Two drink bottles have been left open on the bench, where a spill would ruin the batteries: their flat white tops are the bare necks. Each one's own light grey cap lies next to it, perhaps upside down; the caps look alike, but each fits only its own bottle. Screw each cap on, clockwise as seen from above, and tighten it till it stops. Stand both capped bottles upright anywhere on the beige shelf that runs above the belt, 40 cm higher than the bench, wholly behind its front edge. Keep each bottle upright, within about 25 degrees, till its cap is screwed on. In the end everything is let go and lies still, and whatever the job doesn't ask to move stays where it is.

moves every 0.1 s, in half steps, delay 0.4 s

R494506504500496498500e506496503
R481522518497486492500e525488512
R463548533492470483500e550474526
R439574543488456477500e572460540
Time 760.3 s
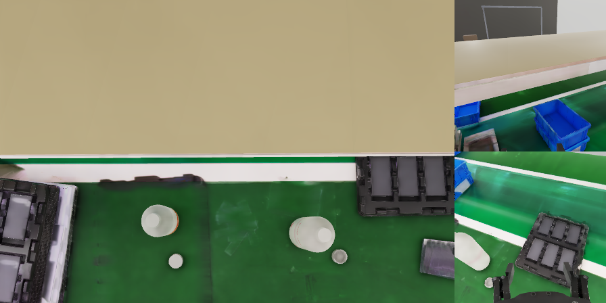C581 R601704245465558574591503540070e592696130 L392698272535525590593503463071e408713147

R419598539486444473500e583448555
R406618522483434469500e586440569
R399634497481428469500e581436581
R401640468480426474500e574434590
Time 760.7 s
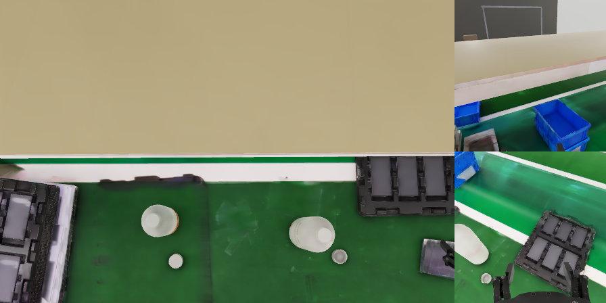C581 R598709249462562569587498549070e596694132 L392698272535525590593503463071e408713147

R413638439478426478500e562434593
R433626419478432480500e548440590
R454606414481442484500e533450581
R471578422483456489500e522462564
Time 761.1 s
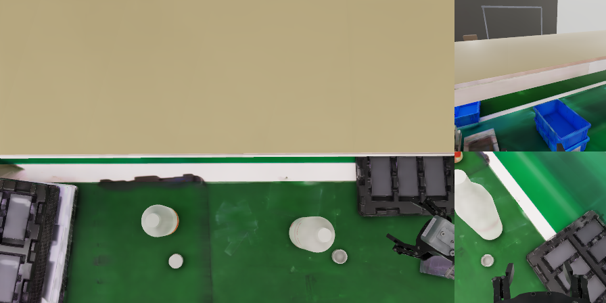C581 R581731254452576544556488582070e613683145 L392698272535525590593503463071e408713147

R485546447487472493500e512478541
R496518478496488496500e504490518
R500504496
hold
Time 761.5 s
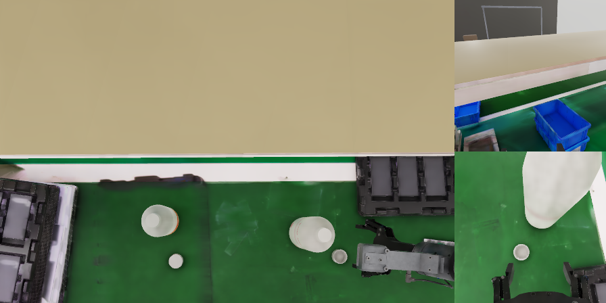C581 R567755241451587510511495599070e623671162 L392698272535525590593503463071e408713147

hold
hold
hold
R494510503500500500478
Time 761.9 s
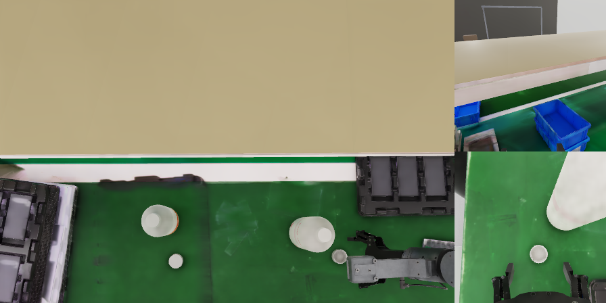C581 R565761234453589500499500600070e624668167 L392698272535525590593503463071e408713147

R490520503500500500478
R492524499498500500485
R494522499
R494520499
R494518499
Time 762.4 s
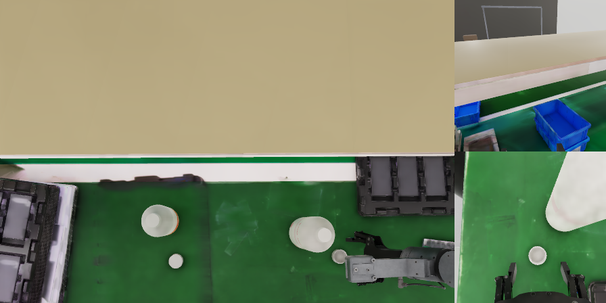C581 R564762235453588500499499600057e624667168 L392698272535525590593503463071e408713147

R494516499
R496514498
R498512498
R498512498
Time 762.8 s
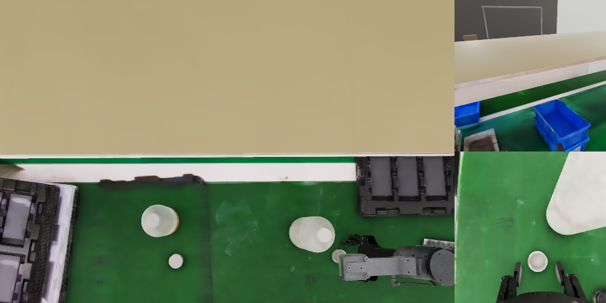C581 R563766235453588500500500600049e625665173 L392698272535525590593503463071e408713147

R498514498
R498510496
R502506496498498500460
R502502496498500500460
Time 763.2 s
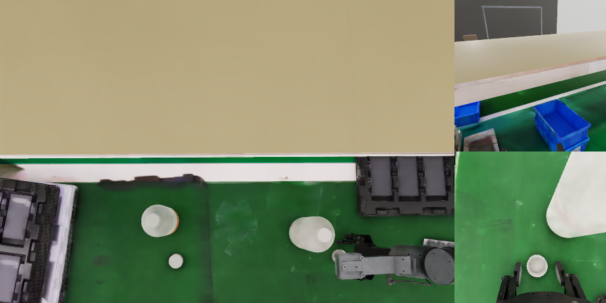C581 R562768235453588500500499600049e626662179 L392698272535525590593503463071e408713147

R502502498500500500464
R502502498500500500473
R502502498500500498473
R502502498500500498473
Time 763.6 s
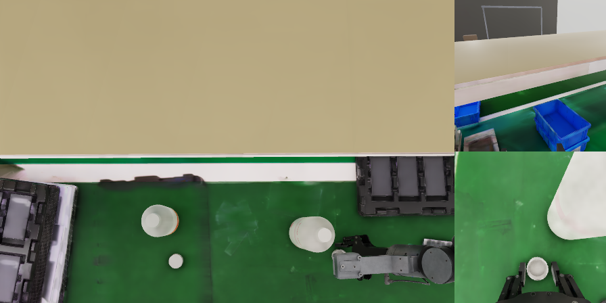C581 R561770235453588500499500600032e626661182 L392698272535525590593503463071e408713147

R502490498
R502478498
R497466506
R495472510
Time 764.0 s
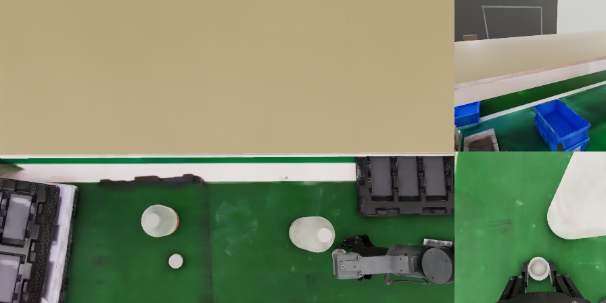C581 R561770235453588500499499600028e626661181 L392698272535525590593503463071e408713147

R497486508
R498494504
R498496504
R498496504
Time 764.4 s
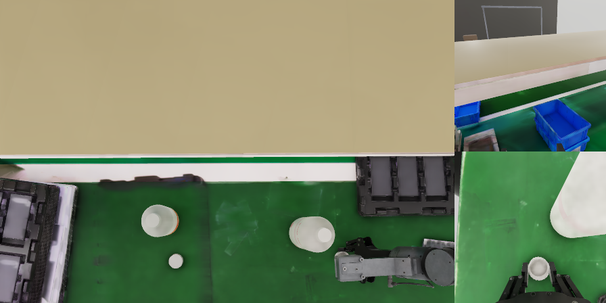C581 R562767234454589498499501600028e625664176 L392698272535525590593503463071e408713147

R498498504
R498498504
hold
hold
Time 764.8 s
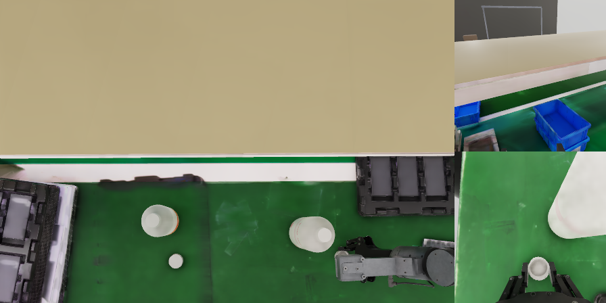C581 R561765235454589499499500600028e625665174 L392698272535525590593503463071e408713147

hold
R463484467490502521490e496514476
R380436410476506568490e486544427
R328382386475510605490e471570390
R365382421486510590490e466562405
R443442471495506541490e480532454
R488488497501502508490
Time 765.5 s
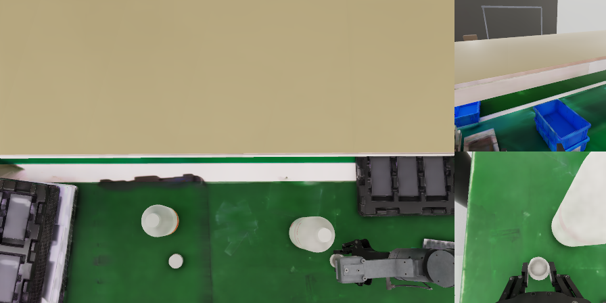C581 R554761230442581495499505600028e625667171 L392698272535525590593503463071e408713147

hold
hold
hold
R489484509507502507490e495510492
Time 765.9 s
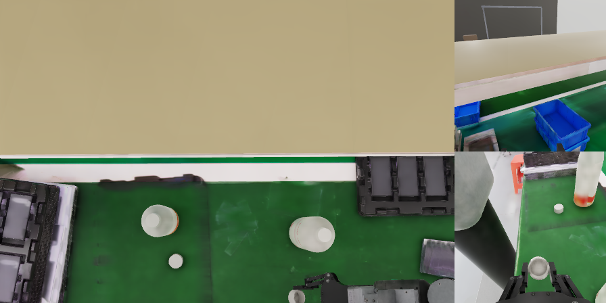C581 R533745217411546493499514599028e620676157 L392698272535525590593503463071e408713147

R461438533522506526490e482534477
R429374560545510552490e461570461
R416314575566512571490e440602459
R424270571581514579490e421622471
R446248547587514583490e407626490
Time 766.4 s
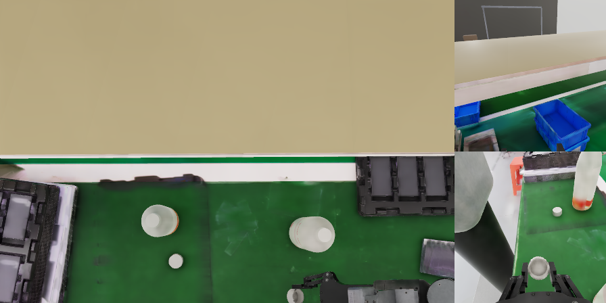C581 R531742219409542496500510600028e619679155 L392698272535525590593503463071e408713147

R471262515583512577490e404616508
R491308493568510562490e416592521
R501378488544506540490e444558521
R501450492519502516490e475526512
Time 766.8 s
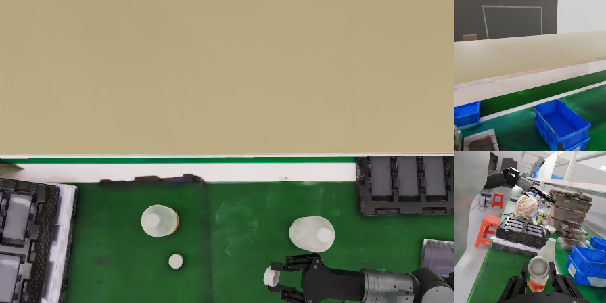C581 R518710231401500511511472595028e609694149 L392698272535525590593503463071e408713147

R500488498506500503490
hold
hold
hold
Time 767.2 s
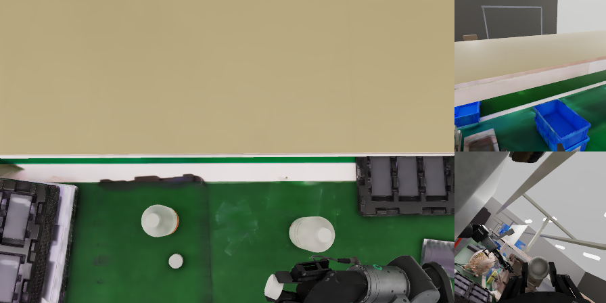C581 R514671231412453506536442573028e594712151 L392698272535525590593503463071e408713147

hold
hold
hold
L533496507499508494500e492498505
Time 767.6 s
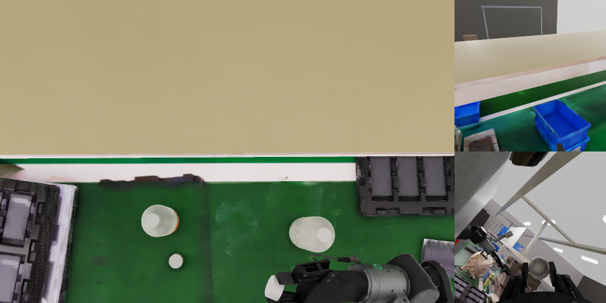C581 R514670231412452505537441571028e593713152 L392698272535525590593503463071e408713147

L616488518494532482500e476494520
L716482516483560469500e457488538
L774478485475580464500e444482549
L772482441467584467500e444476549
L720490415466572475500e451476542
L637496430477548486500e470482527
L557500467490522495500e487492513
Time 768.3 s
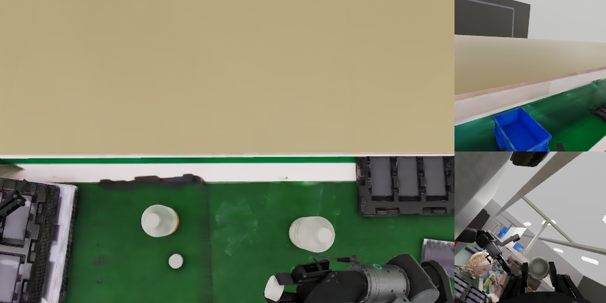C581 R514670231412452505537440571028e593713152 L421696273563523574578484439071e403711151

L513500493498506498500
hold
hold
hold
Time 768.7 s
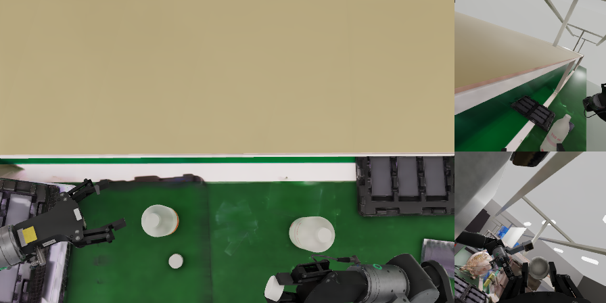C581 R514670231412452505537440571028e593713152 L458694260590521537543460419071e395707158

L506496499e500502502
L516488499500504496500e499502512
L534474499501510492500e496504524
L550464498503516488500e493504539
L562454495503520486500e490504551
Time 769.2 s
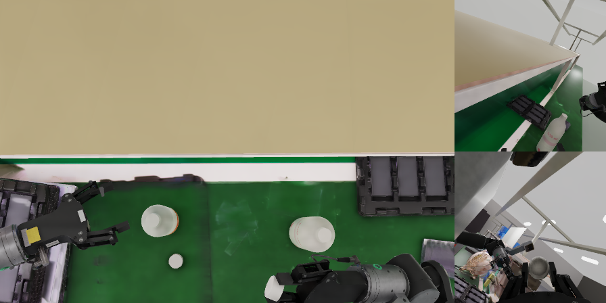C581 R514670231412452505537440571028e593713152 L459694259591521536542459419071e394707158

L571448490503524484500e489502559
L579442483501528486500e488498569
L582442477499530486500e486492575
L582442469497532488500e485484580
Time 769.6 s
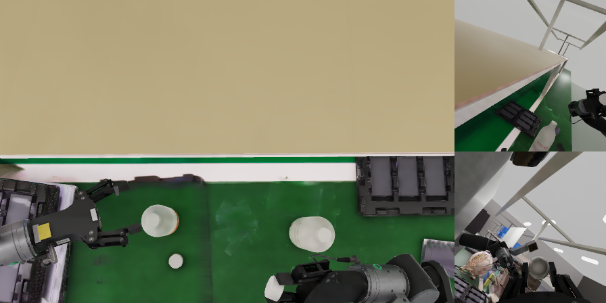C581 R514670231412452505537440571028e593713152 L466688259595514528532457415071e393708164

L579448461495534492500e485476582
L574452456492534497500e485468584
L570462454490532499500e485460580
L562472455488530503500e484452576
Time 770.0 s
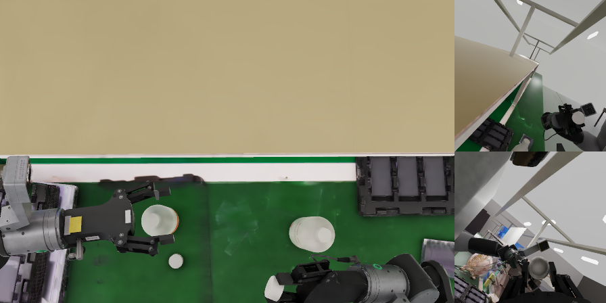C581 R514670231412452505537440571028e593713152 L482676254600502509509454412071e391707178

L552482455487528509500e484446570
L545490458485524513500e485442563
L535498465483520515500e484438554
L528504472483518515500e486438545
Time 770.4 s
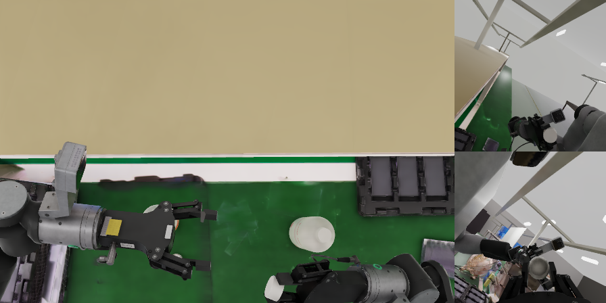C581 R514670231412452505537440571028e593713152 L497667245599498486487447416071e388701193

L520508478483512517500e487438537
L513512485485508517500e488442527
L507514489485506517500e490446519
L504514496487504515500e491452515
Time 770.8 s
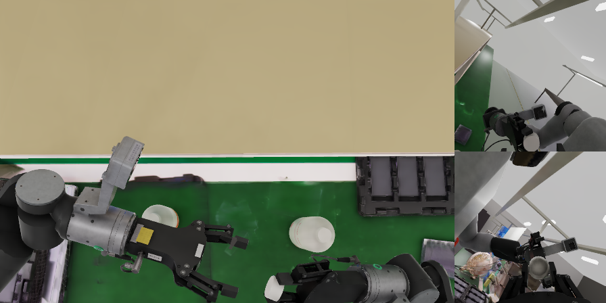C581 R514670231412452505537440571028e593713152 L505664237595502469478436427071e385690204

L502512498489502513500e493458511
L500510500491500511500e492466505
L498508502493498509500e494474503
L498504502497498506500e496484500
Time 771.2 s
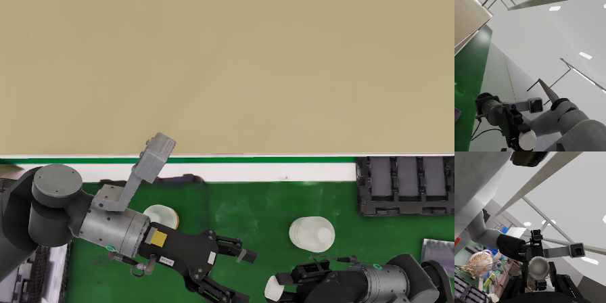C581 R514670231412452505537440571028e593713152 L508666234593507463480426435071e383680210

Le498494500
hold
hold
hold
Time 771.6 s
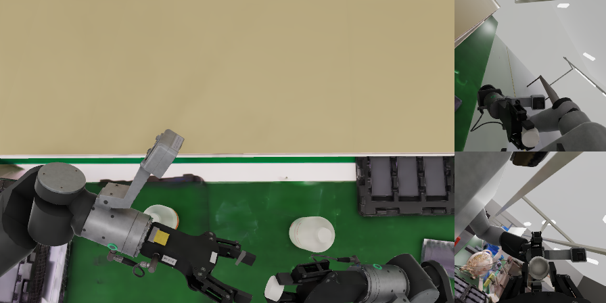C581 R514670231412452505537440571028e593713152 L508668234592511462486420441071e382673211

hold
L510502495500500500477
L521504490500500500477
L527504486500502500485
Re526482504 L523502488
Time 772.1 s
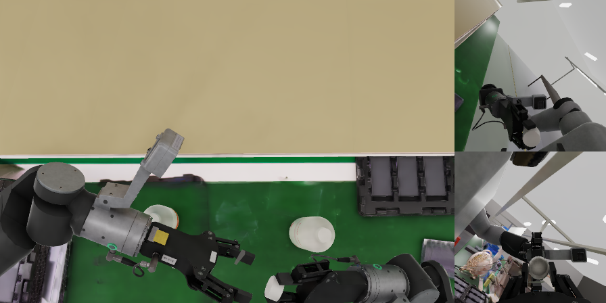C581 R514670231412452505537440571028e593713152 L508668234592512463487420441071e382672211

Re531480505 L519502490
R498506498 L517502490
L517502490e503490510
L513500493e503488508
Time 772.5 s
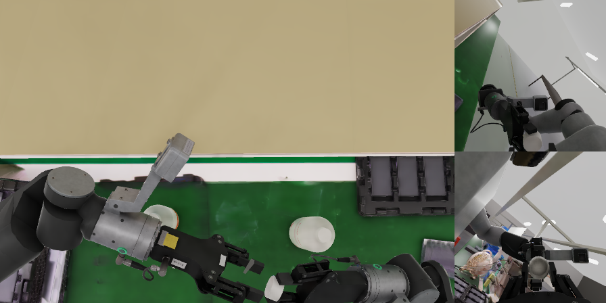C581 R514670231412452505537440571028e593713152 L511669232592513463487420441049e383673213

L511502493
Re518486502 L513502493
Re516488503 L513502493
L508500495
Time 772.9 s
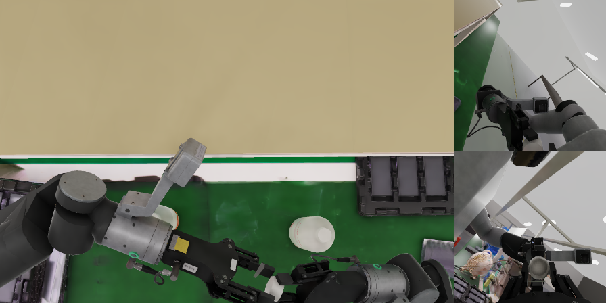C581 R514670231412452505537440571028e596711153 L515669231592513462487420441049e384673215

L504500498500500498460
L502500498500500500460
L500500498500500500464
L500500498500500500472
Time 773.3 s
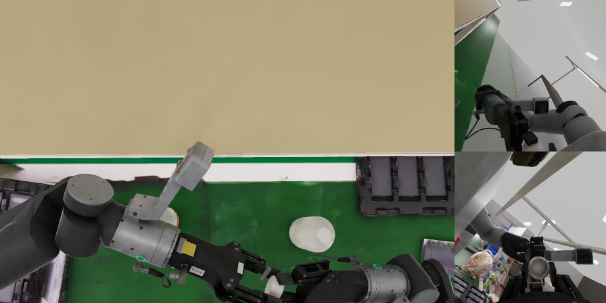C581 R514670231412452505537440571028e598710153 L517669230592513462487420441049e385673216

L500500498500500500472
L500500498500500500472
R500500500498500500516
R500500500498500500516
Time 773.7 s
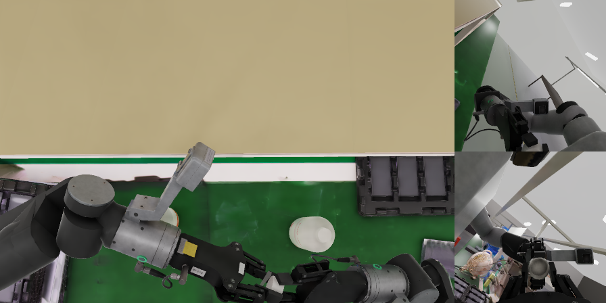C581 R514670231412452505537440571028e598710153 L517669230592512463487420441029e385673216

R500500500500500500514
hold
hold
hold
hold
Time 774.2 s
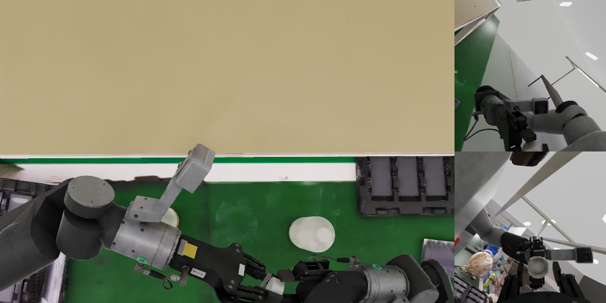C581 R514670231413452505537441572042e598709153 L517669229592512462487420441029e385673216

R508490497500500500528 L492492505
R516482495500500500528 L487482507
R517480492500500500518 L483474511
R513486493 L485478509
R506494496 L493488507
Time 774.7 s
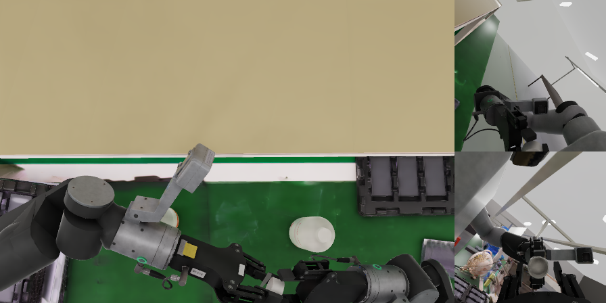C581 R514670231412452505537441572043e598710153 L517669229592512463487420441029e385672216

L498494504
L498496502
hold
hold
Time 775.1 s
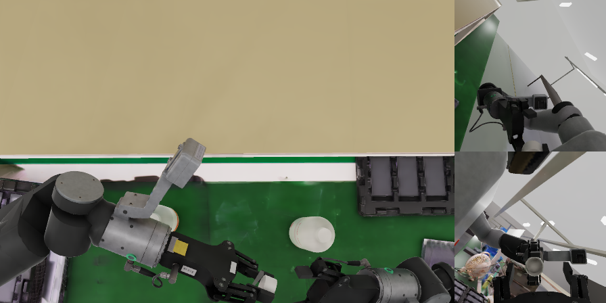C581 R518666230413451505537441571070e600707152 L514666230592512462487420441029e383671215

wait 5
R514528519492506495500e495498486
R555602558471524484500e476492452
R615692582446544477500e454482414
R662748558427554472500e443468392
R671742505426550474500e443456398
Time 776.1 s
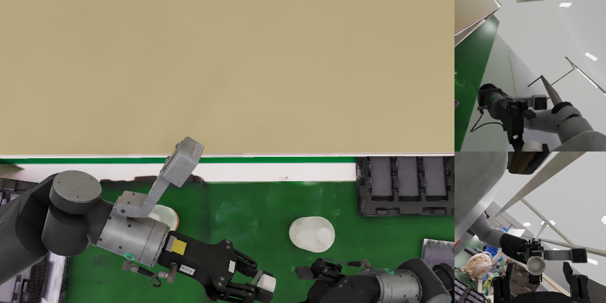C581 R518666230413451505537441572070e600707152 L514665231592512463487420441029e383670215

R628668475446534482500e458464431
R561576481475516492500e479482470
R516518495494506499500
hold
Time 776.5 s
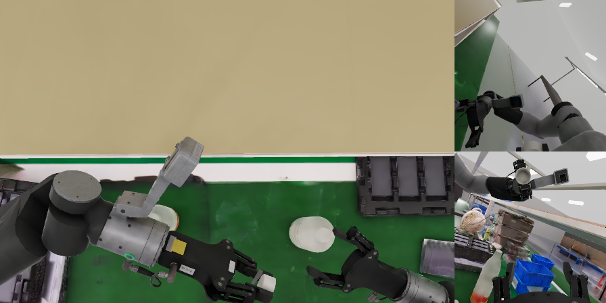C581 R536698242412472538547458578070e593703138 L514665231592512463487420441029e383670215

hold
hold
hold
R508552501482508504500e490506499
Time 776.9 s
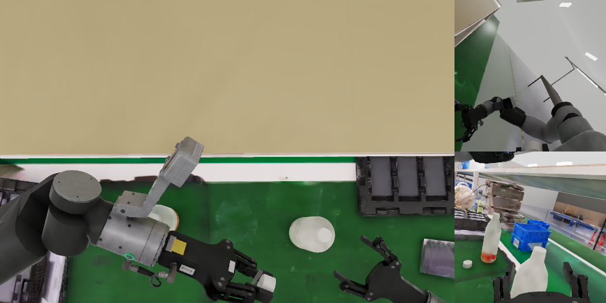C581 R553719238418490556556473578070e588699129 L514665231592512463487420441029e383670215

R518652494449520510500e469516495
R513680485441522513500e463520493
R503600486469512509500e478512496
R498524496494504504500
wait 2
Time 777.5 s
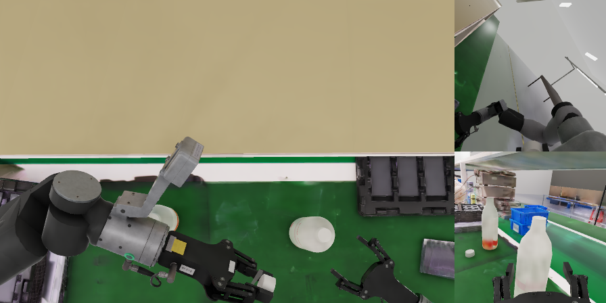C581 R555737238423500564563491577070e585700128 L514665231592512463487420441029e383670215

hold
hold
R491500509
R481500516
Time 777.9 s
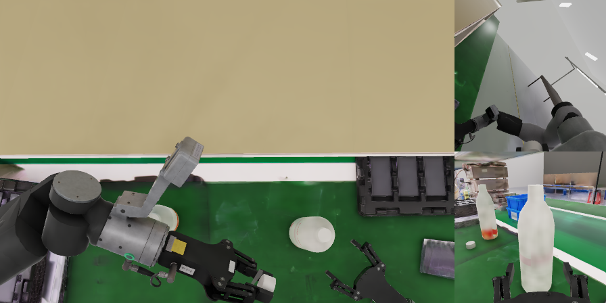C581 R555745237425503566566499575070e582702128 L514665231592512463487420441029e383670215

R476498520e519496508
R476496520e523494510
R477498514
R477500516
R478500520
R476498520
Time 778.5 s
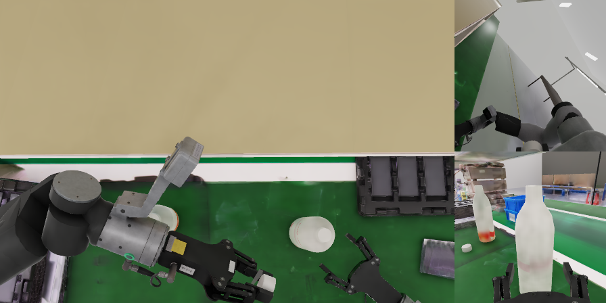C581 R552745240426503567567500574070e583703129 L514665231592512463487420441029e383670215

R478498520
R485496513
R487498511
R485500513
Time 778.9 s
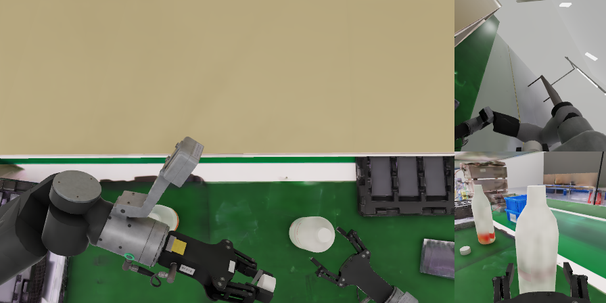C581 R547745243425503566566500575070e584704131 L514665231592512463487420441029e383670215

R483498513
R487496513
R489498511
R489500511
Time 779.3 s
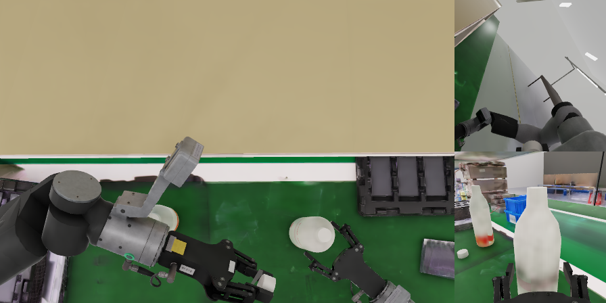C581 R545745245425503566566499575070e584705132 L514665231592512463487420441029e383670215

R489500509
R491498507
R494498504500500500460
R498498502500500500460
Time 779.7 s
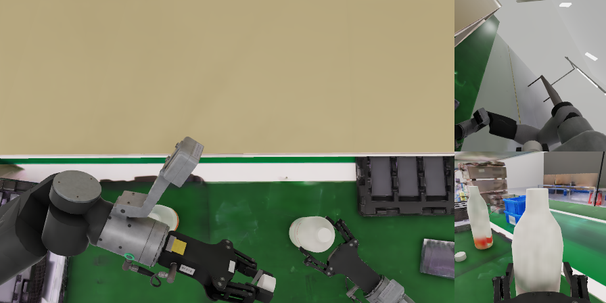C581 R542745248425503566566499575070e583707133 L514665231592512463487420441029e383670215

R500500502498500500460
R500500502500500500460
R500500500500500500460
R500488500
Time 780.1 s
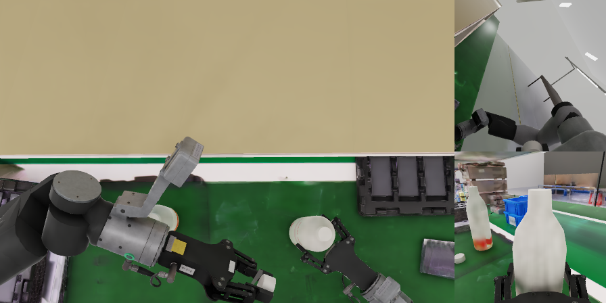C581 R541745249425503566566499575066e583708134 L514665231592512463487420441029e383670215

R500476500
R500466500
R500470502
R500484502
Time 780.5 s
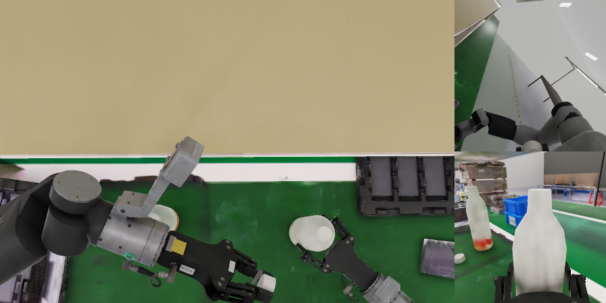C581 R541745249425503566566500575066e583707134 L514665231592512463487420441029e383670215

R502492500
R502494502
R502494502
R500494502
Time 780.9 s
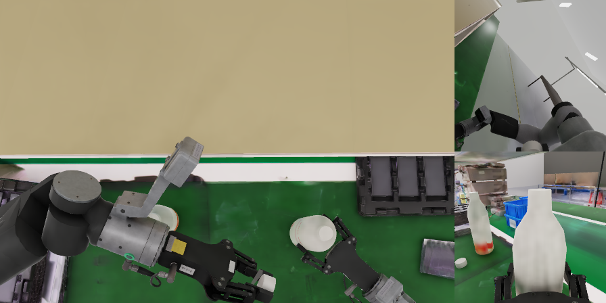C581 R540741249425504566566500575066e583706132 L514665231592512463487420441029e383670215

R500494502
R500496502
hold
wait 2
R480498506500494496490e503508510
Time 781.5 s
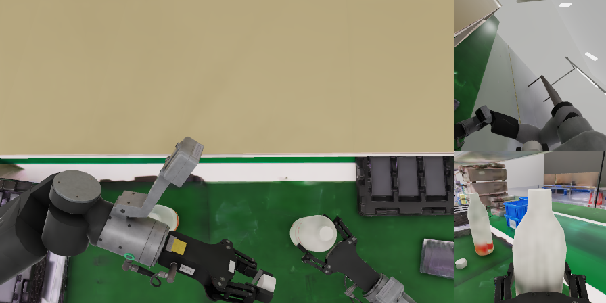C581 R540741249425504566566500575066e583706133 L514665231592512463487420441029e383670215

R434498522501480490490e507528536
R387494536504466482490e512548567
R371486545510462475490e513556587
R389480544512466473490e513548587
R428482530510478481490e509530563
R469488515507490491490e505512530
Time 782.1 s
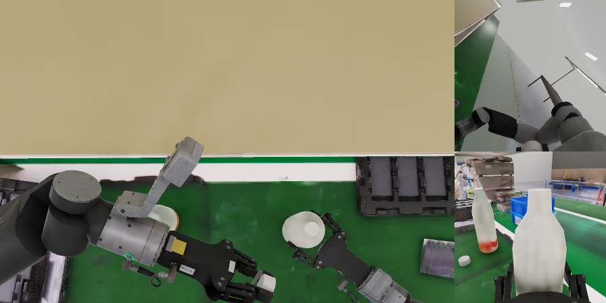C581 R532742251420509559559497581066e584709137 L514665231592512463487420441029e383670215

R490498503
hold
hold
hold
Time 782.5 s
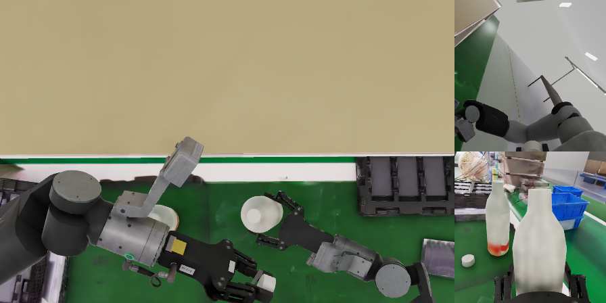C581 R514739258412519544541484590066e586716150 L514665231592512463487420441029e383670215

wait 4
L504500498e503500506
L513498493502504500490e509494515
L527496482504510502490e519484531
L538496471506514505490e528474546
L547500462509518507490e535460553
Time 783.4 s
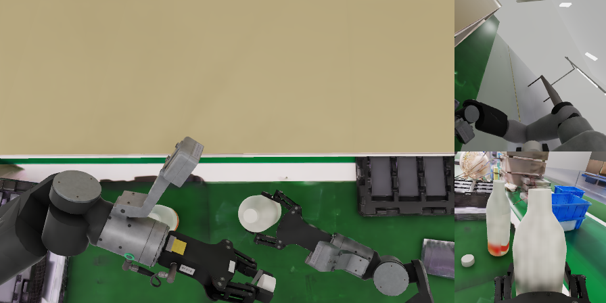C581 R514739258412519543540483590066e586717151 L514665231592513463487420441029e384670215

L552508455511520511490e543444561
L554522451515520517490e551428562
L554536449518520525490e561410557
L548554452523520530490e571394550
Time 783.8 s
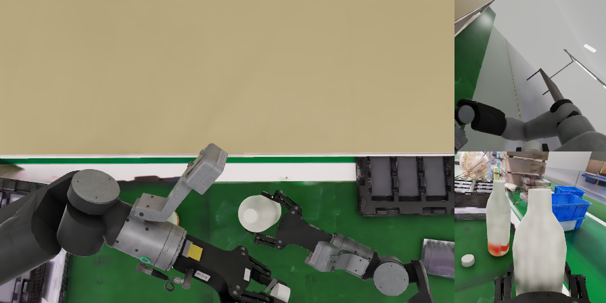C581 R514739258412519543540483590066e586717151 L519665227589516457484422439029e387666221

L539574461527518536490e577380536
L524592478530512542490e582370519
L508604501534506545490e586364499
L490608529538502547490e590364478
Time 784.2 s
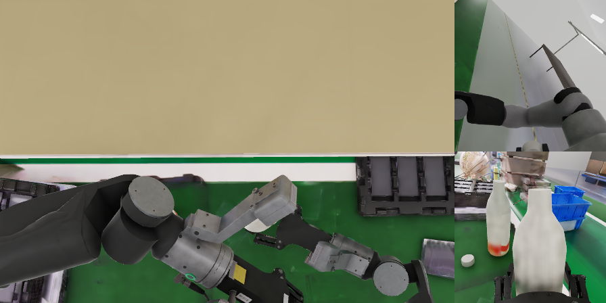C581 R514739258412519543540483590066e586717151 L530670217579531448485427434029e398652232

L471604557540496549490e591368458
L455594582542490547490e589378442
L441576603544486544490e584392431
L429554614544484540490e580410423
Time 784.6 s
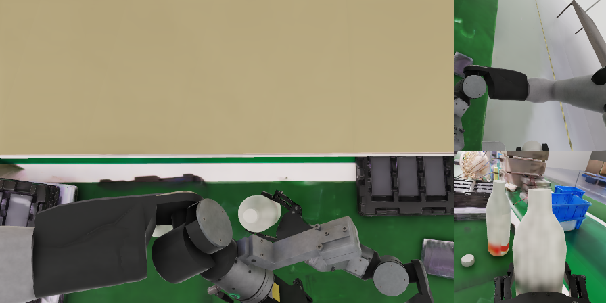C581 R514739258412519543540483590066e586717151 L534688214562562452499440420029e414627235

L428530617541482535490e572426422
L429512610539482529490e562442426
L438498596532484523490e551458437
L450490573524488518490e538472453
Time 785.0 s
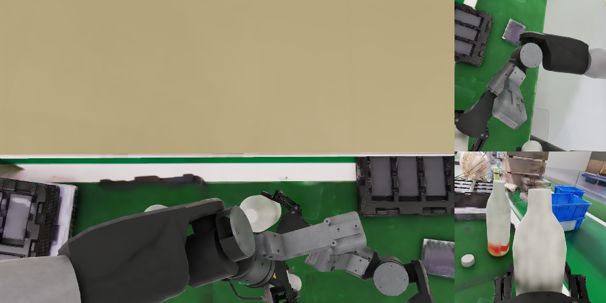C581 R514739258412519543540483590066e586717151 L525705230541588477519467408029e431605224

L470492545515494511490e522484472
L486496519506498503490e509494487
L495500506
L498502502
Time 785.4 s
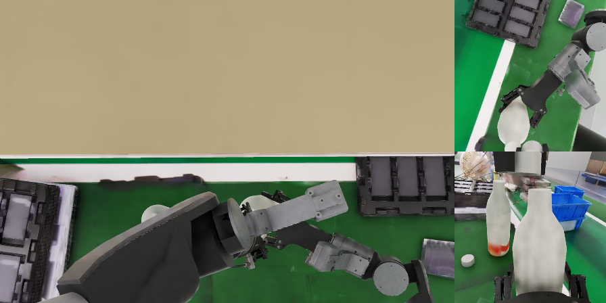C581 R514739258412519543540483590066e586717151 L512708250525597503533494406029e442594212

hold
hold
hold
hold
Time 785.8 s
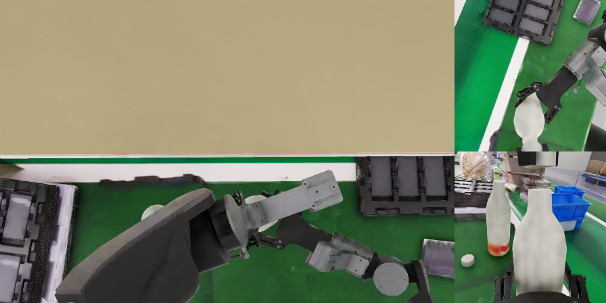C581 R514739258412519543540483590066e586717151 L510707254522597508535499406029e444592209

hold
L502514502
L504526504
L504528502e483522542
L504522502e472526547
L510518495
L508514497
L504512500e475524534
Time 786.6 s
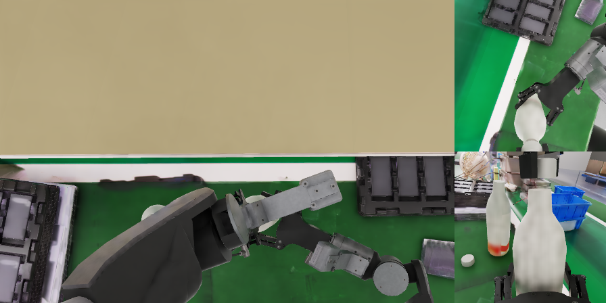C581 R514739258412519543540483590066e586717151 L510710255521597508535500406029e445594210

L504512500e465530541
L508512497
L508510497
R500496500 L504506500508538503490e467534535
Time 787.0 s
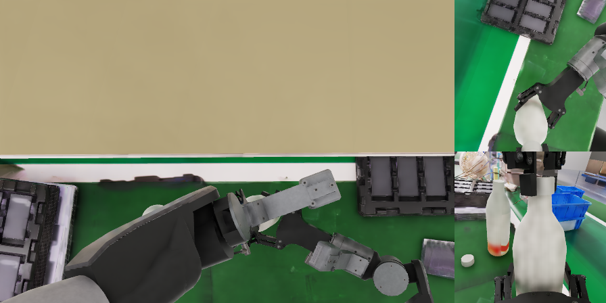C581 R514739258412519543540483590066e586717151 L510713255522597508535500406029e443597216

R498494500 L504506500519578506490e453542540
R498494500 L506506496519590506490
R496492498 L504504496519594506490
R496492498 L502502496510554505490
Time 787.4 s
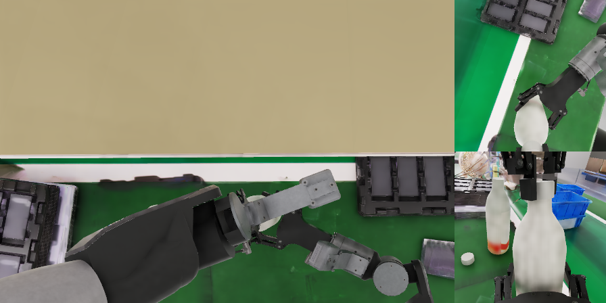C581 R514740258412520543541484590066e586717151 L511715255521597508530502405029e438601222

R496492498 L498504498502512502490
R496492500
R496492500
R498492500
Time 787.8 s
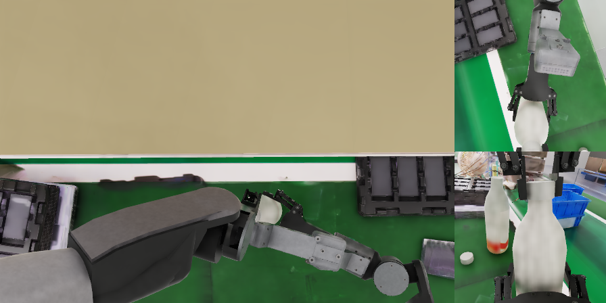C581 R514741259412521544541484590066e586717151 L511715255521597509471515405029e433605226

R498494500
R498494500
R498494500
R498494500
R498494500 L498504500
R498494500 L498504500
R498494500 L498504500
R498494500 L498504500
R498494500 L498504500
R498494500 L498504500508540503490
R498494500 L498504500517582509490
R498496498 L496504500521594510490
L496504500521594510490
L496504500521594508490e495508506
L496504502521594508490e489514513
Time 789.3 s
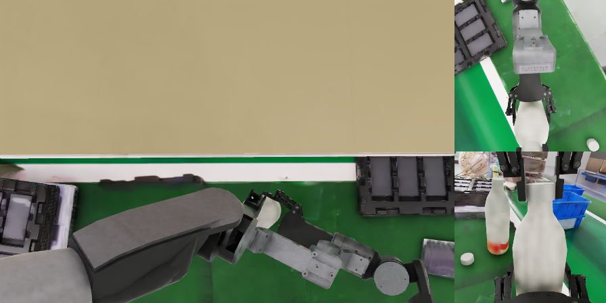C581 R514740259412520543541484590066e586717151 L511715255522597508449519416029e433605226

R500504500 L498504500521592508490
R500504500 L500504500521594508490
R502504500 L500504500521594508490
R502504500 L502504500519594508490
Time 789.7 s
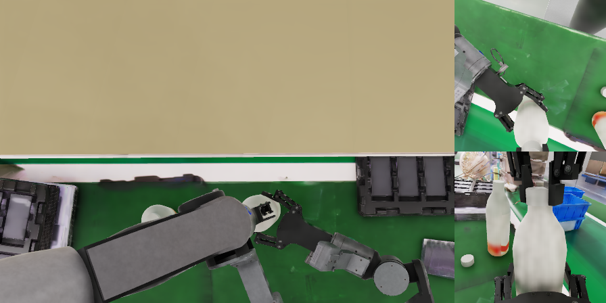C581 R514739258412519543540483590066e586717151 L511715255521597509406523474029e434604225

R502504500 L502504500519594508490e482534530
R502506500 L502504500519594508490e475544534
R502506500 L502504496519594508490
R502506502 L502502496519594508490
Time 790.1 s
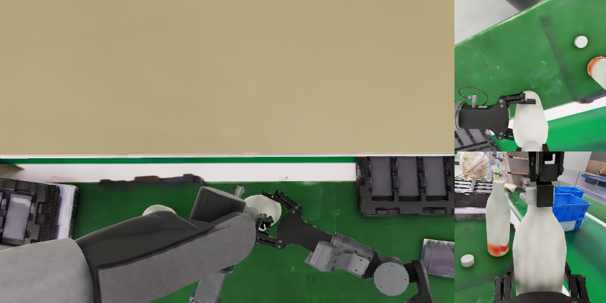C581 R514739258412519543540483590066e586717151 L510716255521597510408517536029e433606227

R504506502 L502502496519596508490
R504506500 L502502496521602508490
R504506500 L500502496515570507514e511484491
R502506500 L498502496508540505514e515472487
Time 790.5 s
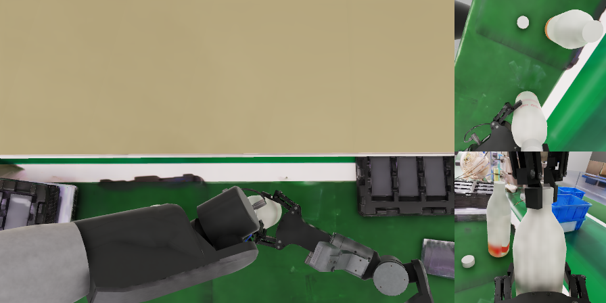C581 R513739258412519543540483590066e586717151 L510716256521597510453501588030e429613232

R500504500 L494502499504512504512
R502504502
R502504502
R502504502
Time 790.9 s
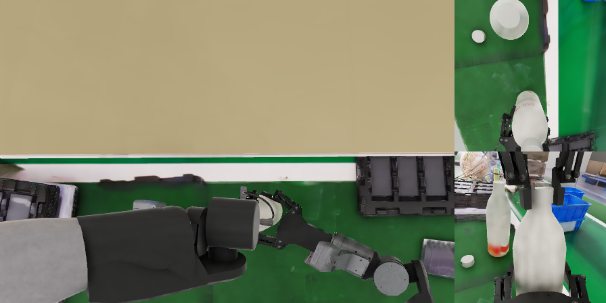C581 R514739258412519543540483590066e586717151 L511716256522597509508489599035e427619236

hold
L494470499500500500506
L486440495500500500506
L492452501e493462468
L500480502e504476482
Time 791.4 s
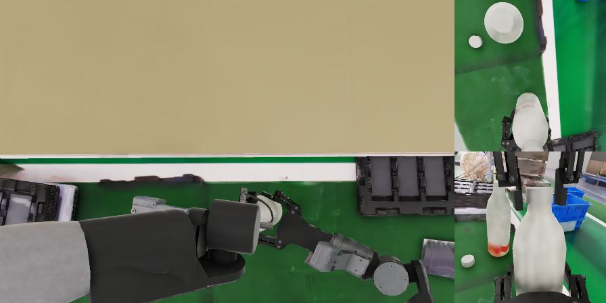C581 R514739258412519543540483590066e586717151 L510716256522597509511488599042e428616234

hold
hold
hold
hold
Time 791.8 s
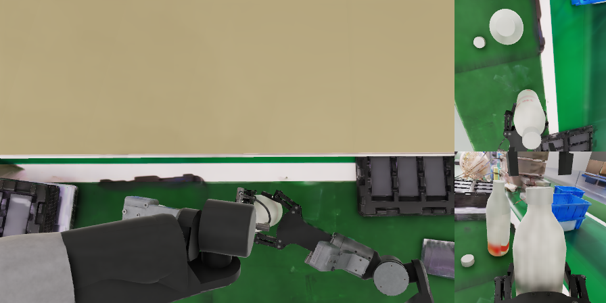C581 R514739258412519543540483590066e586717151 L509709256522597509511488599047e426612231

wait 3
L498502500498498500500e496502500
L492504499496490496500e486506499
L482506498491480491500e468512499
L471510494485474489500e451520496
L463514491481466488500e439528495
L457518488477458486500e429534490
L448522480473454484500e420540485
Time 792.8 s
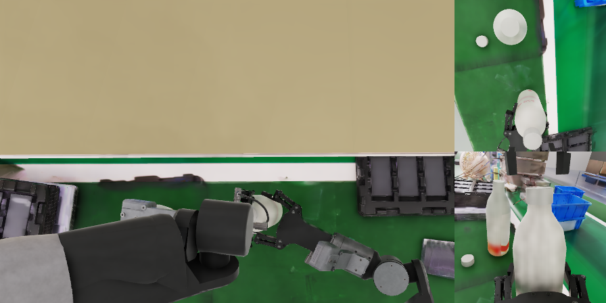C581 R514739258412519543540483590066e586717151 L508709255524597508507490599047e424612230

L444524475469450487500e416546477
L443526465465448489500e415552471
L444528455463450489500e419554465
L445530444461450491500e420556457
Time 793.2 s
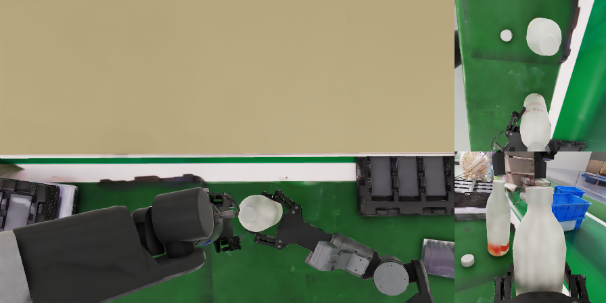C581 R514739258412519543540483590066e586717151 L501711253532595501481505598047e412617228

L449526438459452493500e428556452
L456522431457458494500e435556449
L464518429459464495500e443554449
L470514430461470495500e452548450
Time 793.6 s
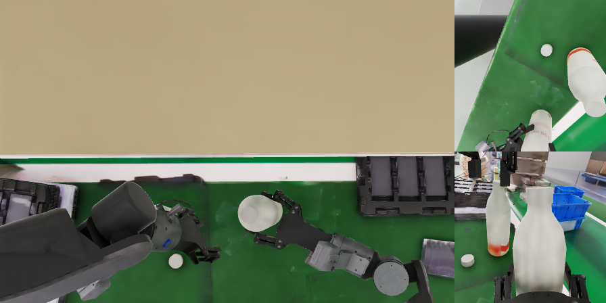C581 R514739258412519543540483590066e586717151 L490716245541591492449530580047e397627222

L478506434465476495500e462540453
L485504445472480496500e470534458
L490502459480486498500e479526468
L494500474488492499500e488516479
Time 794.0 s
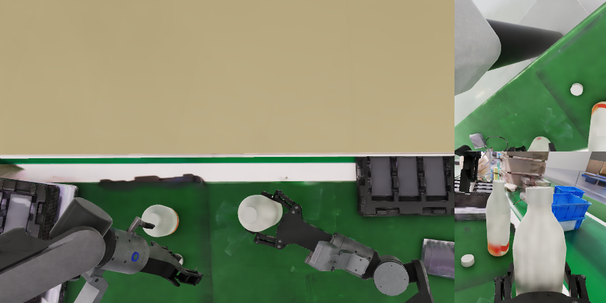C581 R514739258412519543540483590066e586717151 L482720231548585479431552551047e384637212

L497500488494496499500e495506490
L500502496
hold
hold
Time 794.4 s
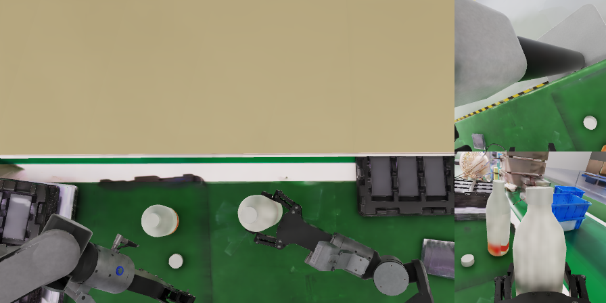C581 R514739258412519543540483590066e586717151 L480720221553579471427561532047e379643205

hold
L495516506503500508500e505498510
L483558517510502523500e517496537
L472602530517504539500e536498571
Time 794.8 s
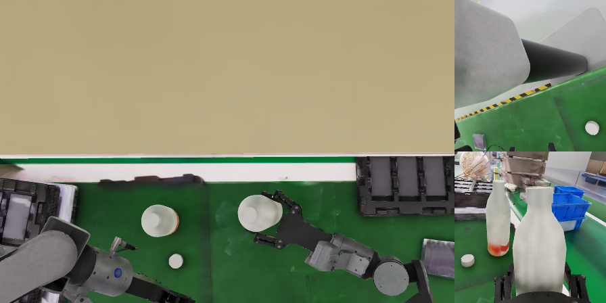C581 R514739258412519543540483590066e586717151 L479720220554578470427562530047e379643205

L467630537522508550500e556508598
L471636537527512554500e574524610
L484622529528514548500e583542607
L501600516525514538500e582552591
L512572505520512526500e572550570
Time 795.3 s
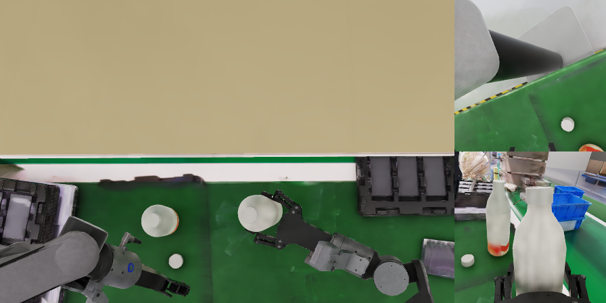C581 R514739258412519543540483590066e586717151 L476731224541588476419547534047e382643211

L516542497511508515500e548536542
L510518497504504506500e521518516
L504504500
hold
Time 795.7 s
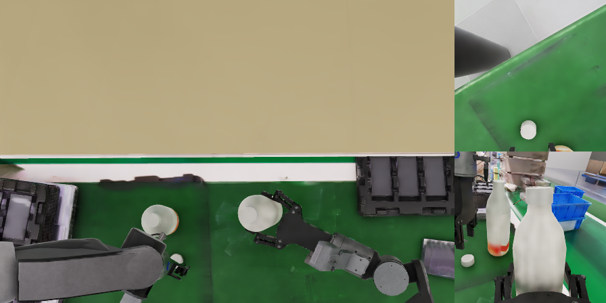C581 R514739258412519543540483590066e586717151 L470755233506600495412508546047e397649232

hold
hold
L502520502
L504540502
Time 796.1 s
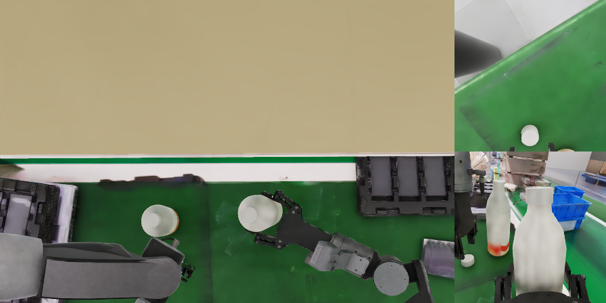C581 R514739258412519543540483590066e586717151 L472761233500600501413499550047e403654237

L500532496
L499526494
L502528498
L500530498
L498526496
L498516498498498500460
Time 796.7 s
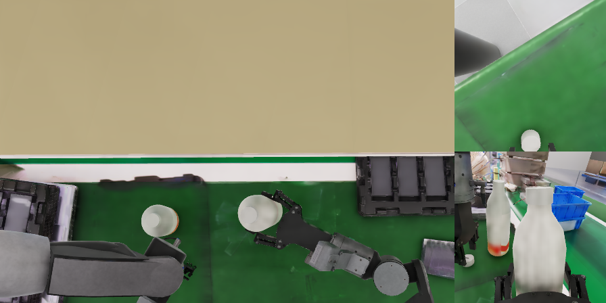C581 R514739258412519543540483590066e586717151 L473766233500600501413499550047e404657238

L500506498498498500460
L500502498500500500465
L500502498500500500472e496508496
L498502498498500500472
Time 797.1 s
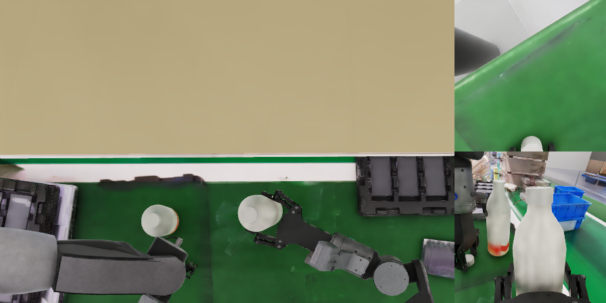C581 R514739258412519543540483590066e586717151 L473770233500600501413499550042e406660239

L500500498498500500472
L500480500
L500460500
L503468506
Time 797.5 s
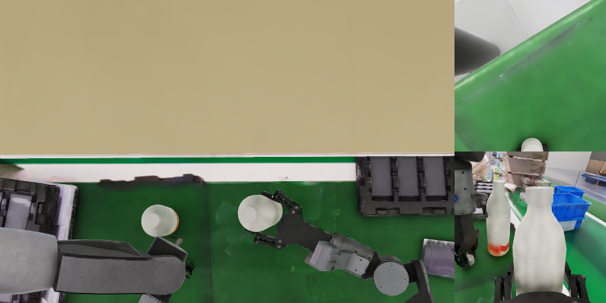C581 R514739258412519543540483590066e586717151 L473771233500600501413500549029e405660239

L501486506
L500496502
L500498504
hold
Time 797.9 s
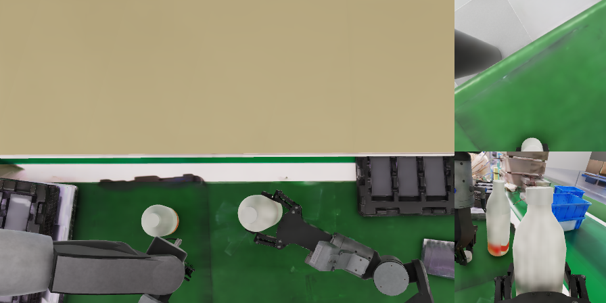C581 R514739258412519543540483590066e586717151 L473768232499600499413500549029e405659238

hold
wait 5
R500490502e502500502
R503464512502496504490e511500515
R506424522507492507490e527498534
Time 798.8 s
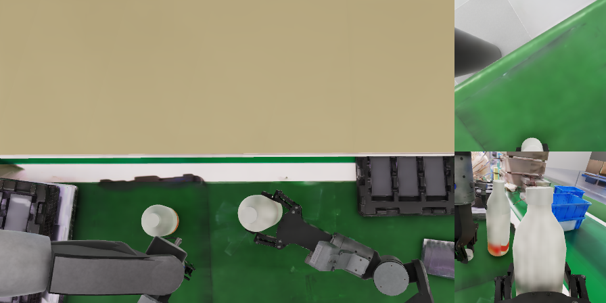C581 R514739258412519543540483590066e587717151 L473766233500600500413500549029e404658238

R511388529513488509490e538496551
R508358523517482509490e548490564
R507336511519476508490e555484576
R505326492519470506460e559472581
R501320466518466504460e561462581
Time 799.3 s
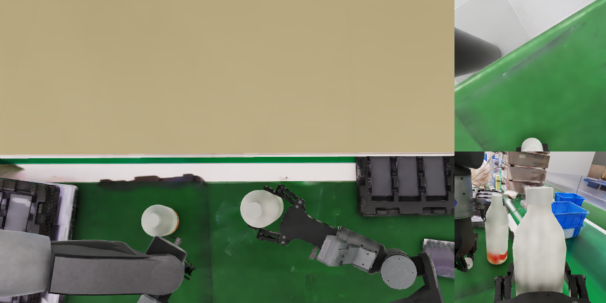C581 R514730261410515540538484591065e590716156 L473766233500600500413500549029e404658238

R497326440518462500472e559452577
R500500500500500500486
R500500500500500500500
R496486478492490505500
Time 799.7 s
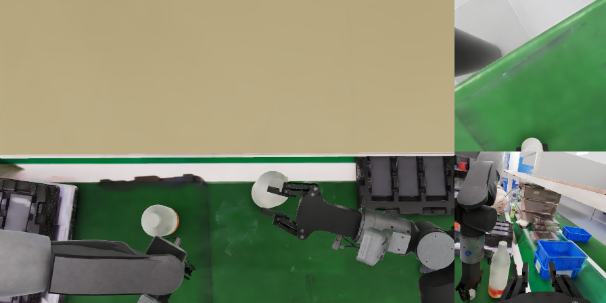C581 R515696261403503524522477595021e600713168 L473766233500600500413500549029e404658238

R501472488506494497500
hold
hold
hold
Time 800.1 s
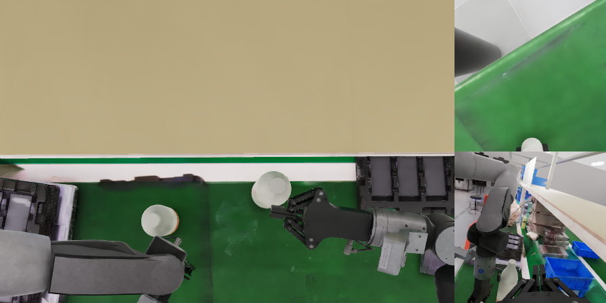C581 R515684256401500514514474596000e604710174 L473766233500600500413500549029e404658238

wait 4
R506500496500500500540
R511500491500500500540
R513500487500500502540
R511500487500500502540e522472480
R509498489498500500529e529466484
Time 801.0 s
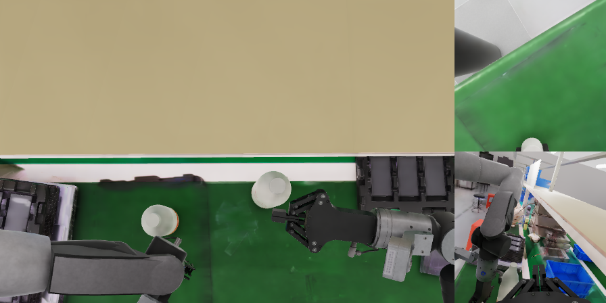C581 R515682255401501513512473595004e605709175 L473766233500600500413500549029e404658238

R509504491498500498516
R507502493
R507500493e513480489
R507498493e517474490
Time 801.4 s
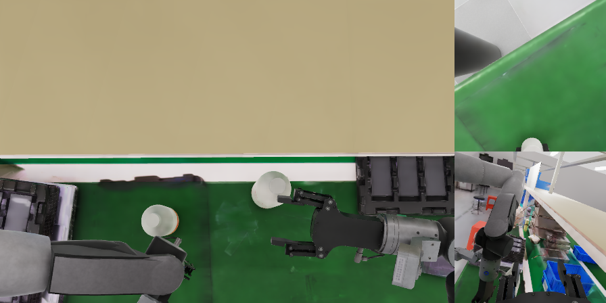C581 R517682253401500513513473595061e607706172 L473766233500600500413500549029e404658238

R505502494
R505502494
R505498494
R506498496e513480493
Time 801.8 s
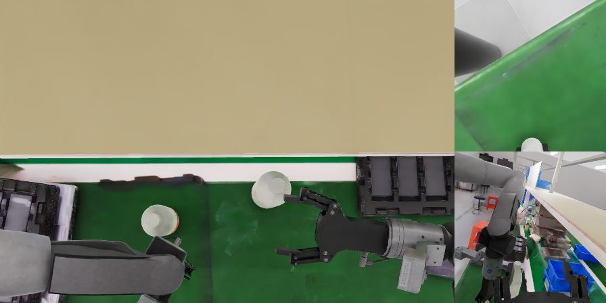C581 R519682252401500513513473596070e610703170 L473766233500600500413500549029e404658238

R504498496e516474495
R504504496
R504500496
R504498496
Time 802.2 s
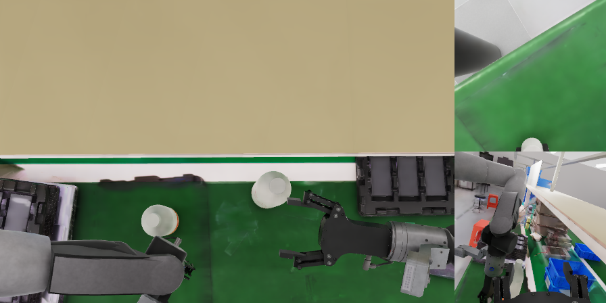C581 R520682251401501513513473596070e611701168 L473766233500600500413500549029e404658238

R504498496e509482493
R505498494e511478493
R505502494
R504502496
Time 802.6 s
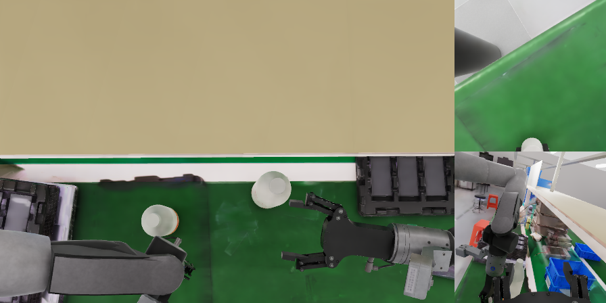C581 R521682250401501513513474596070e613697167 L473766233500600500413500549029e404658238

R504500496
R502498498
Re506490499
Re506488499
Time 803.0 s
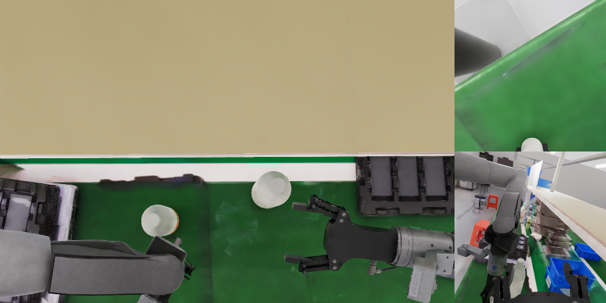C581 R522682249401501513513474596070e615695166 L473766233500600500413500549029e404658238

hold
hold
hold
R511520517498508500500e496504494
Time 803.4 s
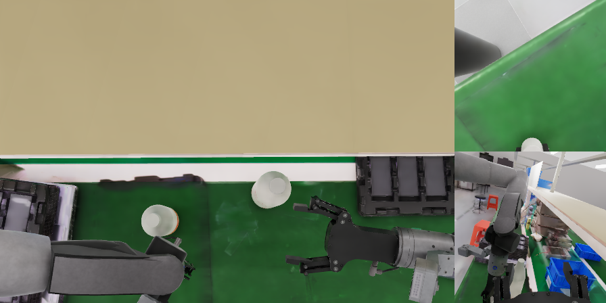C581 R522682249401501513513474596070e615694165 L473766233500600500413500549029e404658238

R537580557490524501500e480524482
R566664587476542500500e459548465
R573736578464550499500e442560453
R557768535460544497500e435558449
R529748491461532495500e440546457
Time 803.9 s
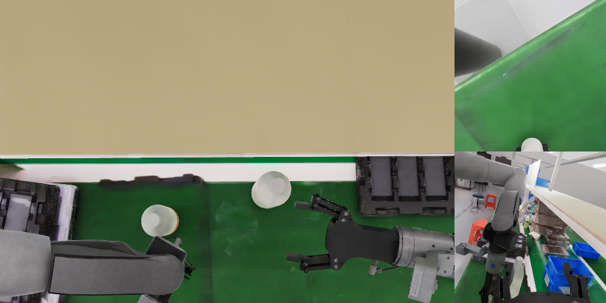C581 R524686252402501517517474595070e614695164 L473766233500600500413500549029e404658238

R508668477474518496500e457530472
R499570484488508501500e481512488
R500516496
hold
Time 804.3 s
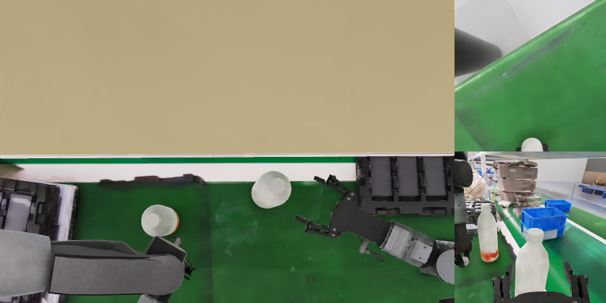C581 R536731263411512545544492589070e604705156 L473766233500600500413500549029e404658238

hold
hold
R490502505
R479502512
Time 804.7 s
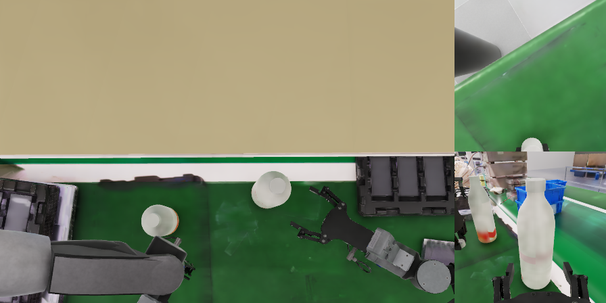C581 R537745261414516549549500587070e599708153 L473766233500600500413500549029e404658238

R473500514
R471496515
R475496514
R475498514
R473498516
R471498516
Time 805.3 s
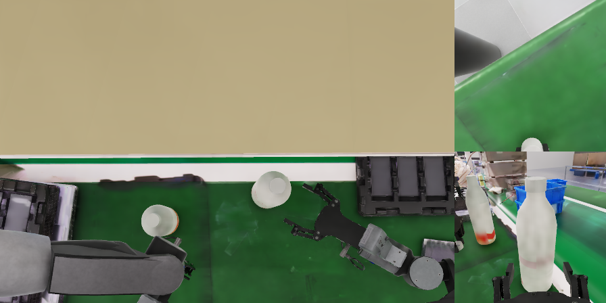C581 R533746263414516549550500587070e598710155 L473766233500600500413500549029e404658238

R473496514
R475496514
R477498514
R479498512
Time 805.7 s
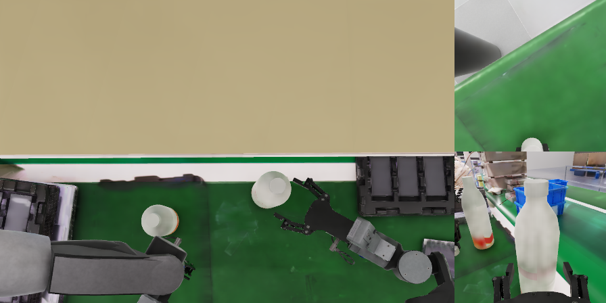C581 R528746266414516549550500587070e597712157 L473766233500600500413500549029e404658238

R487498507
R489500507
R487500509
R487500509
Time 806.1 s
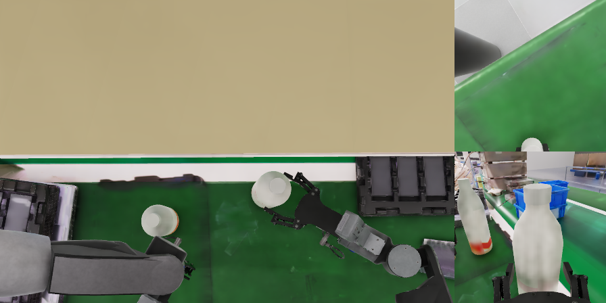C581 R523746268414516549550500587070e595714159 L473766233500600500413500549029e404658238

R492500505500498500460
R498500502500500498460
R500502502500500498460
R500502500500500500460
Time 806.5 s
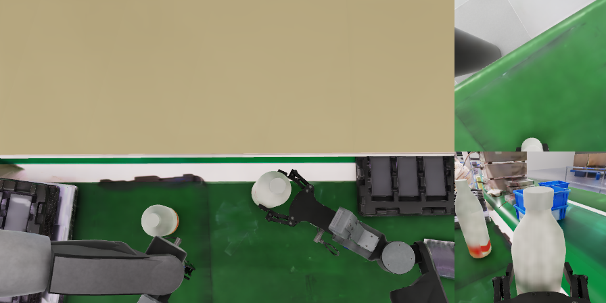C581 R521745269414516549549500587070e594715161 L473766233500600500413500549029e404658238

R500502500500500500460
R502490496
R501480490
R501472484
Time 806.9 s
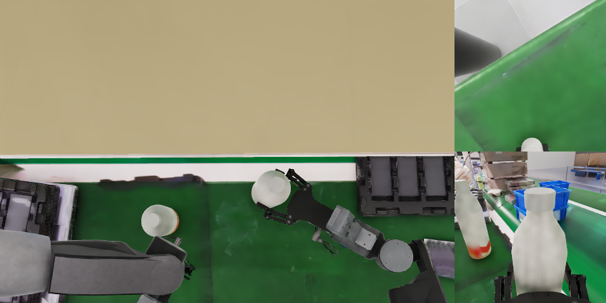C581 R520745270414516548549500587066e594716161 L473766233500600500413500549029e404658238

R499464486
R499470490
R500480496
R502490498
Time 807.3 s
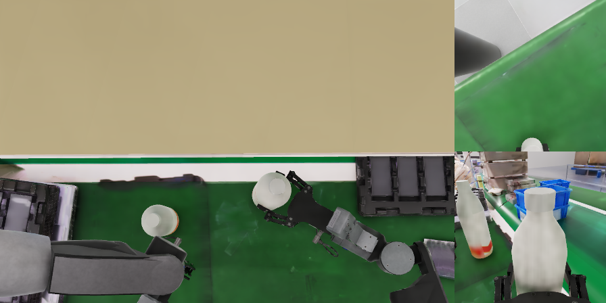C581 R520744269414517548549500587066e595715160 L473766233500600500413500549029e404658238

R500492500
R500492502
R500490502
R500490502
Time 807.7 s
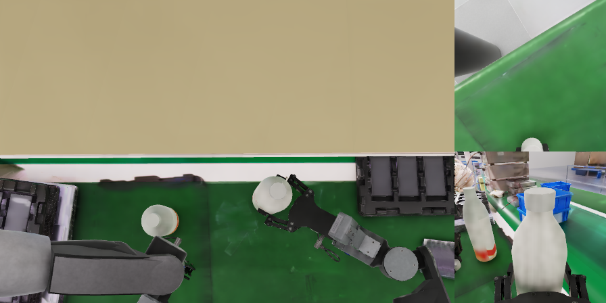C581 R520741267414517548549500587066e596713158 L473766233500600500413500549029e404658238

R500492502
R500496500
hold
hold
hold
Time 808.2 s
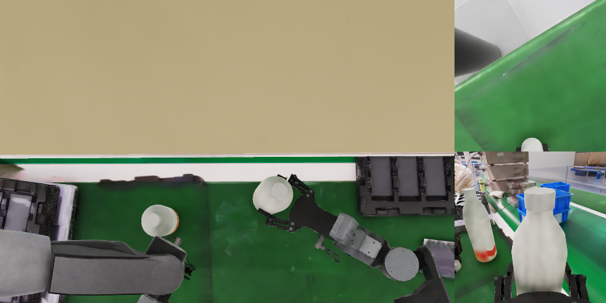C581 R520740267414517549549500587066e596713158 L473766233500600500413500549029e404658238

hold
R498488502502498500490e504498506
R496458504506492503490e518492519
R495416508513484507490e533484535
R492378505519476506490e549474552
R490348495525468506490e558460563
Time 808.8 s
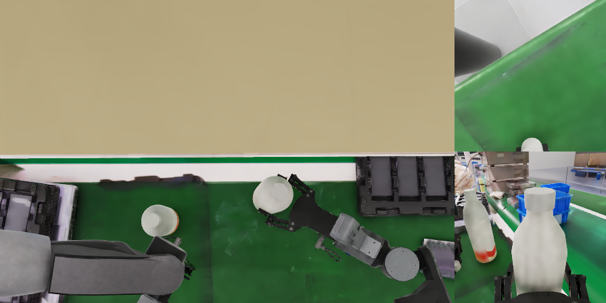C581 R520739267414516548549500587066e597713158 L473766233500600500413500549029e404658238

R488328477527460506490e564444571
R488320455528456504490e566428573
R488320433528454502490e564414567
R488330411526452498490e559402557
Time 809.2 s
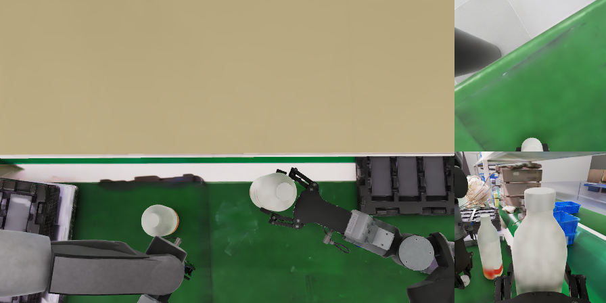C581 R519720267408507537537494593066e603708165 L473766233500600500413500549029e404658238

R491348396524452494490e550396548
R494370388521456490490e541394533
R497394390517460489490e532396519
R499418398513466489490e523406510
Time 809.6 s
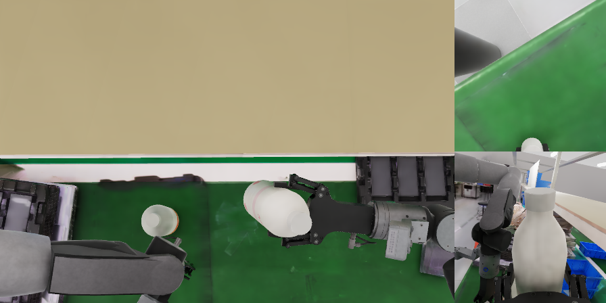C581 R516684255400498506507479598066e616694178 L473766233500600500413500549029e404658238

R501440416509472489490e514422501
R503460436507480491490e508442497
R501478466505490494490e504464496
R501492490e502484498
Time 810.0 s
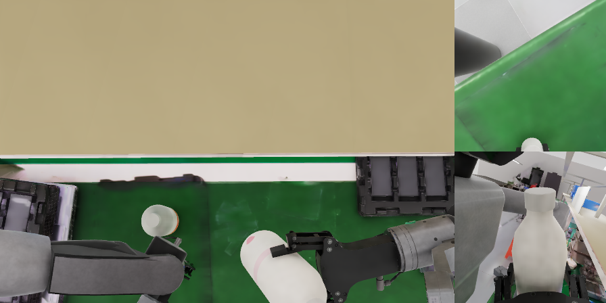C581 R515660235403502478478468592066e623676184 L473766233500600500413500549029e404658238

hold
R500500504
R500500504
R500500504
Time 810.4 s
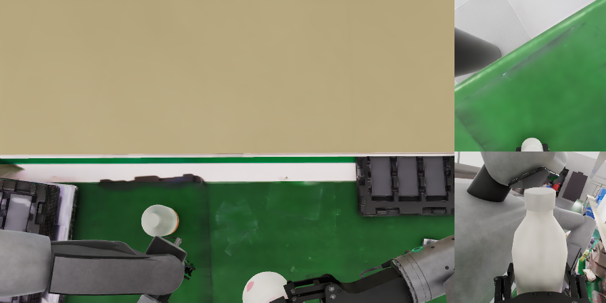C581 R515651220408509463462465586066e625664184 L473766233500600500413500549029e404658238

R500500504
hold
hold
hold
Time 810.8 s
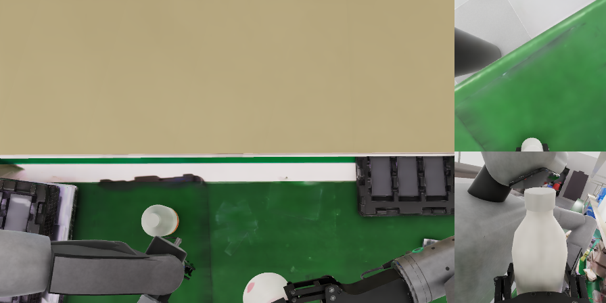C581 R515651220408509462462465586066e625664184 L473766233500600500413500549029e404658238

hold
R499496510498504502490e500506502
R497488534494512504490e499516506
R495476565491522507490e495532514
R494468595487532507490e492544525
R494460619483538510490e487552537
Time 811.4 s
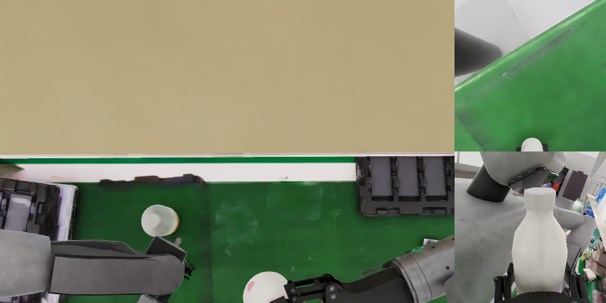C581 R515651221407509463463465586066e625664185 L473766233500600500413500549029e404658238

R493460633481542510490e480556552
R490464641479540508490e473552564
R486470640478538504490e469544579
R477478634480536498490e463530587
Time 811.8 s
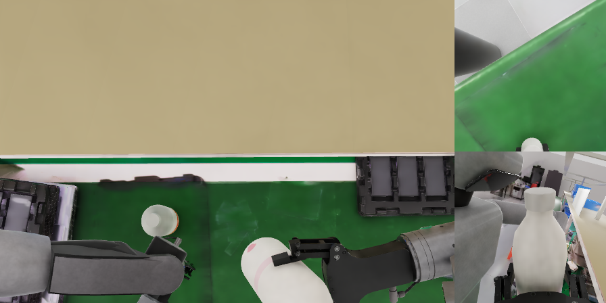C581 R514646236402502481481473594066e624670188 L473766233500600500413500549029e404658238

R468484619481530494490e457516590
R463492604485526487490e455504590
R461494586489522485490e457492582
R463494565493518485490e462484568
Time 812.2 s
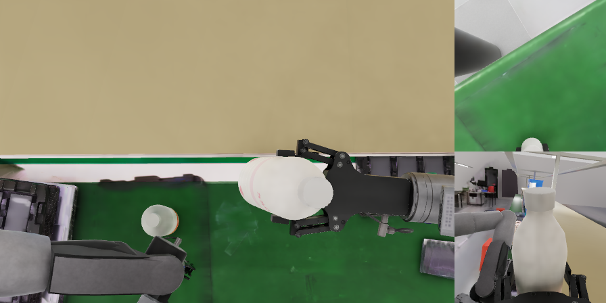C581 R512641266401499512512490599066e619679200 L473766233500600500413500549029e404658238

R470498545495512486490e470484551
R480496524497506492490e481488532
R489494507e491494515
R496496500
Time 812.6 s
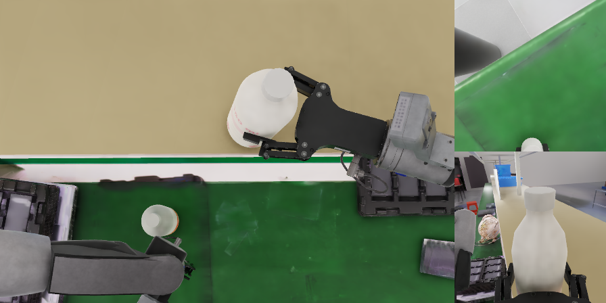C581 R506642288405511531531500595066e611681216 L473766233500600500413500549029e404658238

hold
hold
hold
hold
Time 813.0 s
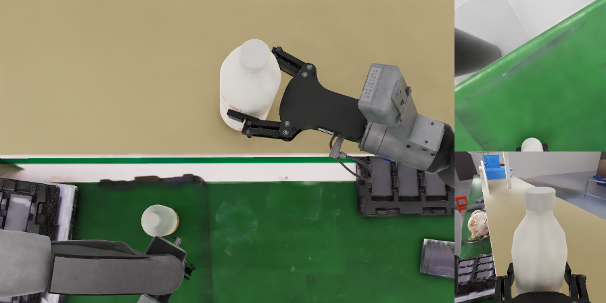C581 R503642292408516535535501594066e608679222 L473766233500600500413500549029e404658238

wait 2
R500504498
R500508500
R500512500
R500514500
R500514498
R500514498
R500508500500500500514
R500504500500500500505
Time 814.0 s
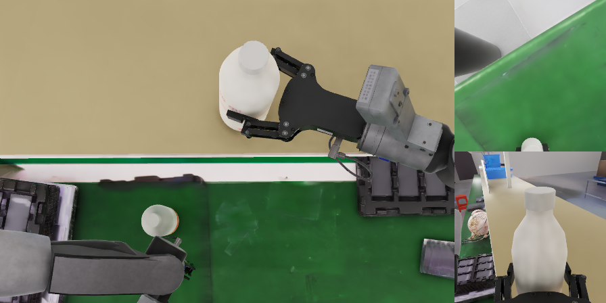C581 R503643292408516534535500594066e608679221 L473766233500600500413500549029e404658238

R500504500
R500506500
R500506500
R500506500
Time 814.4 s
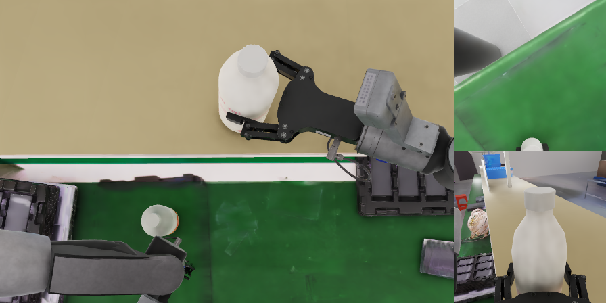C581 R502644292407516534535500594068e608680220 L473766233500600500413500549029e404658238

R508496499
R516486497
R522476494
R518480496
R510490499
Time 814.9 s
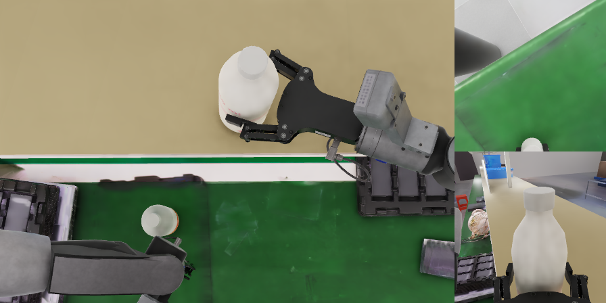C581 R502645292407516534535500594070e608680220 L473766233500600500413500549029e404658238

R504498500
hold
hold
hold
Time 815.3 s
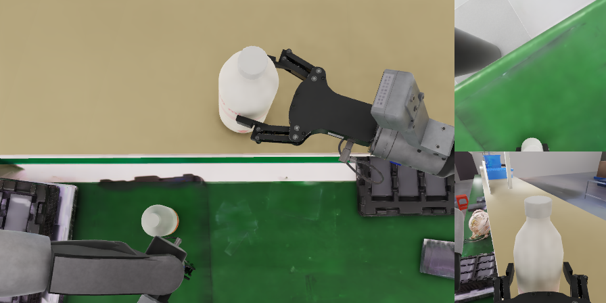C581 R505641291407516534535500594070e610678219 L473766233500600500413500549029e404658238

hold
R520504494500498502500e509506485
R562516477501494506500e526520450
R593530464502492504500e538524423
R580536469500494500500e532516431
R537524487e515506465
R508510497
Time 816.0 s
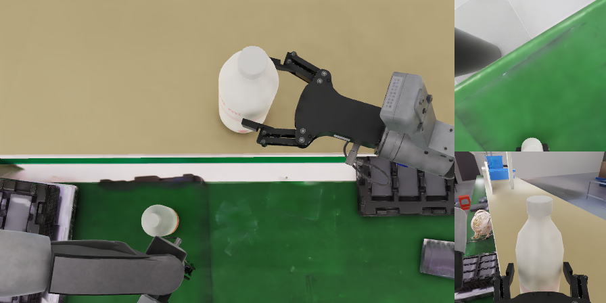C581 R507641290407515533534500594070e610678219 L473766233500600500413500549029e404658238

hold
hold
hold
hold
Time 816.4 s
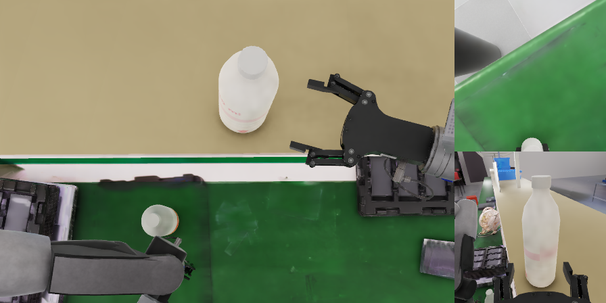C581 R521645284405514529529500596070e616681207 L473766233500600500413500549029e404658238

L494496499498496500490e494496497
L478488496494486501490e479482486
L461474493488472499490e461466471
L455460492482458496490e446452454
L459444491479448490490e436448437
L475432490479442484490e431450424
L495424492478438478490e435458415
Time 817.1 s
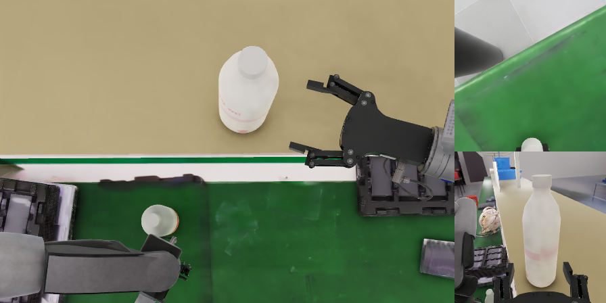C581 R520646284405514529529500596070e616682207 L470764231500600496410502543029e401656235

L514420499482440471490e440470411
L527418508483446469490e449482414
L533422511485454469490e459492423
L531436513492464473490e471498440
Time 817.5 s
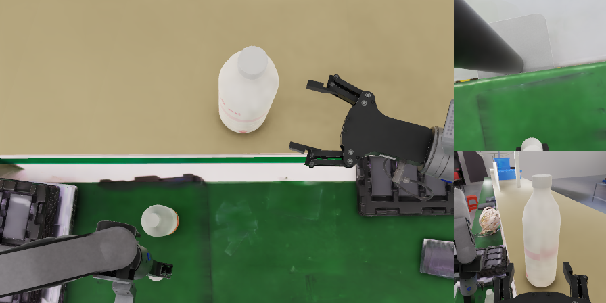C581 R520646284405514529529500596070e616682207 L465755228510598482401512511029e391648225

L519458508496478482490e483500461
L506482503499492494490e493500485
L502496502
hold
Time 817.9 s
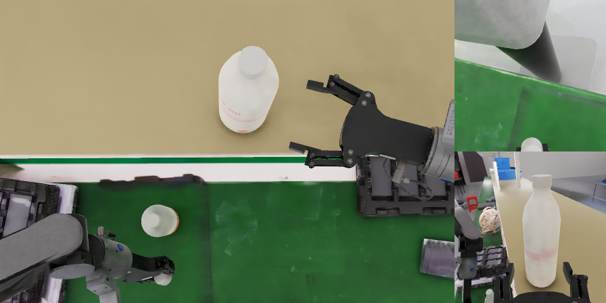C581 R520646284405514529529500596070e616682207 L470739227538590478410531470029e380644209

hold
hold
R489520483504494496500e501504492
R464568435515478485500e506512475
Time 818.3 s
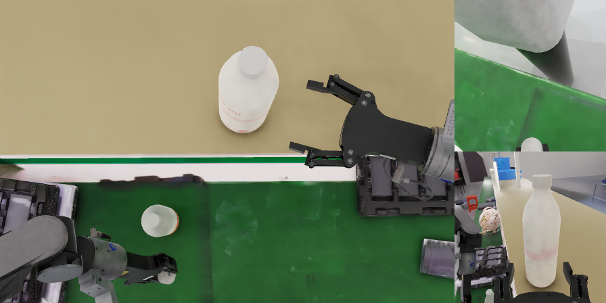C581 R520646284405514529529500596070e616682207 L473734228547586481416537461029e378644204

R441624371522456474500e510518457
R437660323523440466500e513518445
R454658317519440466500e512512447
R479610367510458477500e509506461
R495550440503482490500e504502482
R499514486
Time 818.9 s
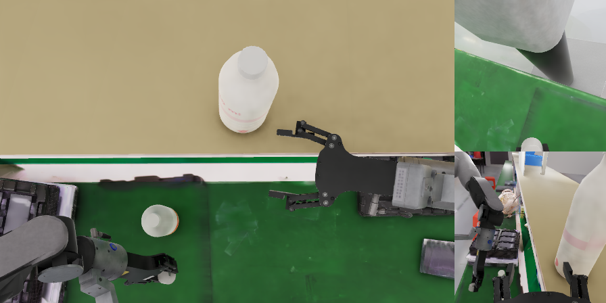C581 R512662266403523511507484598070e617684202 L473734228547586481415537461029e378644204

hold
hold
hold
R497514514498502504500e494512501
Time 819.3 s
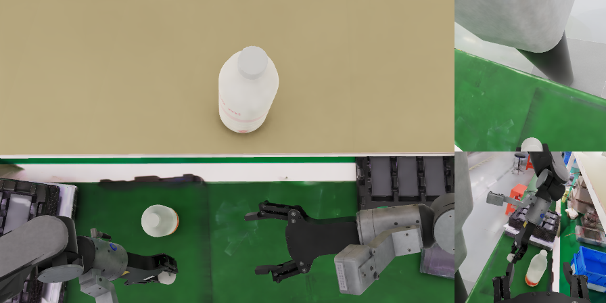C581 R508679245407536490481478596070e619685195 L473734228547586481415537461029e378644204

R484550550495510514500e482542498
R467606583488522523500e461580489
R449668585478530528500e441608473
R432716552472532528500e425618450
R415740497470528527500e416612429
R407724448470522523500e415594419
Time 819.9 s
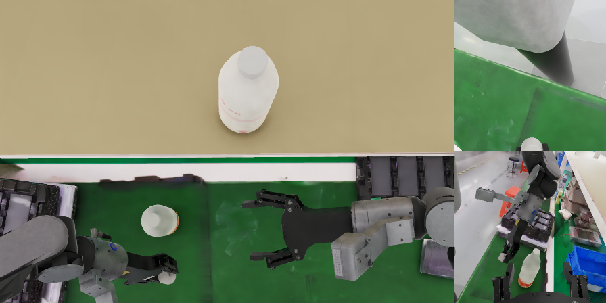C581 R506686252405531495487476596070e616691194 L473734228547586481415537461029e378644204

R413676421473516516500e425568424
R440606433483508510500e449538446
R473544466490502505500e478516476
R493510493
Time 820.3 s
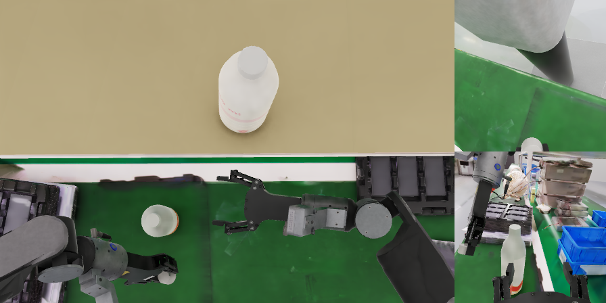C581 R493727261402514513512489599070e603711186 L473734228547586481415537461029e378644204

hold
hold
hold
R488502501
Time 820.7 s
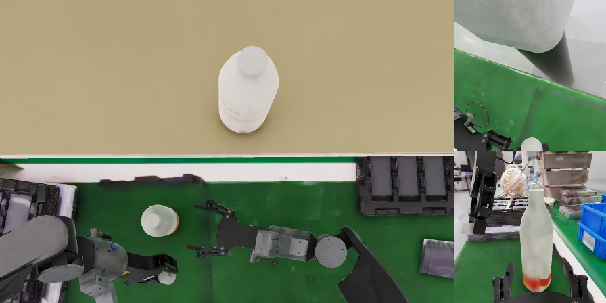C581 R483745251402510517517499598070e593719176 L473734228547586481415537461029e378644204

R476502504
R470500507
R470498507
R474500504
R474500504
R472502506
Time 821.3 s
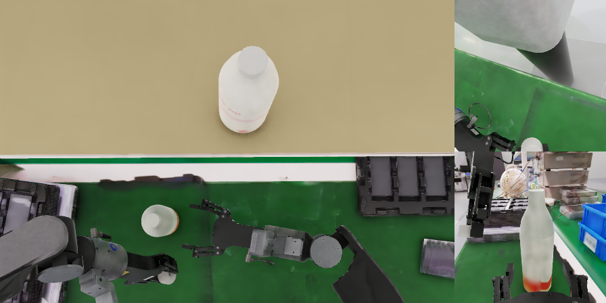C581 R481745251402510517517500598070e592720177 L473734228547586481415537461029e378644204

R472500506
R474500506
R484500503
R484500503
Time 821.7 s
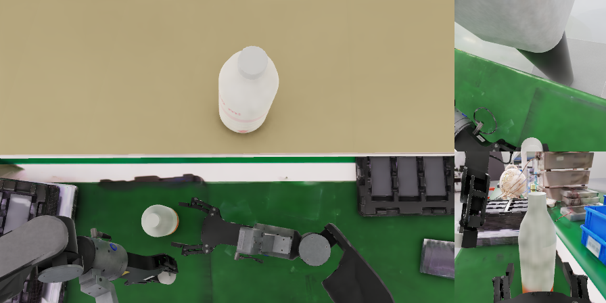C581 R475745252402509517517500598070e588722179 L473734228547586481415537461029e378644204

R482502504
R480502504
R484502503
R486502503
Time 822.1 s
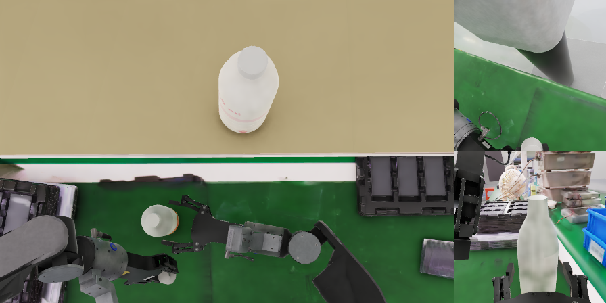C581 R470745253402509517517500598070e585723180 L473734228547586481415537461029e378644204

R486500503
R486502503
R490502503
R496502502500500500460
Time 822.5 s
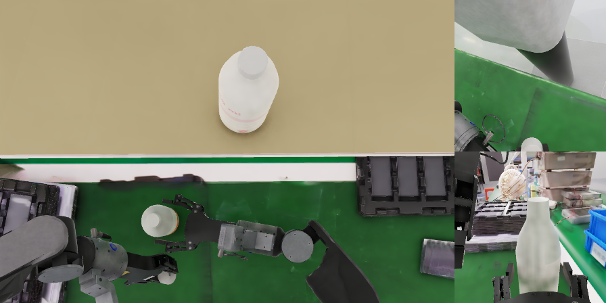C581 R467745254402509517517500598070e583724181 L473734228547586481415537461029e378644204

R500502502500500500460
R500502502500500500460
R500502502500500498460
R500502502500500498460
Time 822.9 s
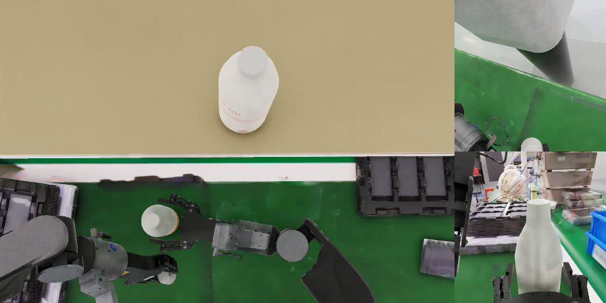C581 R465745254402509517517500598065e582725182 L473734228547586481415537461029e378644204

R500490500
R500476500
R500466500
R500466502
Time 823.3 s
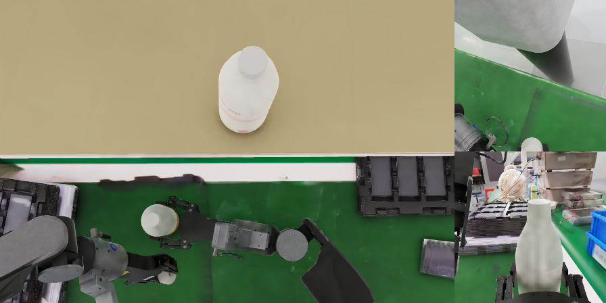C581 R465745254402509517517500599059e582725182 L473734228547586481415537461029e378644204

R500480502
R500488502
R500490502
R500490502
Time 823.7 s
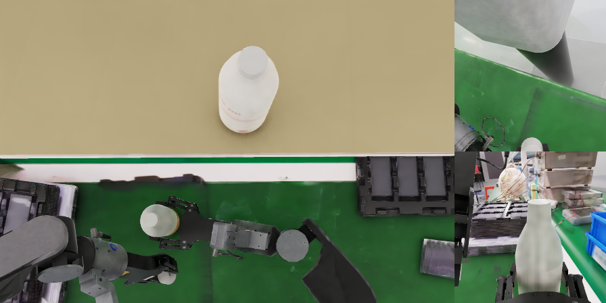C581 R465743254402511517517500598059e582725182 L473734228547586481415537461029e378644204

R500490502
R500490502
R498492500
R498494500
R500496500
hold
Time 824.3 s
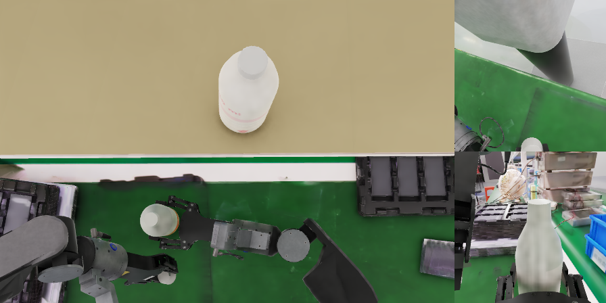C581 R465742254402511517517500598059e583725182 L473734228547586481415537461029e378644204

hold
hold
hold
R522502502502500498490e511494493
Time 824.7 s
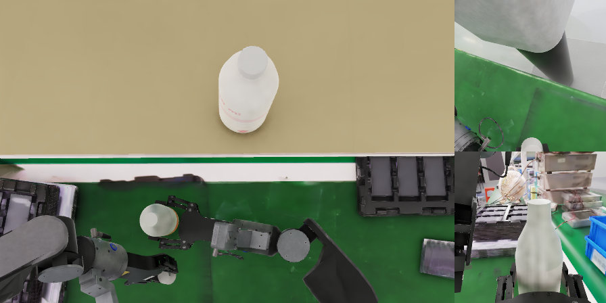C581 R465741254402510517517500598059e583724182 L473734228547586481415537461029e378644204

R579506509505500490490e545478482
R639510510508498481490e578458471
R667504506512494473490e594440468
R650496495514492471490e586436473
R600492492510494479490e559452481
R544500492503496492490e525478490
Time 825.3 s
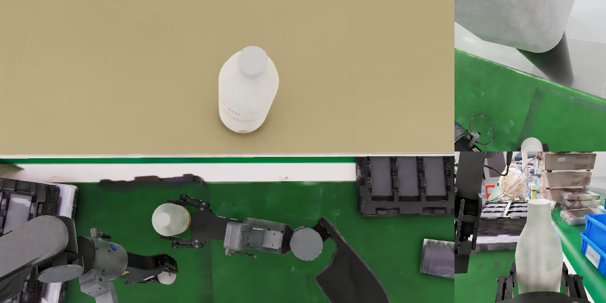C581 R475741255402513516516497599059e588722180 L473734228547586481415537461029e378644204

R512504495
R502504500
hold
R502504500
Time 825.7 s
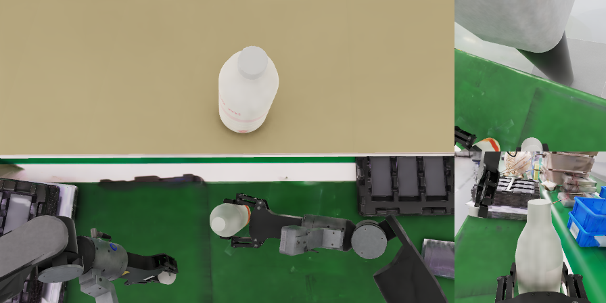C581 R499739254405527513510487599059e602712176 L473734228547586481415537461029e378644204

R502504500
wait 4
L502498500e500498502
L508492503498496498490e503494506
L519484508498492496490e507488509
L527476516496490496490e511482517
L534470519496488496490e516474523
L540464527496484496490e520468524
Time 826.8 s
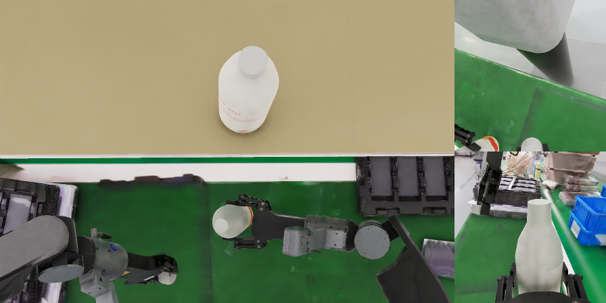C581 R500740254405527513510487599059e602712176 L473734228547586480416537461029e379643205

L543460528494480497490e524462524
L547456532494478499490e530456526
L547456534494476501490e534450525
L547456534494474501490e540446523
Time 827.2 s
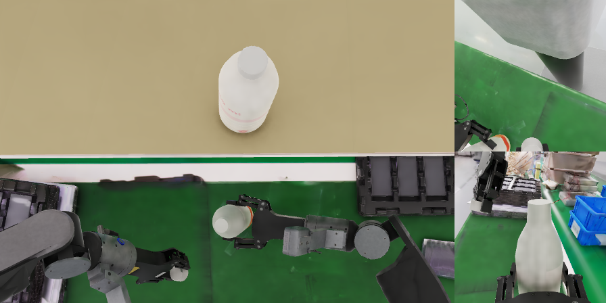C581 R500740254405527513510487599059e602712176 L480728231552583481421538452029e381639208

L545458536494472503490e544442520
L541464535495470506490e550440518
L537468535493470509490e553438514
L533470533493470511490e557438509
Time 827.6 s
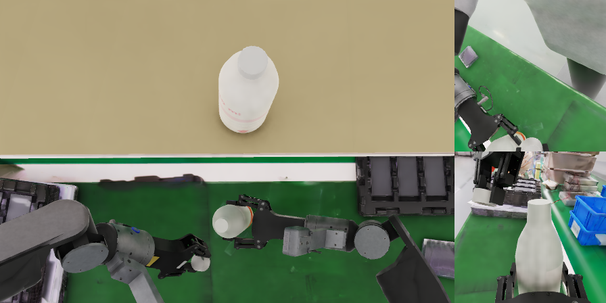C581 R500740254405527513510487599059e602712176 L490720236556581485432536436029e387631213

L527476534495466512490e558438503
L520480528497466514490e560438497
L512486525498468518490e564440493
L506490522498468520490e563444489
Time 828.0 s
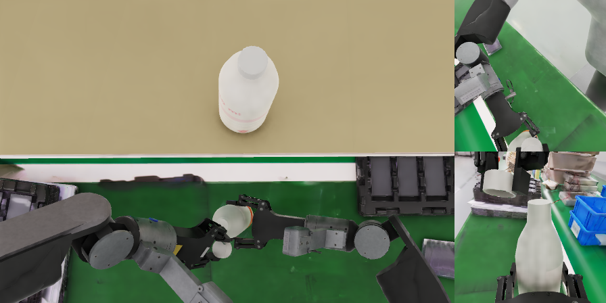C581 R500740254405527513510487599059e602712176 L498713241556582491445529422029e395621216

L502492520498468520490e563450485
L495496516500470520490e561454481
L489498513500472520490e558458479
L487498509500474518490e554464477
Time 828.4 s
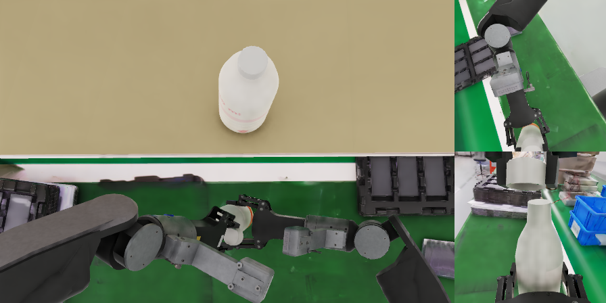C581 R500740254405527513510487599059e602712176 L503710247548588500467518407029e409608216

L485498509502474518490e550468478
L482500506502478518490e546474478
L484498503501482514490e538478481
L488498503501486512490e531484483
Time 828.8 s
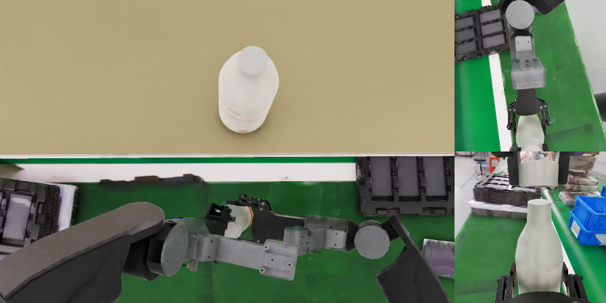C581 R500740254405527513510487599059e602712176 L501710249534594507486512402029e420599212

L490498503501490508490e523488488
L496498502500494504490e513494491
L496496504e506496496
L498498504
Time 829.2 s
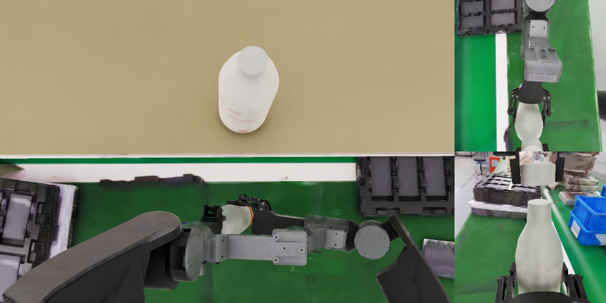C581 R500740254405527513510487599059e602712176 L498710249522597510500511401029e429594209

L498498504
L498498504
L498498504
L498498504
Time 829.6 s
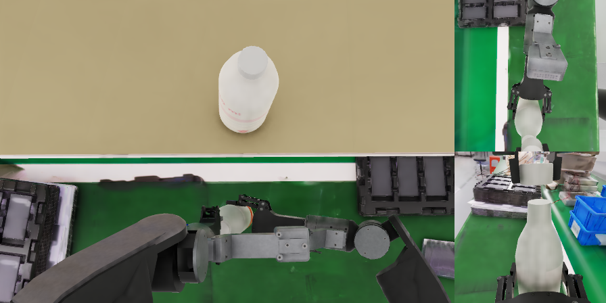C581 R500740254405527513510487599059e602712176 L497710249519597511504510401029e431593207

hold
hold
hold
hold
L500514502
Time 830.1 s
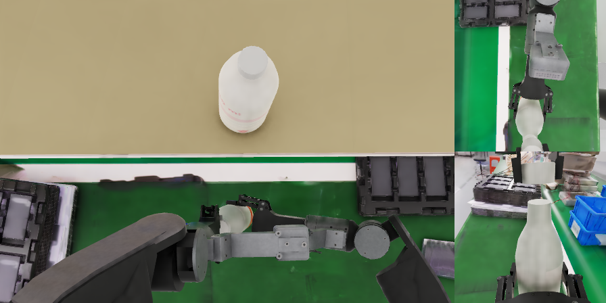C581 R500740254405527513510487599059e602712176 L497710250519597511504511401029e431593207

L500524504
L498528500e477528542
L500524500e468534547
L510520495
L508516495
L506514497e477528532
L506514499e471534537
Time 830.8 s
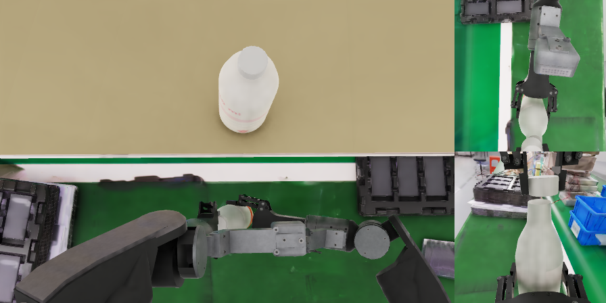C581 R500740254405527513510487599059e602712176 L496714251518597513504512401029e430596212

L506514499
L506512499
L504506500508540505490
R498496500 L504504500517578509490e483518513
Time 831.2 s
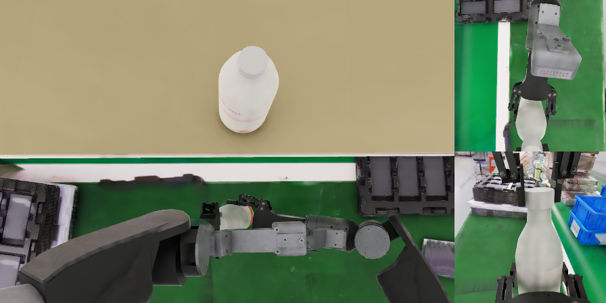C581 R500740254405527513510487599059e602712176 L497717251519598512504511401029e427600217

R498496498 L504504496517590511490e483514510
L504504496515590511490
L502502496508552505490
L500502498502512502490
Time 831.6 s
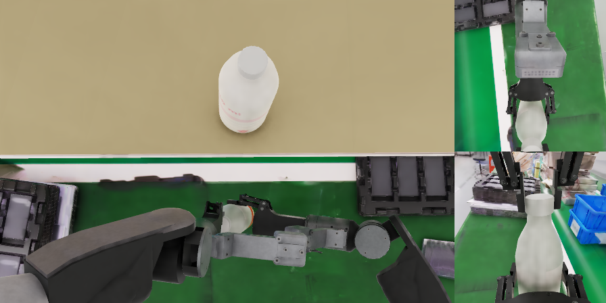C581 R500740254405527513510488599059e602712176 L497718251519597512483515403029e425603220

hold
hold
hold
hold
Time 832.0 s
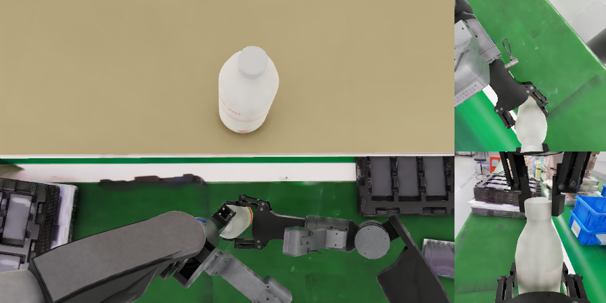C581 R500740254405527513510487599059e602712176 L498719251519597512440521423029e424604221

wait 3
L500500498506538505490
L500500498513574509490
L498500498515586511490
L498502496517586511490e491510507
L496502496517584513490e485516513
L500502496513584511490
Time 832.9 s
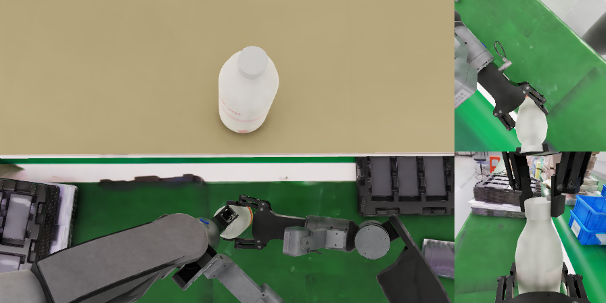C581 R500740254405527513510487599059e602712176 L498719251519597513432522430029e424603221

L500502496513586511490
L498502496515586513490
L497502494515586513490
L497502494515586513490e478532524
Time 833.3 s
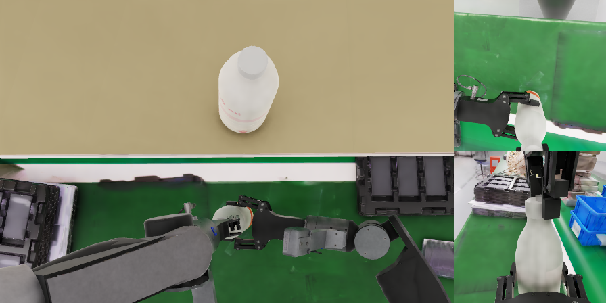C581 R500740254405527513509487599059e602712176 L497719252519597514402520496029e423604221

L496504496509548507514e478528520
L498504496500512502514
L498502496498502500512
hold
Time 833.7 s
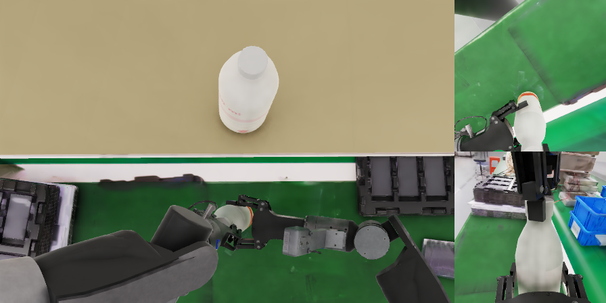C581 R500740254405527513510487599059e602712176 L497718252519597514419508558030e423606223

hold
hold
hold
L494470499500500500529
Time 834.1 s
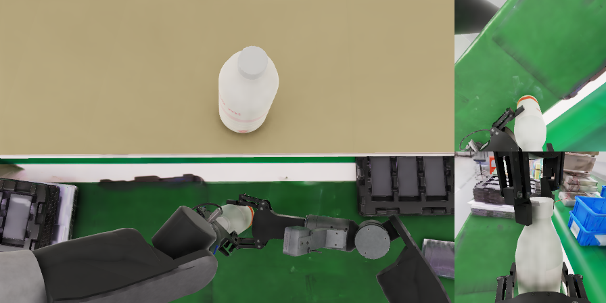C581 R500740254405527513510487599059e602712176 L497719251519597512427506568042e421609225

L490440495500500500529
L494452501504500500519
L498482504
hold
hold
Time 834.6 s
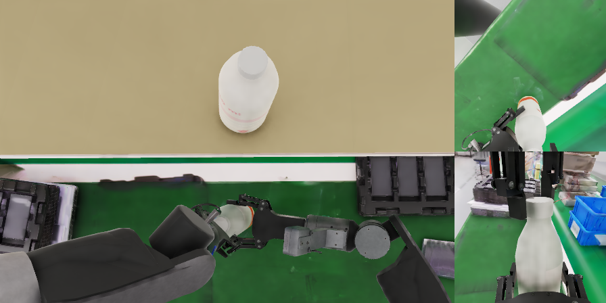C581 R500740254405527513510487599059e602712176 L496718250519598511427506568051e420609225

hold
L500496498500502496500e490502497
L501492492495506488500e467514495
L499486484490512481500e441530493
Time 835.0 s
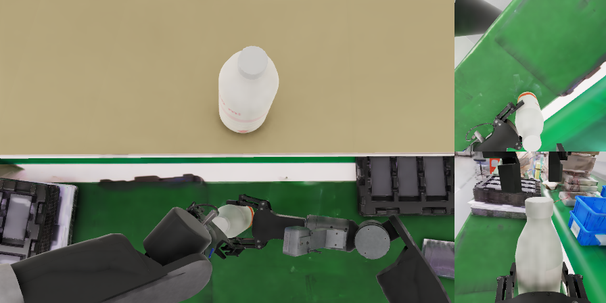C581 R500740254405527513510487599059e602712176 L495712251519597512427506568070e417607221

L494482474488516473500e419546487
L487480467485516469500e408556480
L479482464485514471500e409562474
L475486466488512475500e421562471
L477490470490508481500e439552471
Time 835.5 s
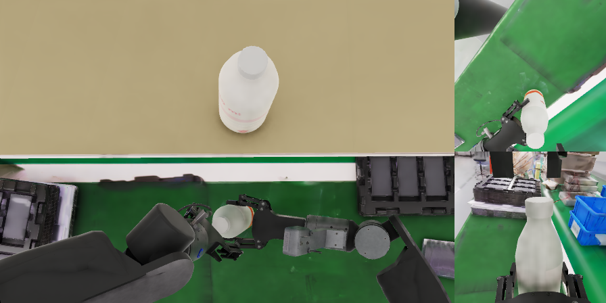C581 R500740254405527513510487599059e602712176 L495710249529595508433515573070e410610219

L484494479493504489500e462534481
L493498491496502494500e485516493
hold
hold
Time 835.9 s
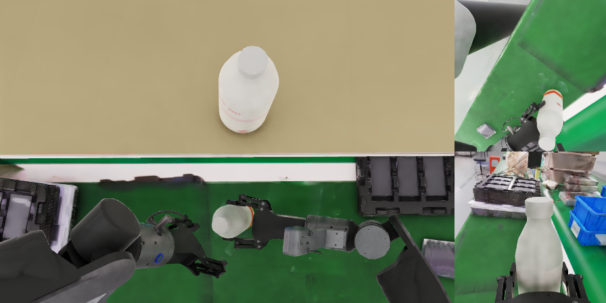C581 R500740254405527513510487599059e602712176 L491706242546588496446532578070e394621215

hold
hold
R500490504e503498506
R505460514504496502490e512490519
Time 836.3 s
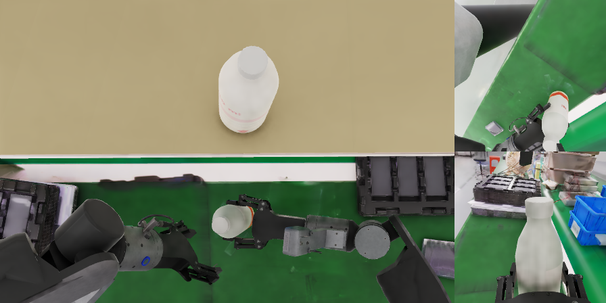C581 R500740254405527513510487599059e603712176 L490705240550586493448536578070e390624212

R508414525508492505490e521480538
R513374531511488507490e529468554
R518340527515484509490e536454565
R521316514519478508490e542440567
R523304492521474506490e542426565
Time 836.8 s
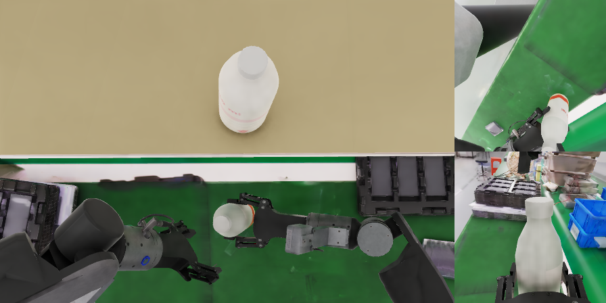C581 R501735255404526511508487599059e604710178 L490706240550586493448536577070e390624212

R523300468520474504490e543416555
R525308442520472502490e540412541
R525324422518472498490e534412527
R525348412518474496490e531416513
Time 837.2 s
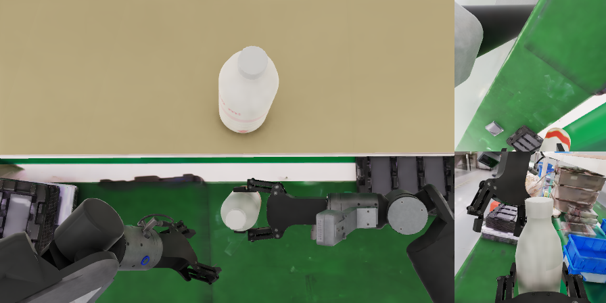C581 R503708258402519502498482598059e610702188 L490706240550586493448536577070e390625213

R524374408516476497490e524424502
R521404416512480495490e520438494
R516434434510486495490e513454493
R509462461508492497490e507474493
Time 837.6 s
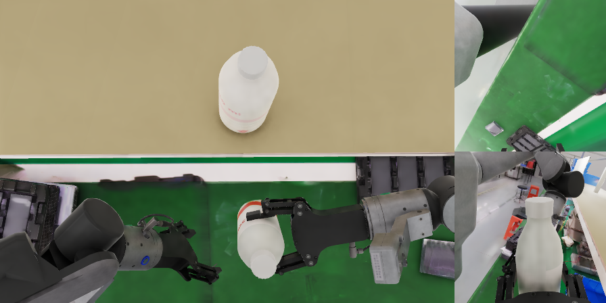C581 R508670246403516483479472594059e618686197 L490706240550586493448536577070e390625213

R505484486e504490496
R502494498
hold
hold
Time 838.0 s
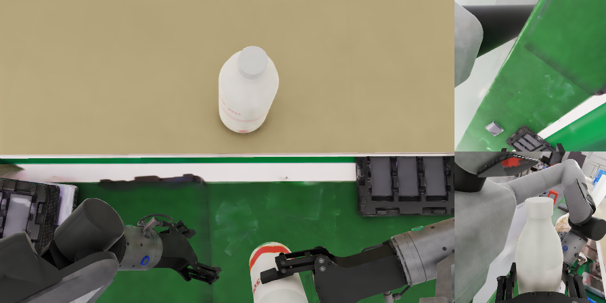C581 R512649228407520469464465587059e622673196 L490706240550586493448536577070e390625213

hold
R502488528496512502490e500502500
R511468605485538507490e495512508
R537452700473568514490e489524517
R576454758463586519490e486532523
R615472761460588522490e484536521
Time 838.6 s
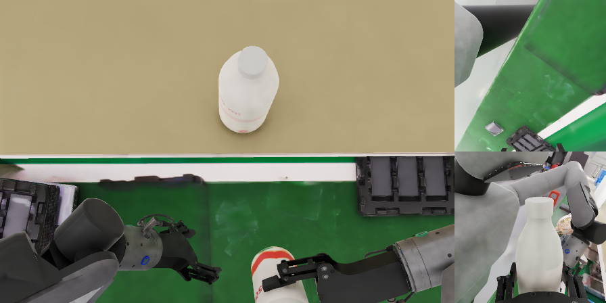C581 R512648228407521470464465587059e622673196 L490706240550586493448536577070e390625213

R627498718463574517490e485532517
R596510636475548512490e489522511
R543506553489520507490e494510504
R509500507
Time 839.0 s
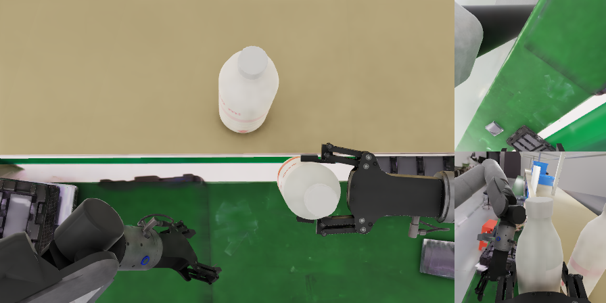C581 R523641269402510515513484598059e620677199 L490706240550586493448536577070e390625213

hold
hold
hold
R500502500
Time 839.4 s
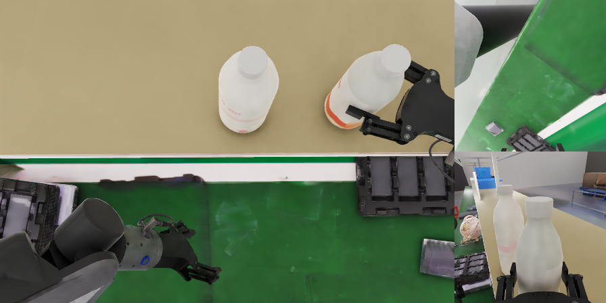C581 R538642293409508542542500591059e618681201 L490706240550586493448536577070e390625213

R500508500
R500510500
R500512500
R500512500
R500512500
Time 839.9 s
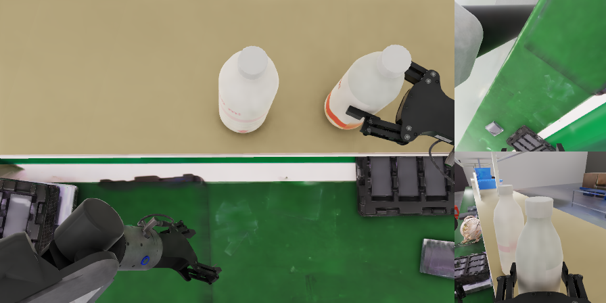C581 R538642292409508541542500591059e618681201 L490706240550586493448536577070e390625213

R500508502502500498514
R500506502500500498512
R500506502500500498511
R502506502
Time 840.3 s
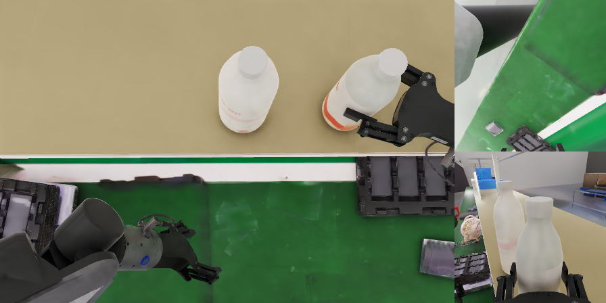C581 R538644292409507541541500591059e619681200 L490706240550586493448536577070e390625213

R502508502
R500508504
R500506502
R508494497
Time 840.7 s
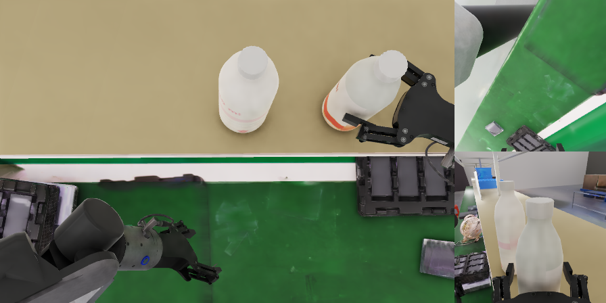C581 R538644292409507541541499591070e619681200 L490706240550586493448536577070e390625213

R515484493
R519476492
R516480495
R510488497
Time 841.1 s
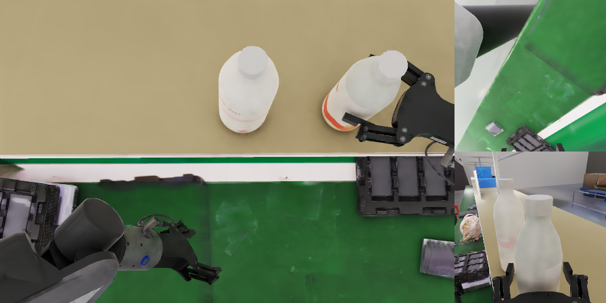C581 R538645292409508541541499591070e619681200 L490706240550586493448536577070e390625213

R504496500
hold
hold
hold
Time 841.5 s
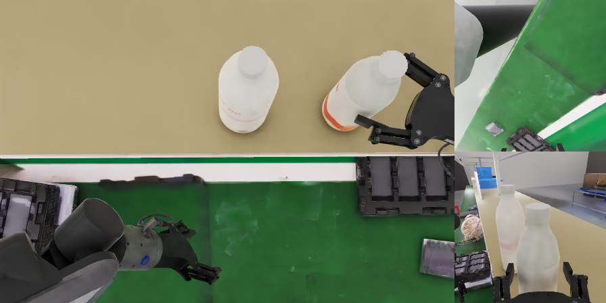C581 R541641291409508541541499591070e620679199 L490706240550586493448536577070e390625213

hold
R528482496498502500500e505490492
R575448488500506502500e516468475
R589432484502508502500e519460468
R553462491502506500500e510476481
R516490499
hold
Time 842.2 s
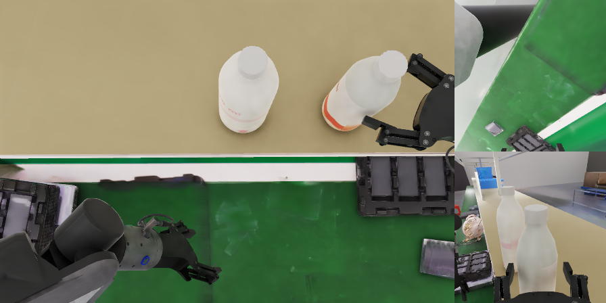C581 R542640290409508541541500591070e620679198 L490706240550586493448536577070e390625213

hold
hold
hold
hold
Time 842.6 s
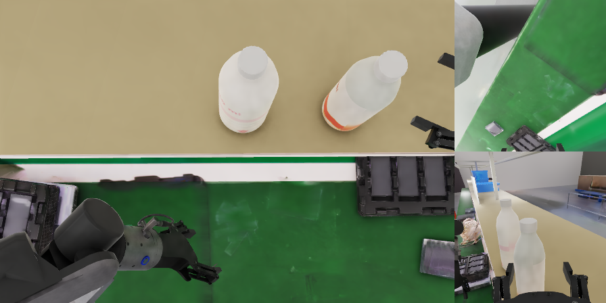C581 R554632288410507544544499590070e622674195 L490706240550586493448536577070e390625213

hold
hold
hold
hold
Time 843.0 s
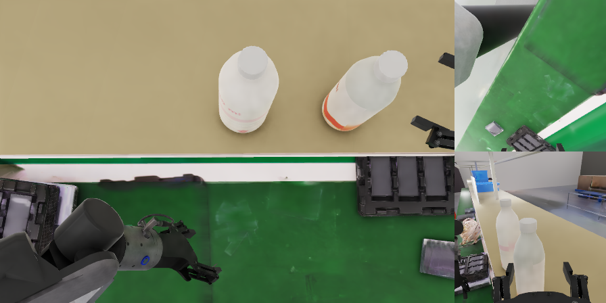C581 R554632288410507544544499590070e622674195 L490706240550586493448536577070e390625213

hold
hold
hold
hold
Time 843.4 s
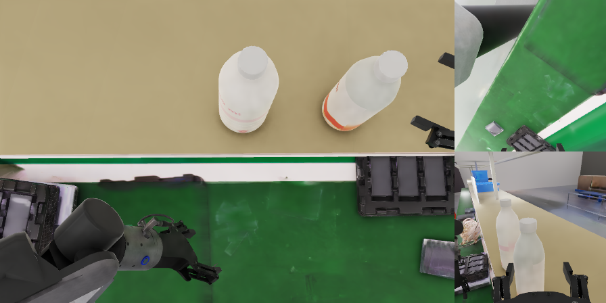C581 R554632288410507544544499590070e622674195 L490706240550586493448536577070e390625213

hold
hold
hold
hold
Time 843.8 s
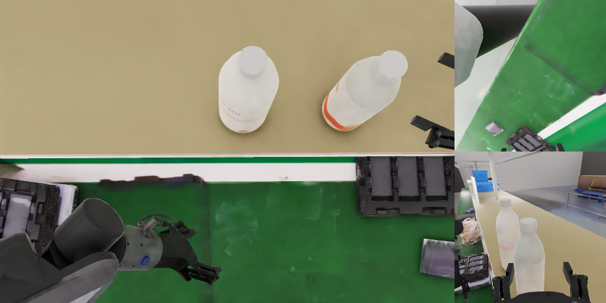C581 R554632288410507544544499590070e622674195 L490706240550586493448536577070e390625213

done
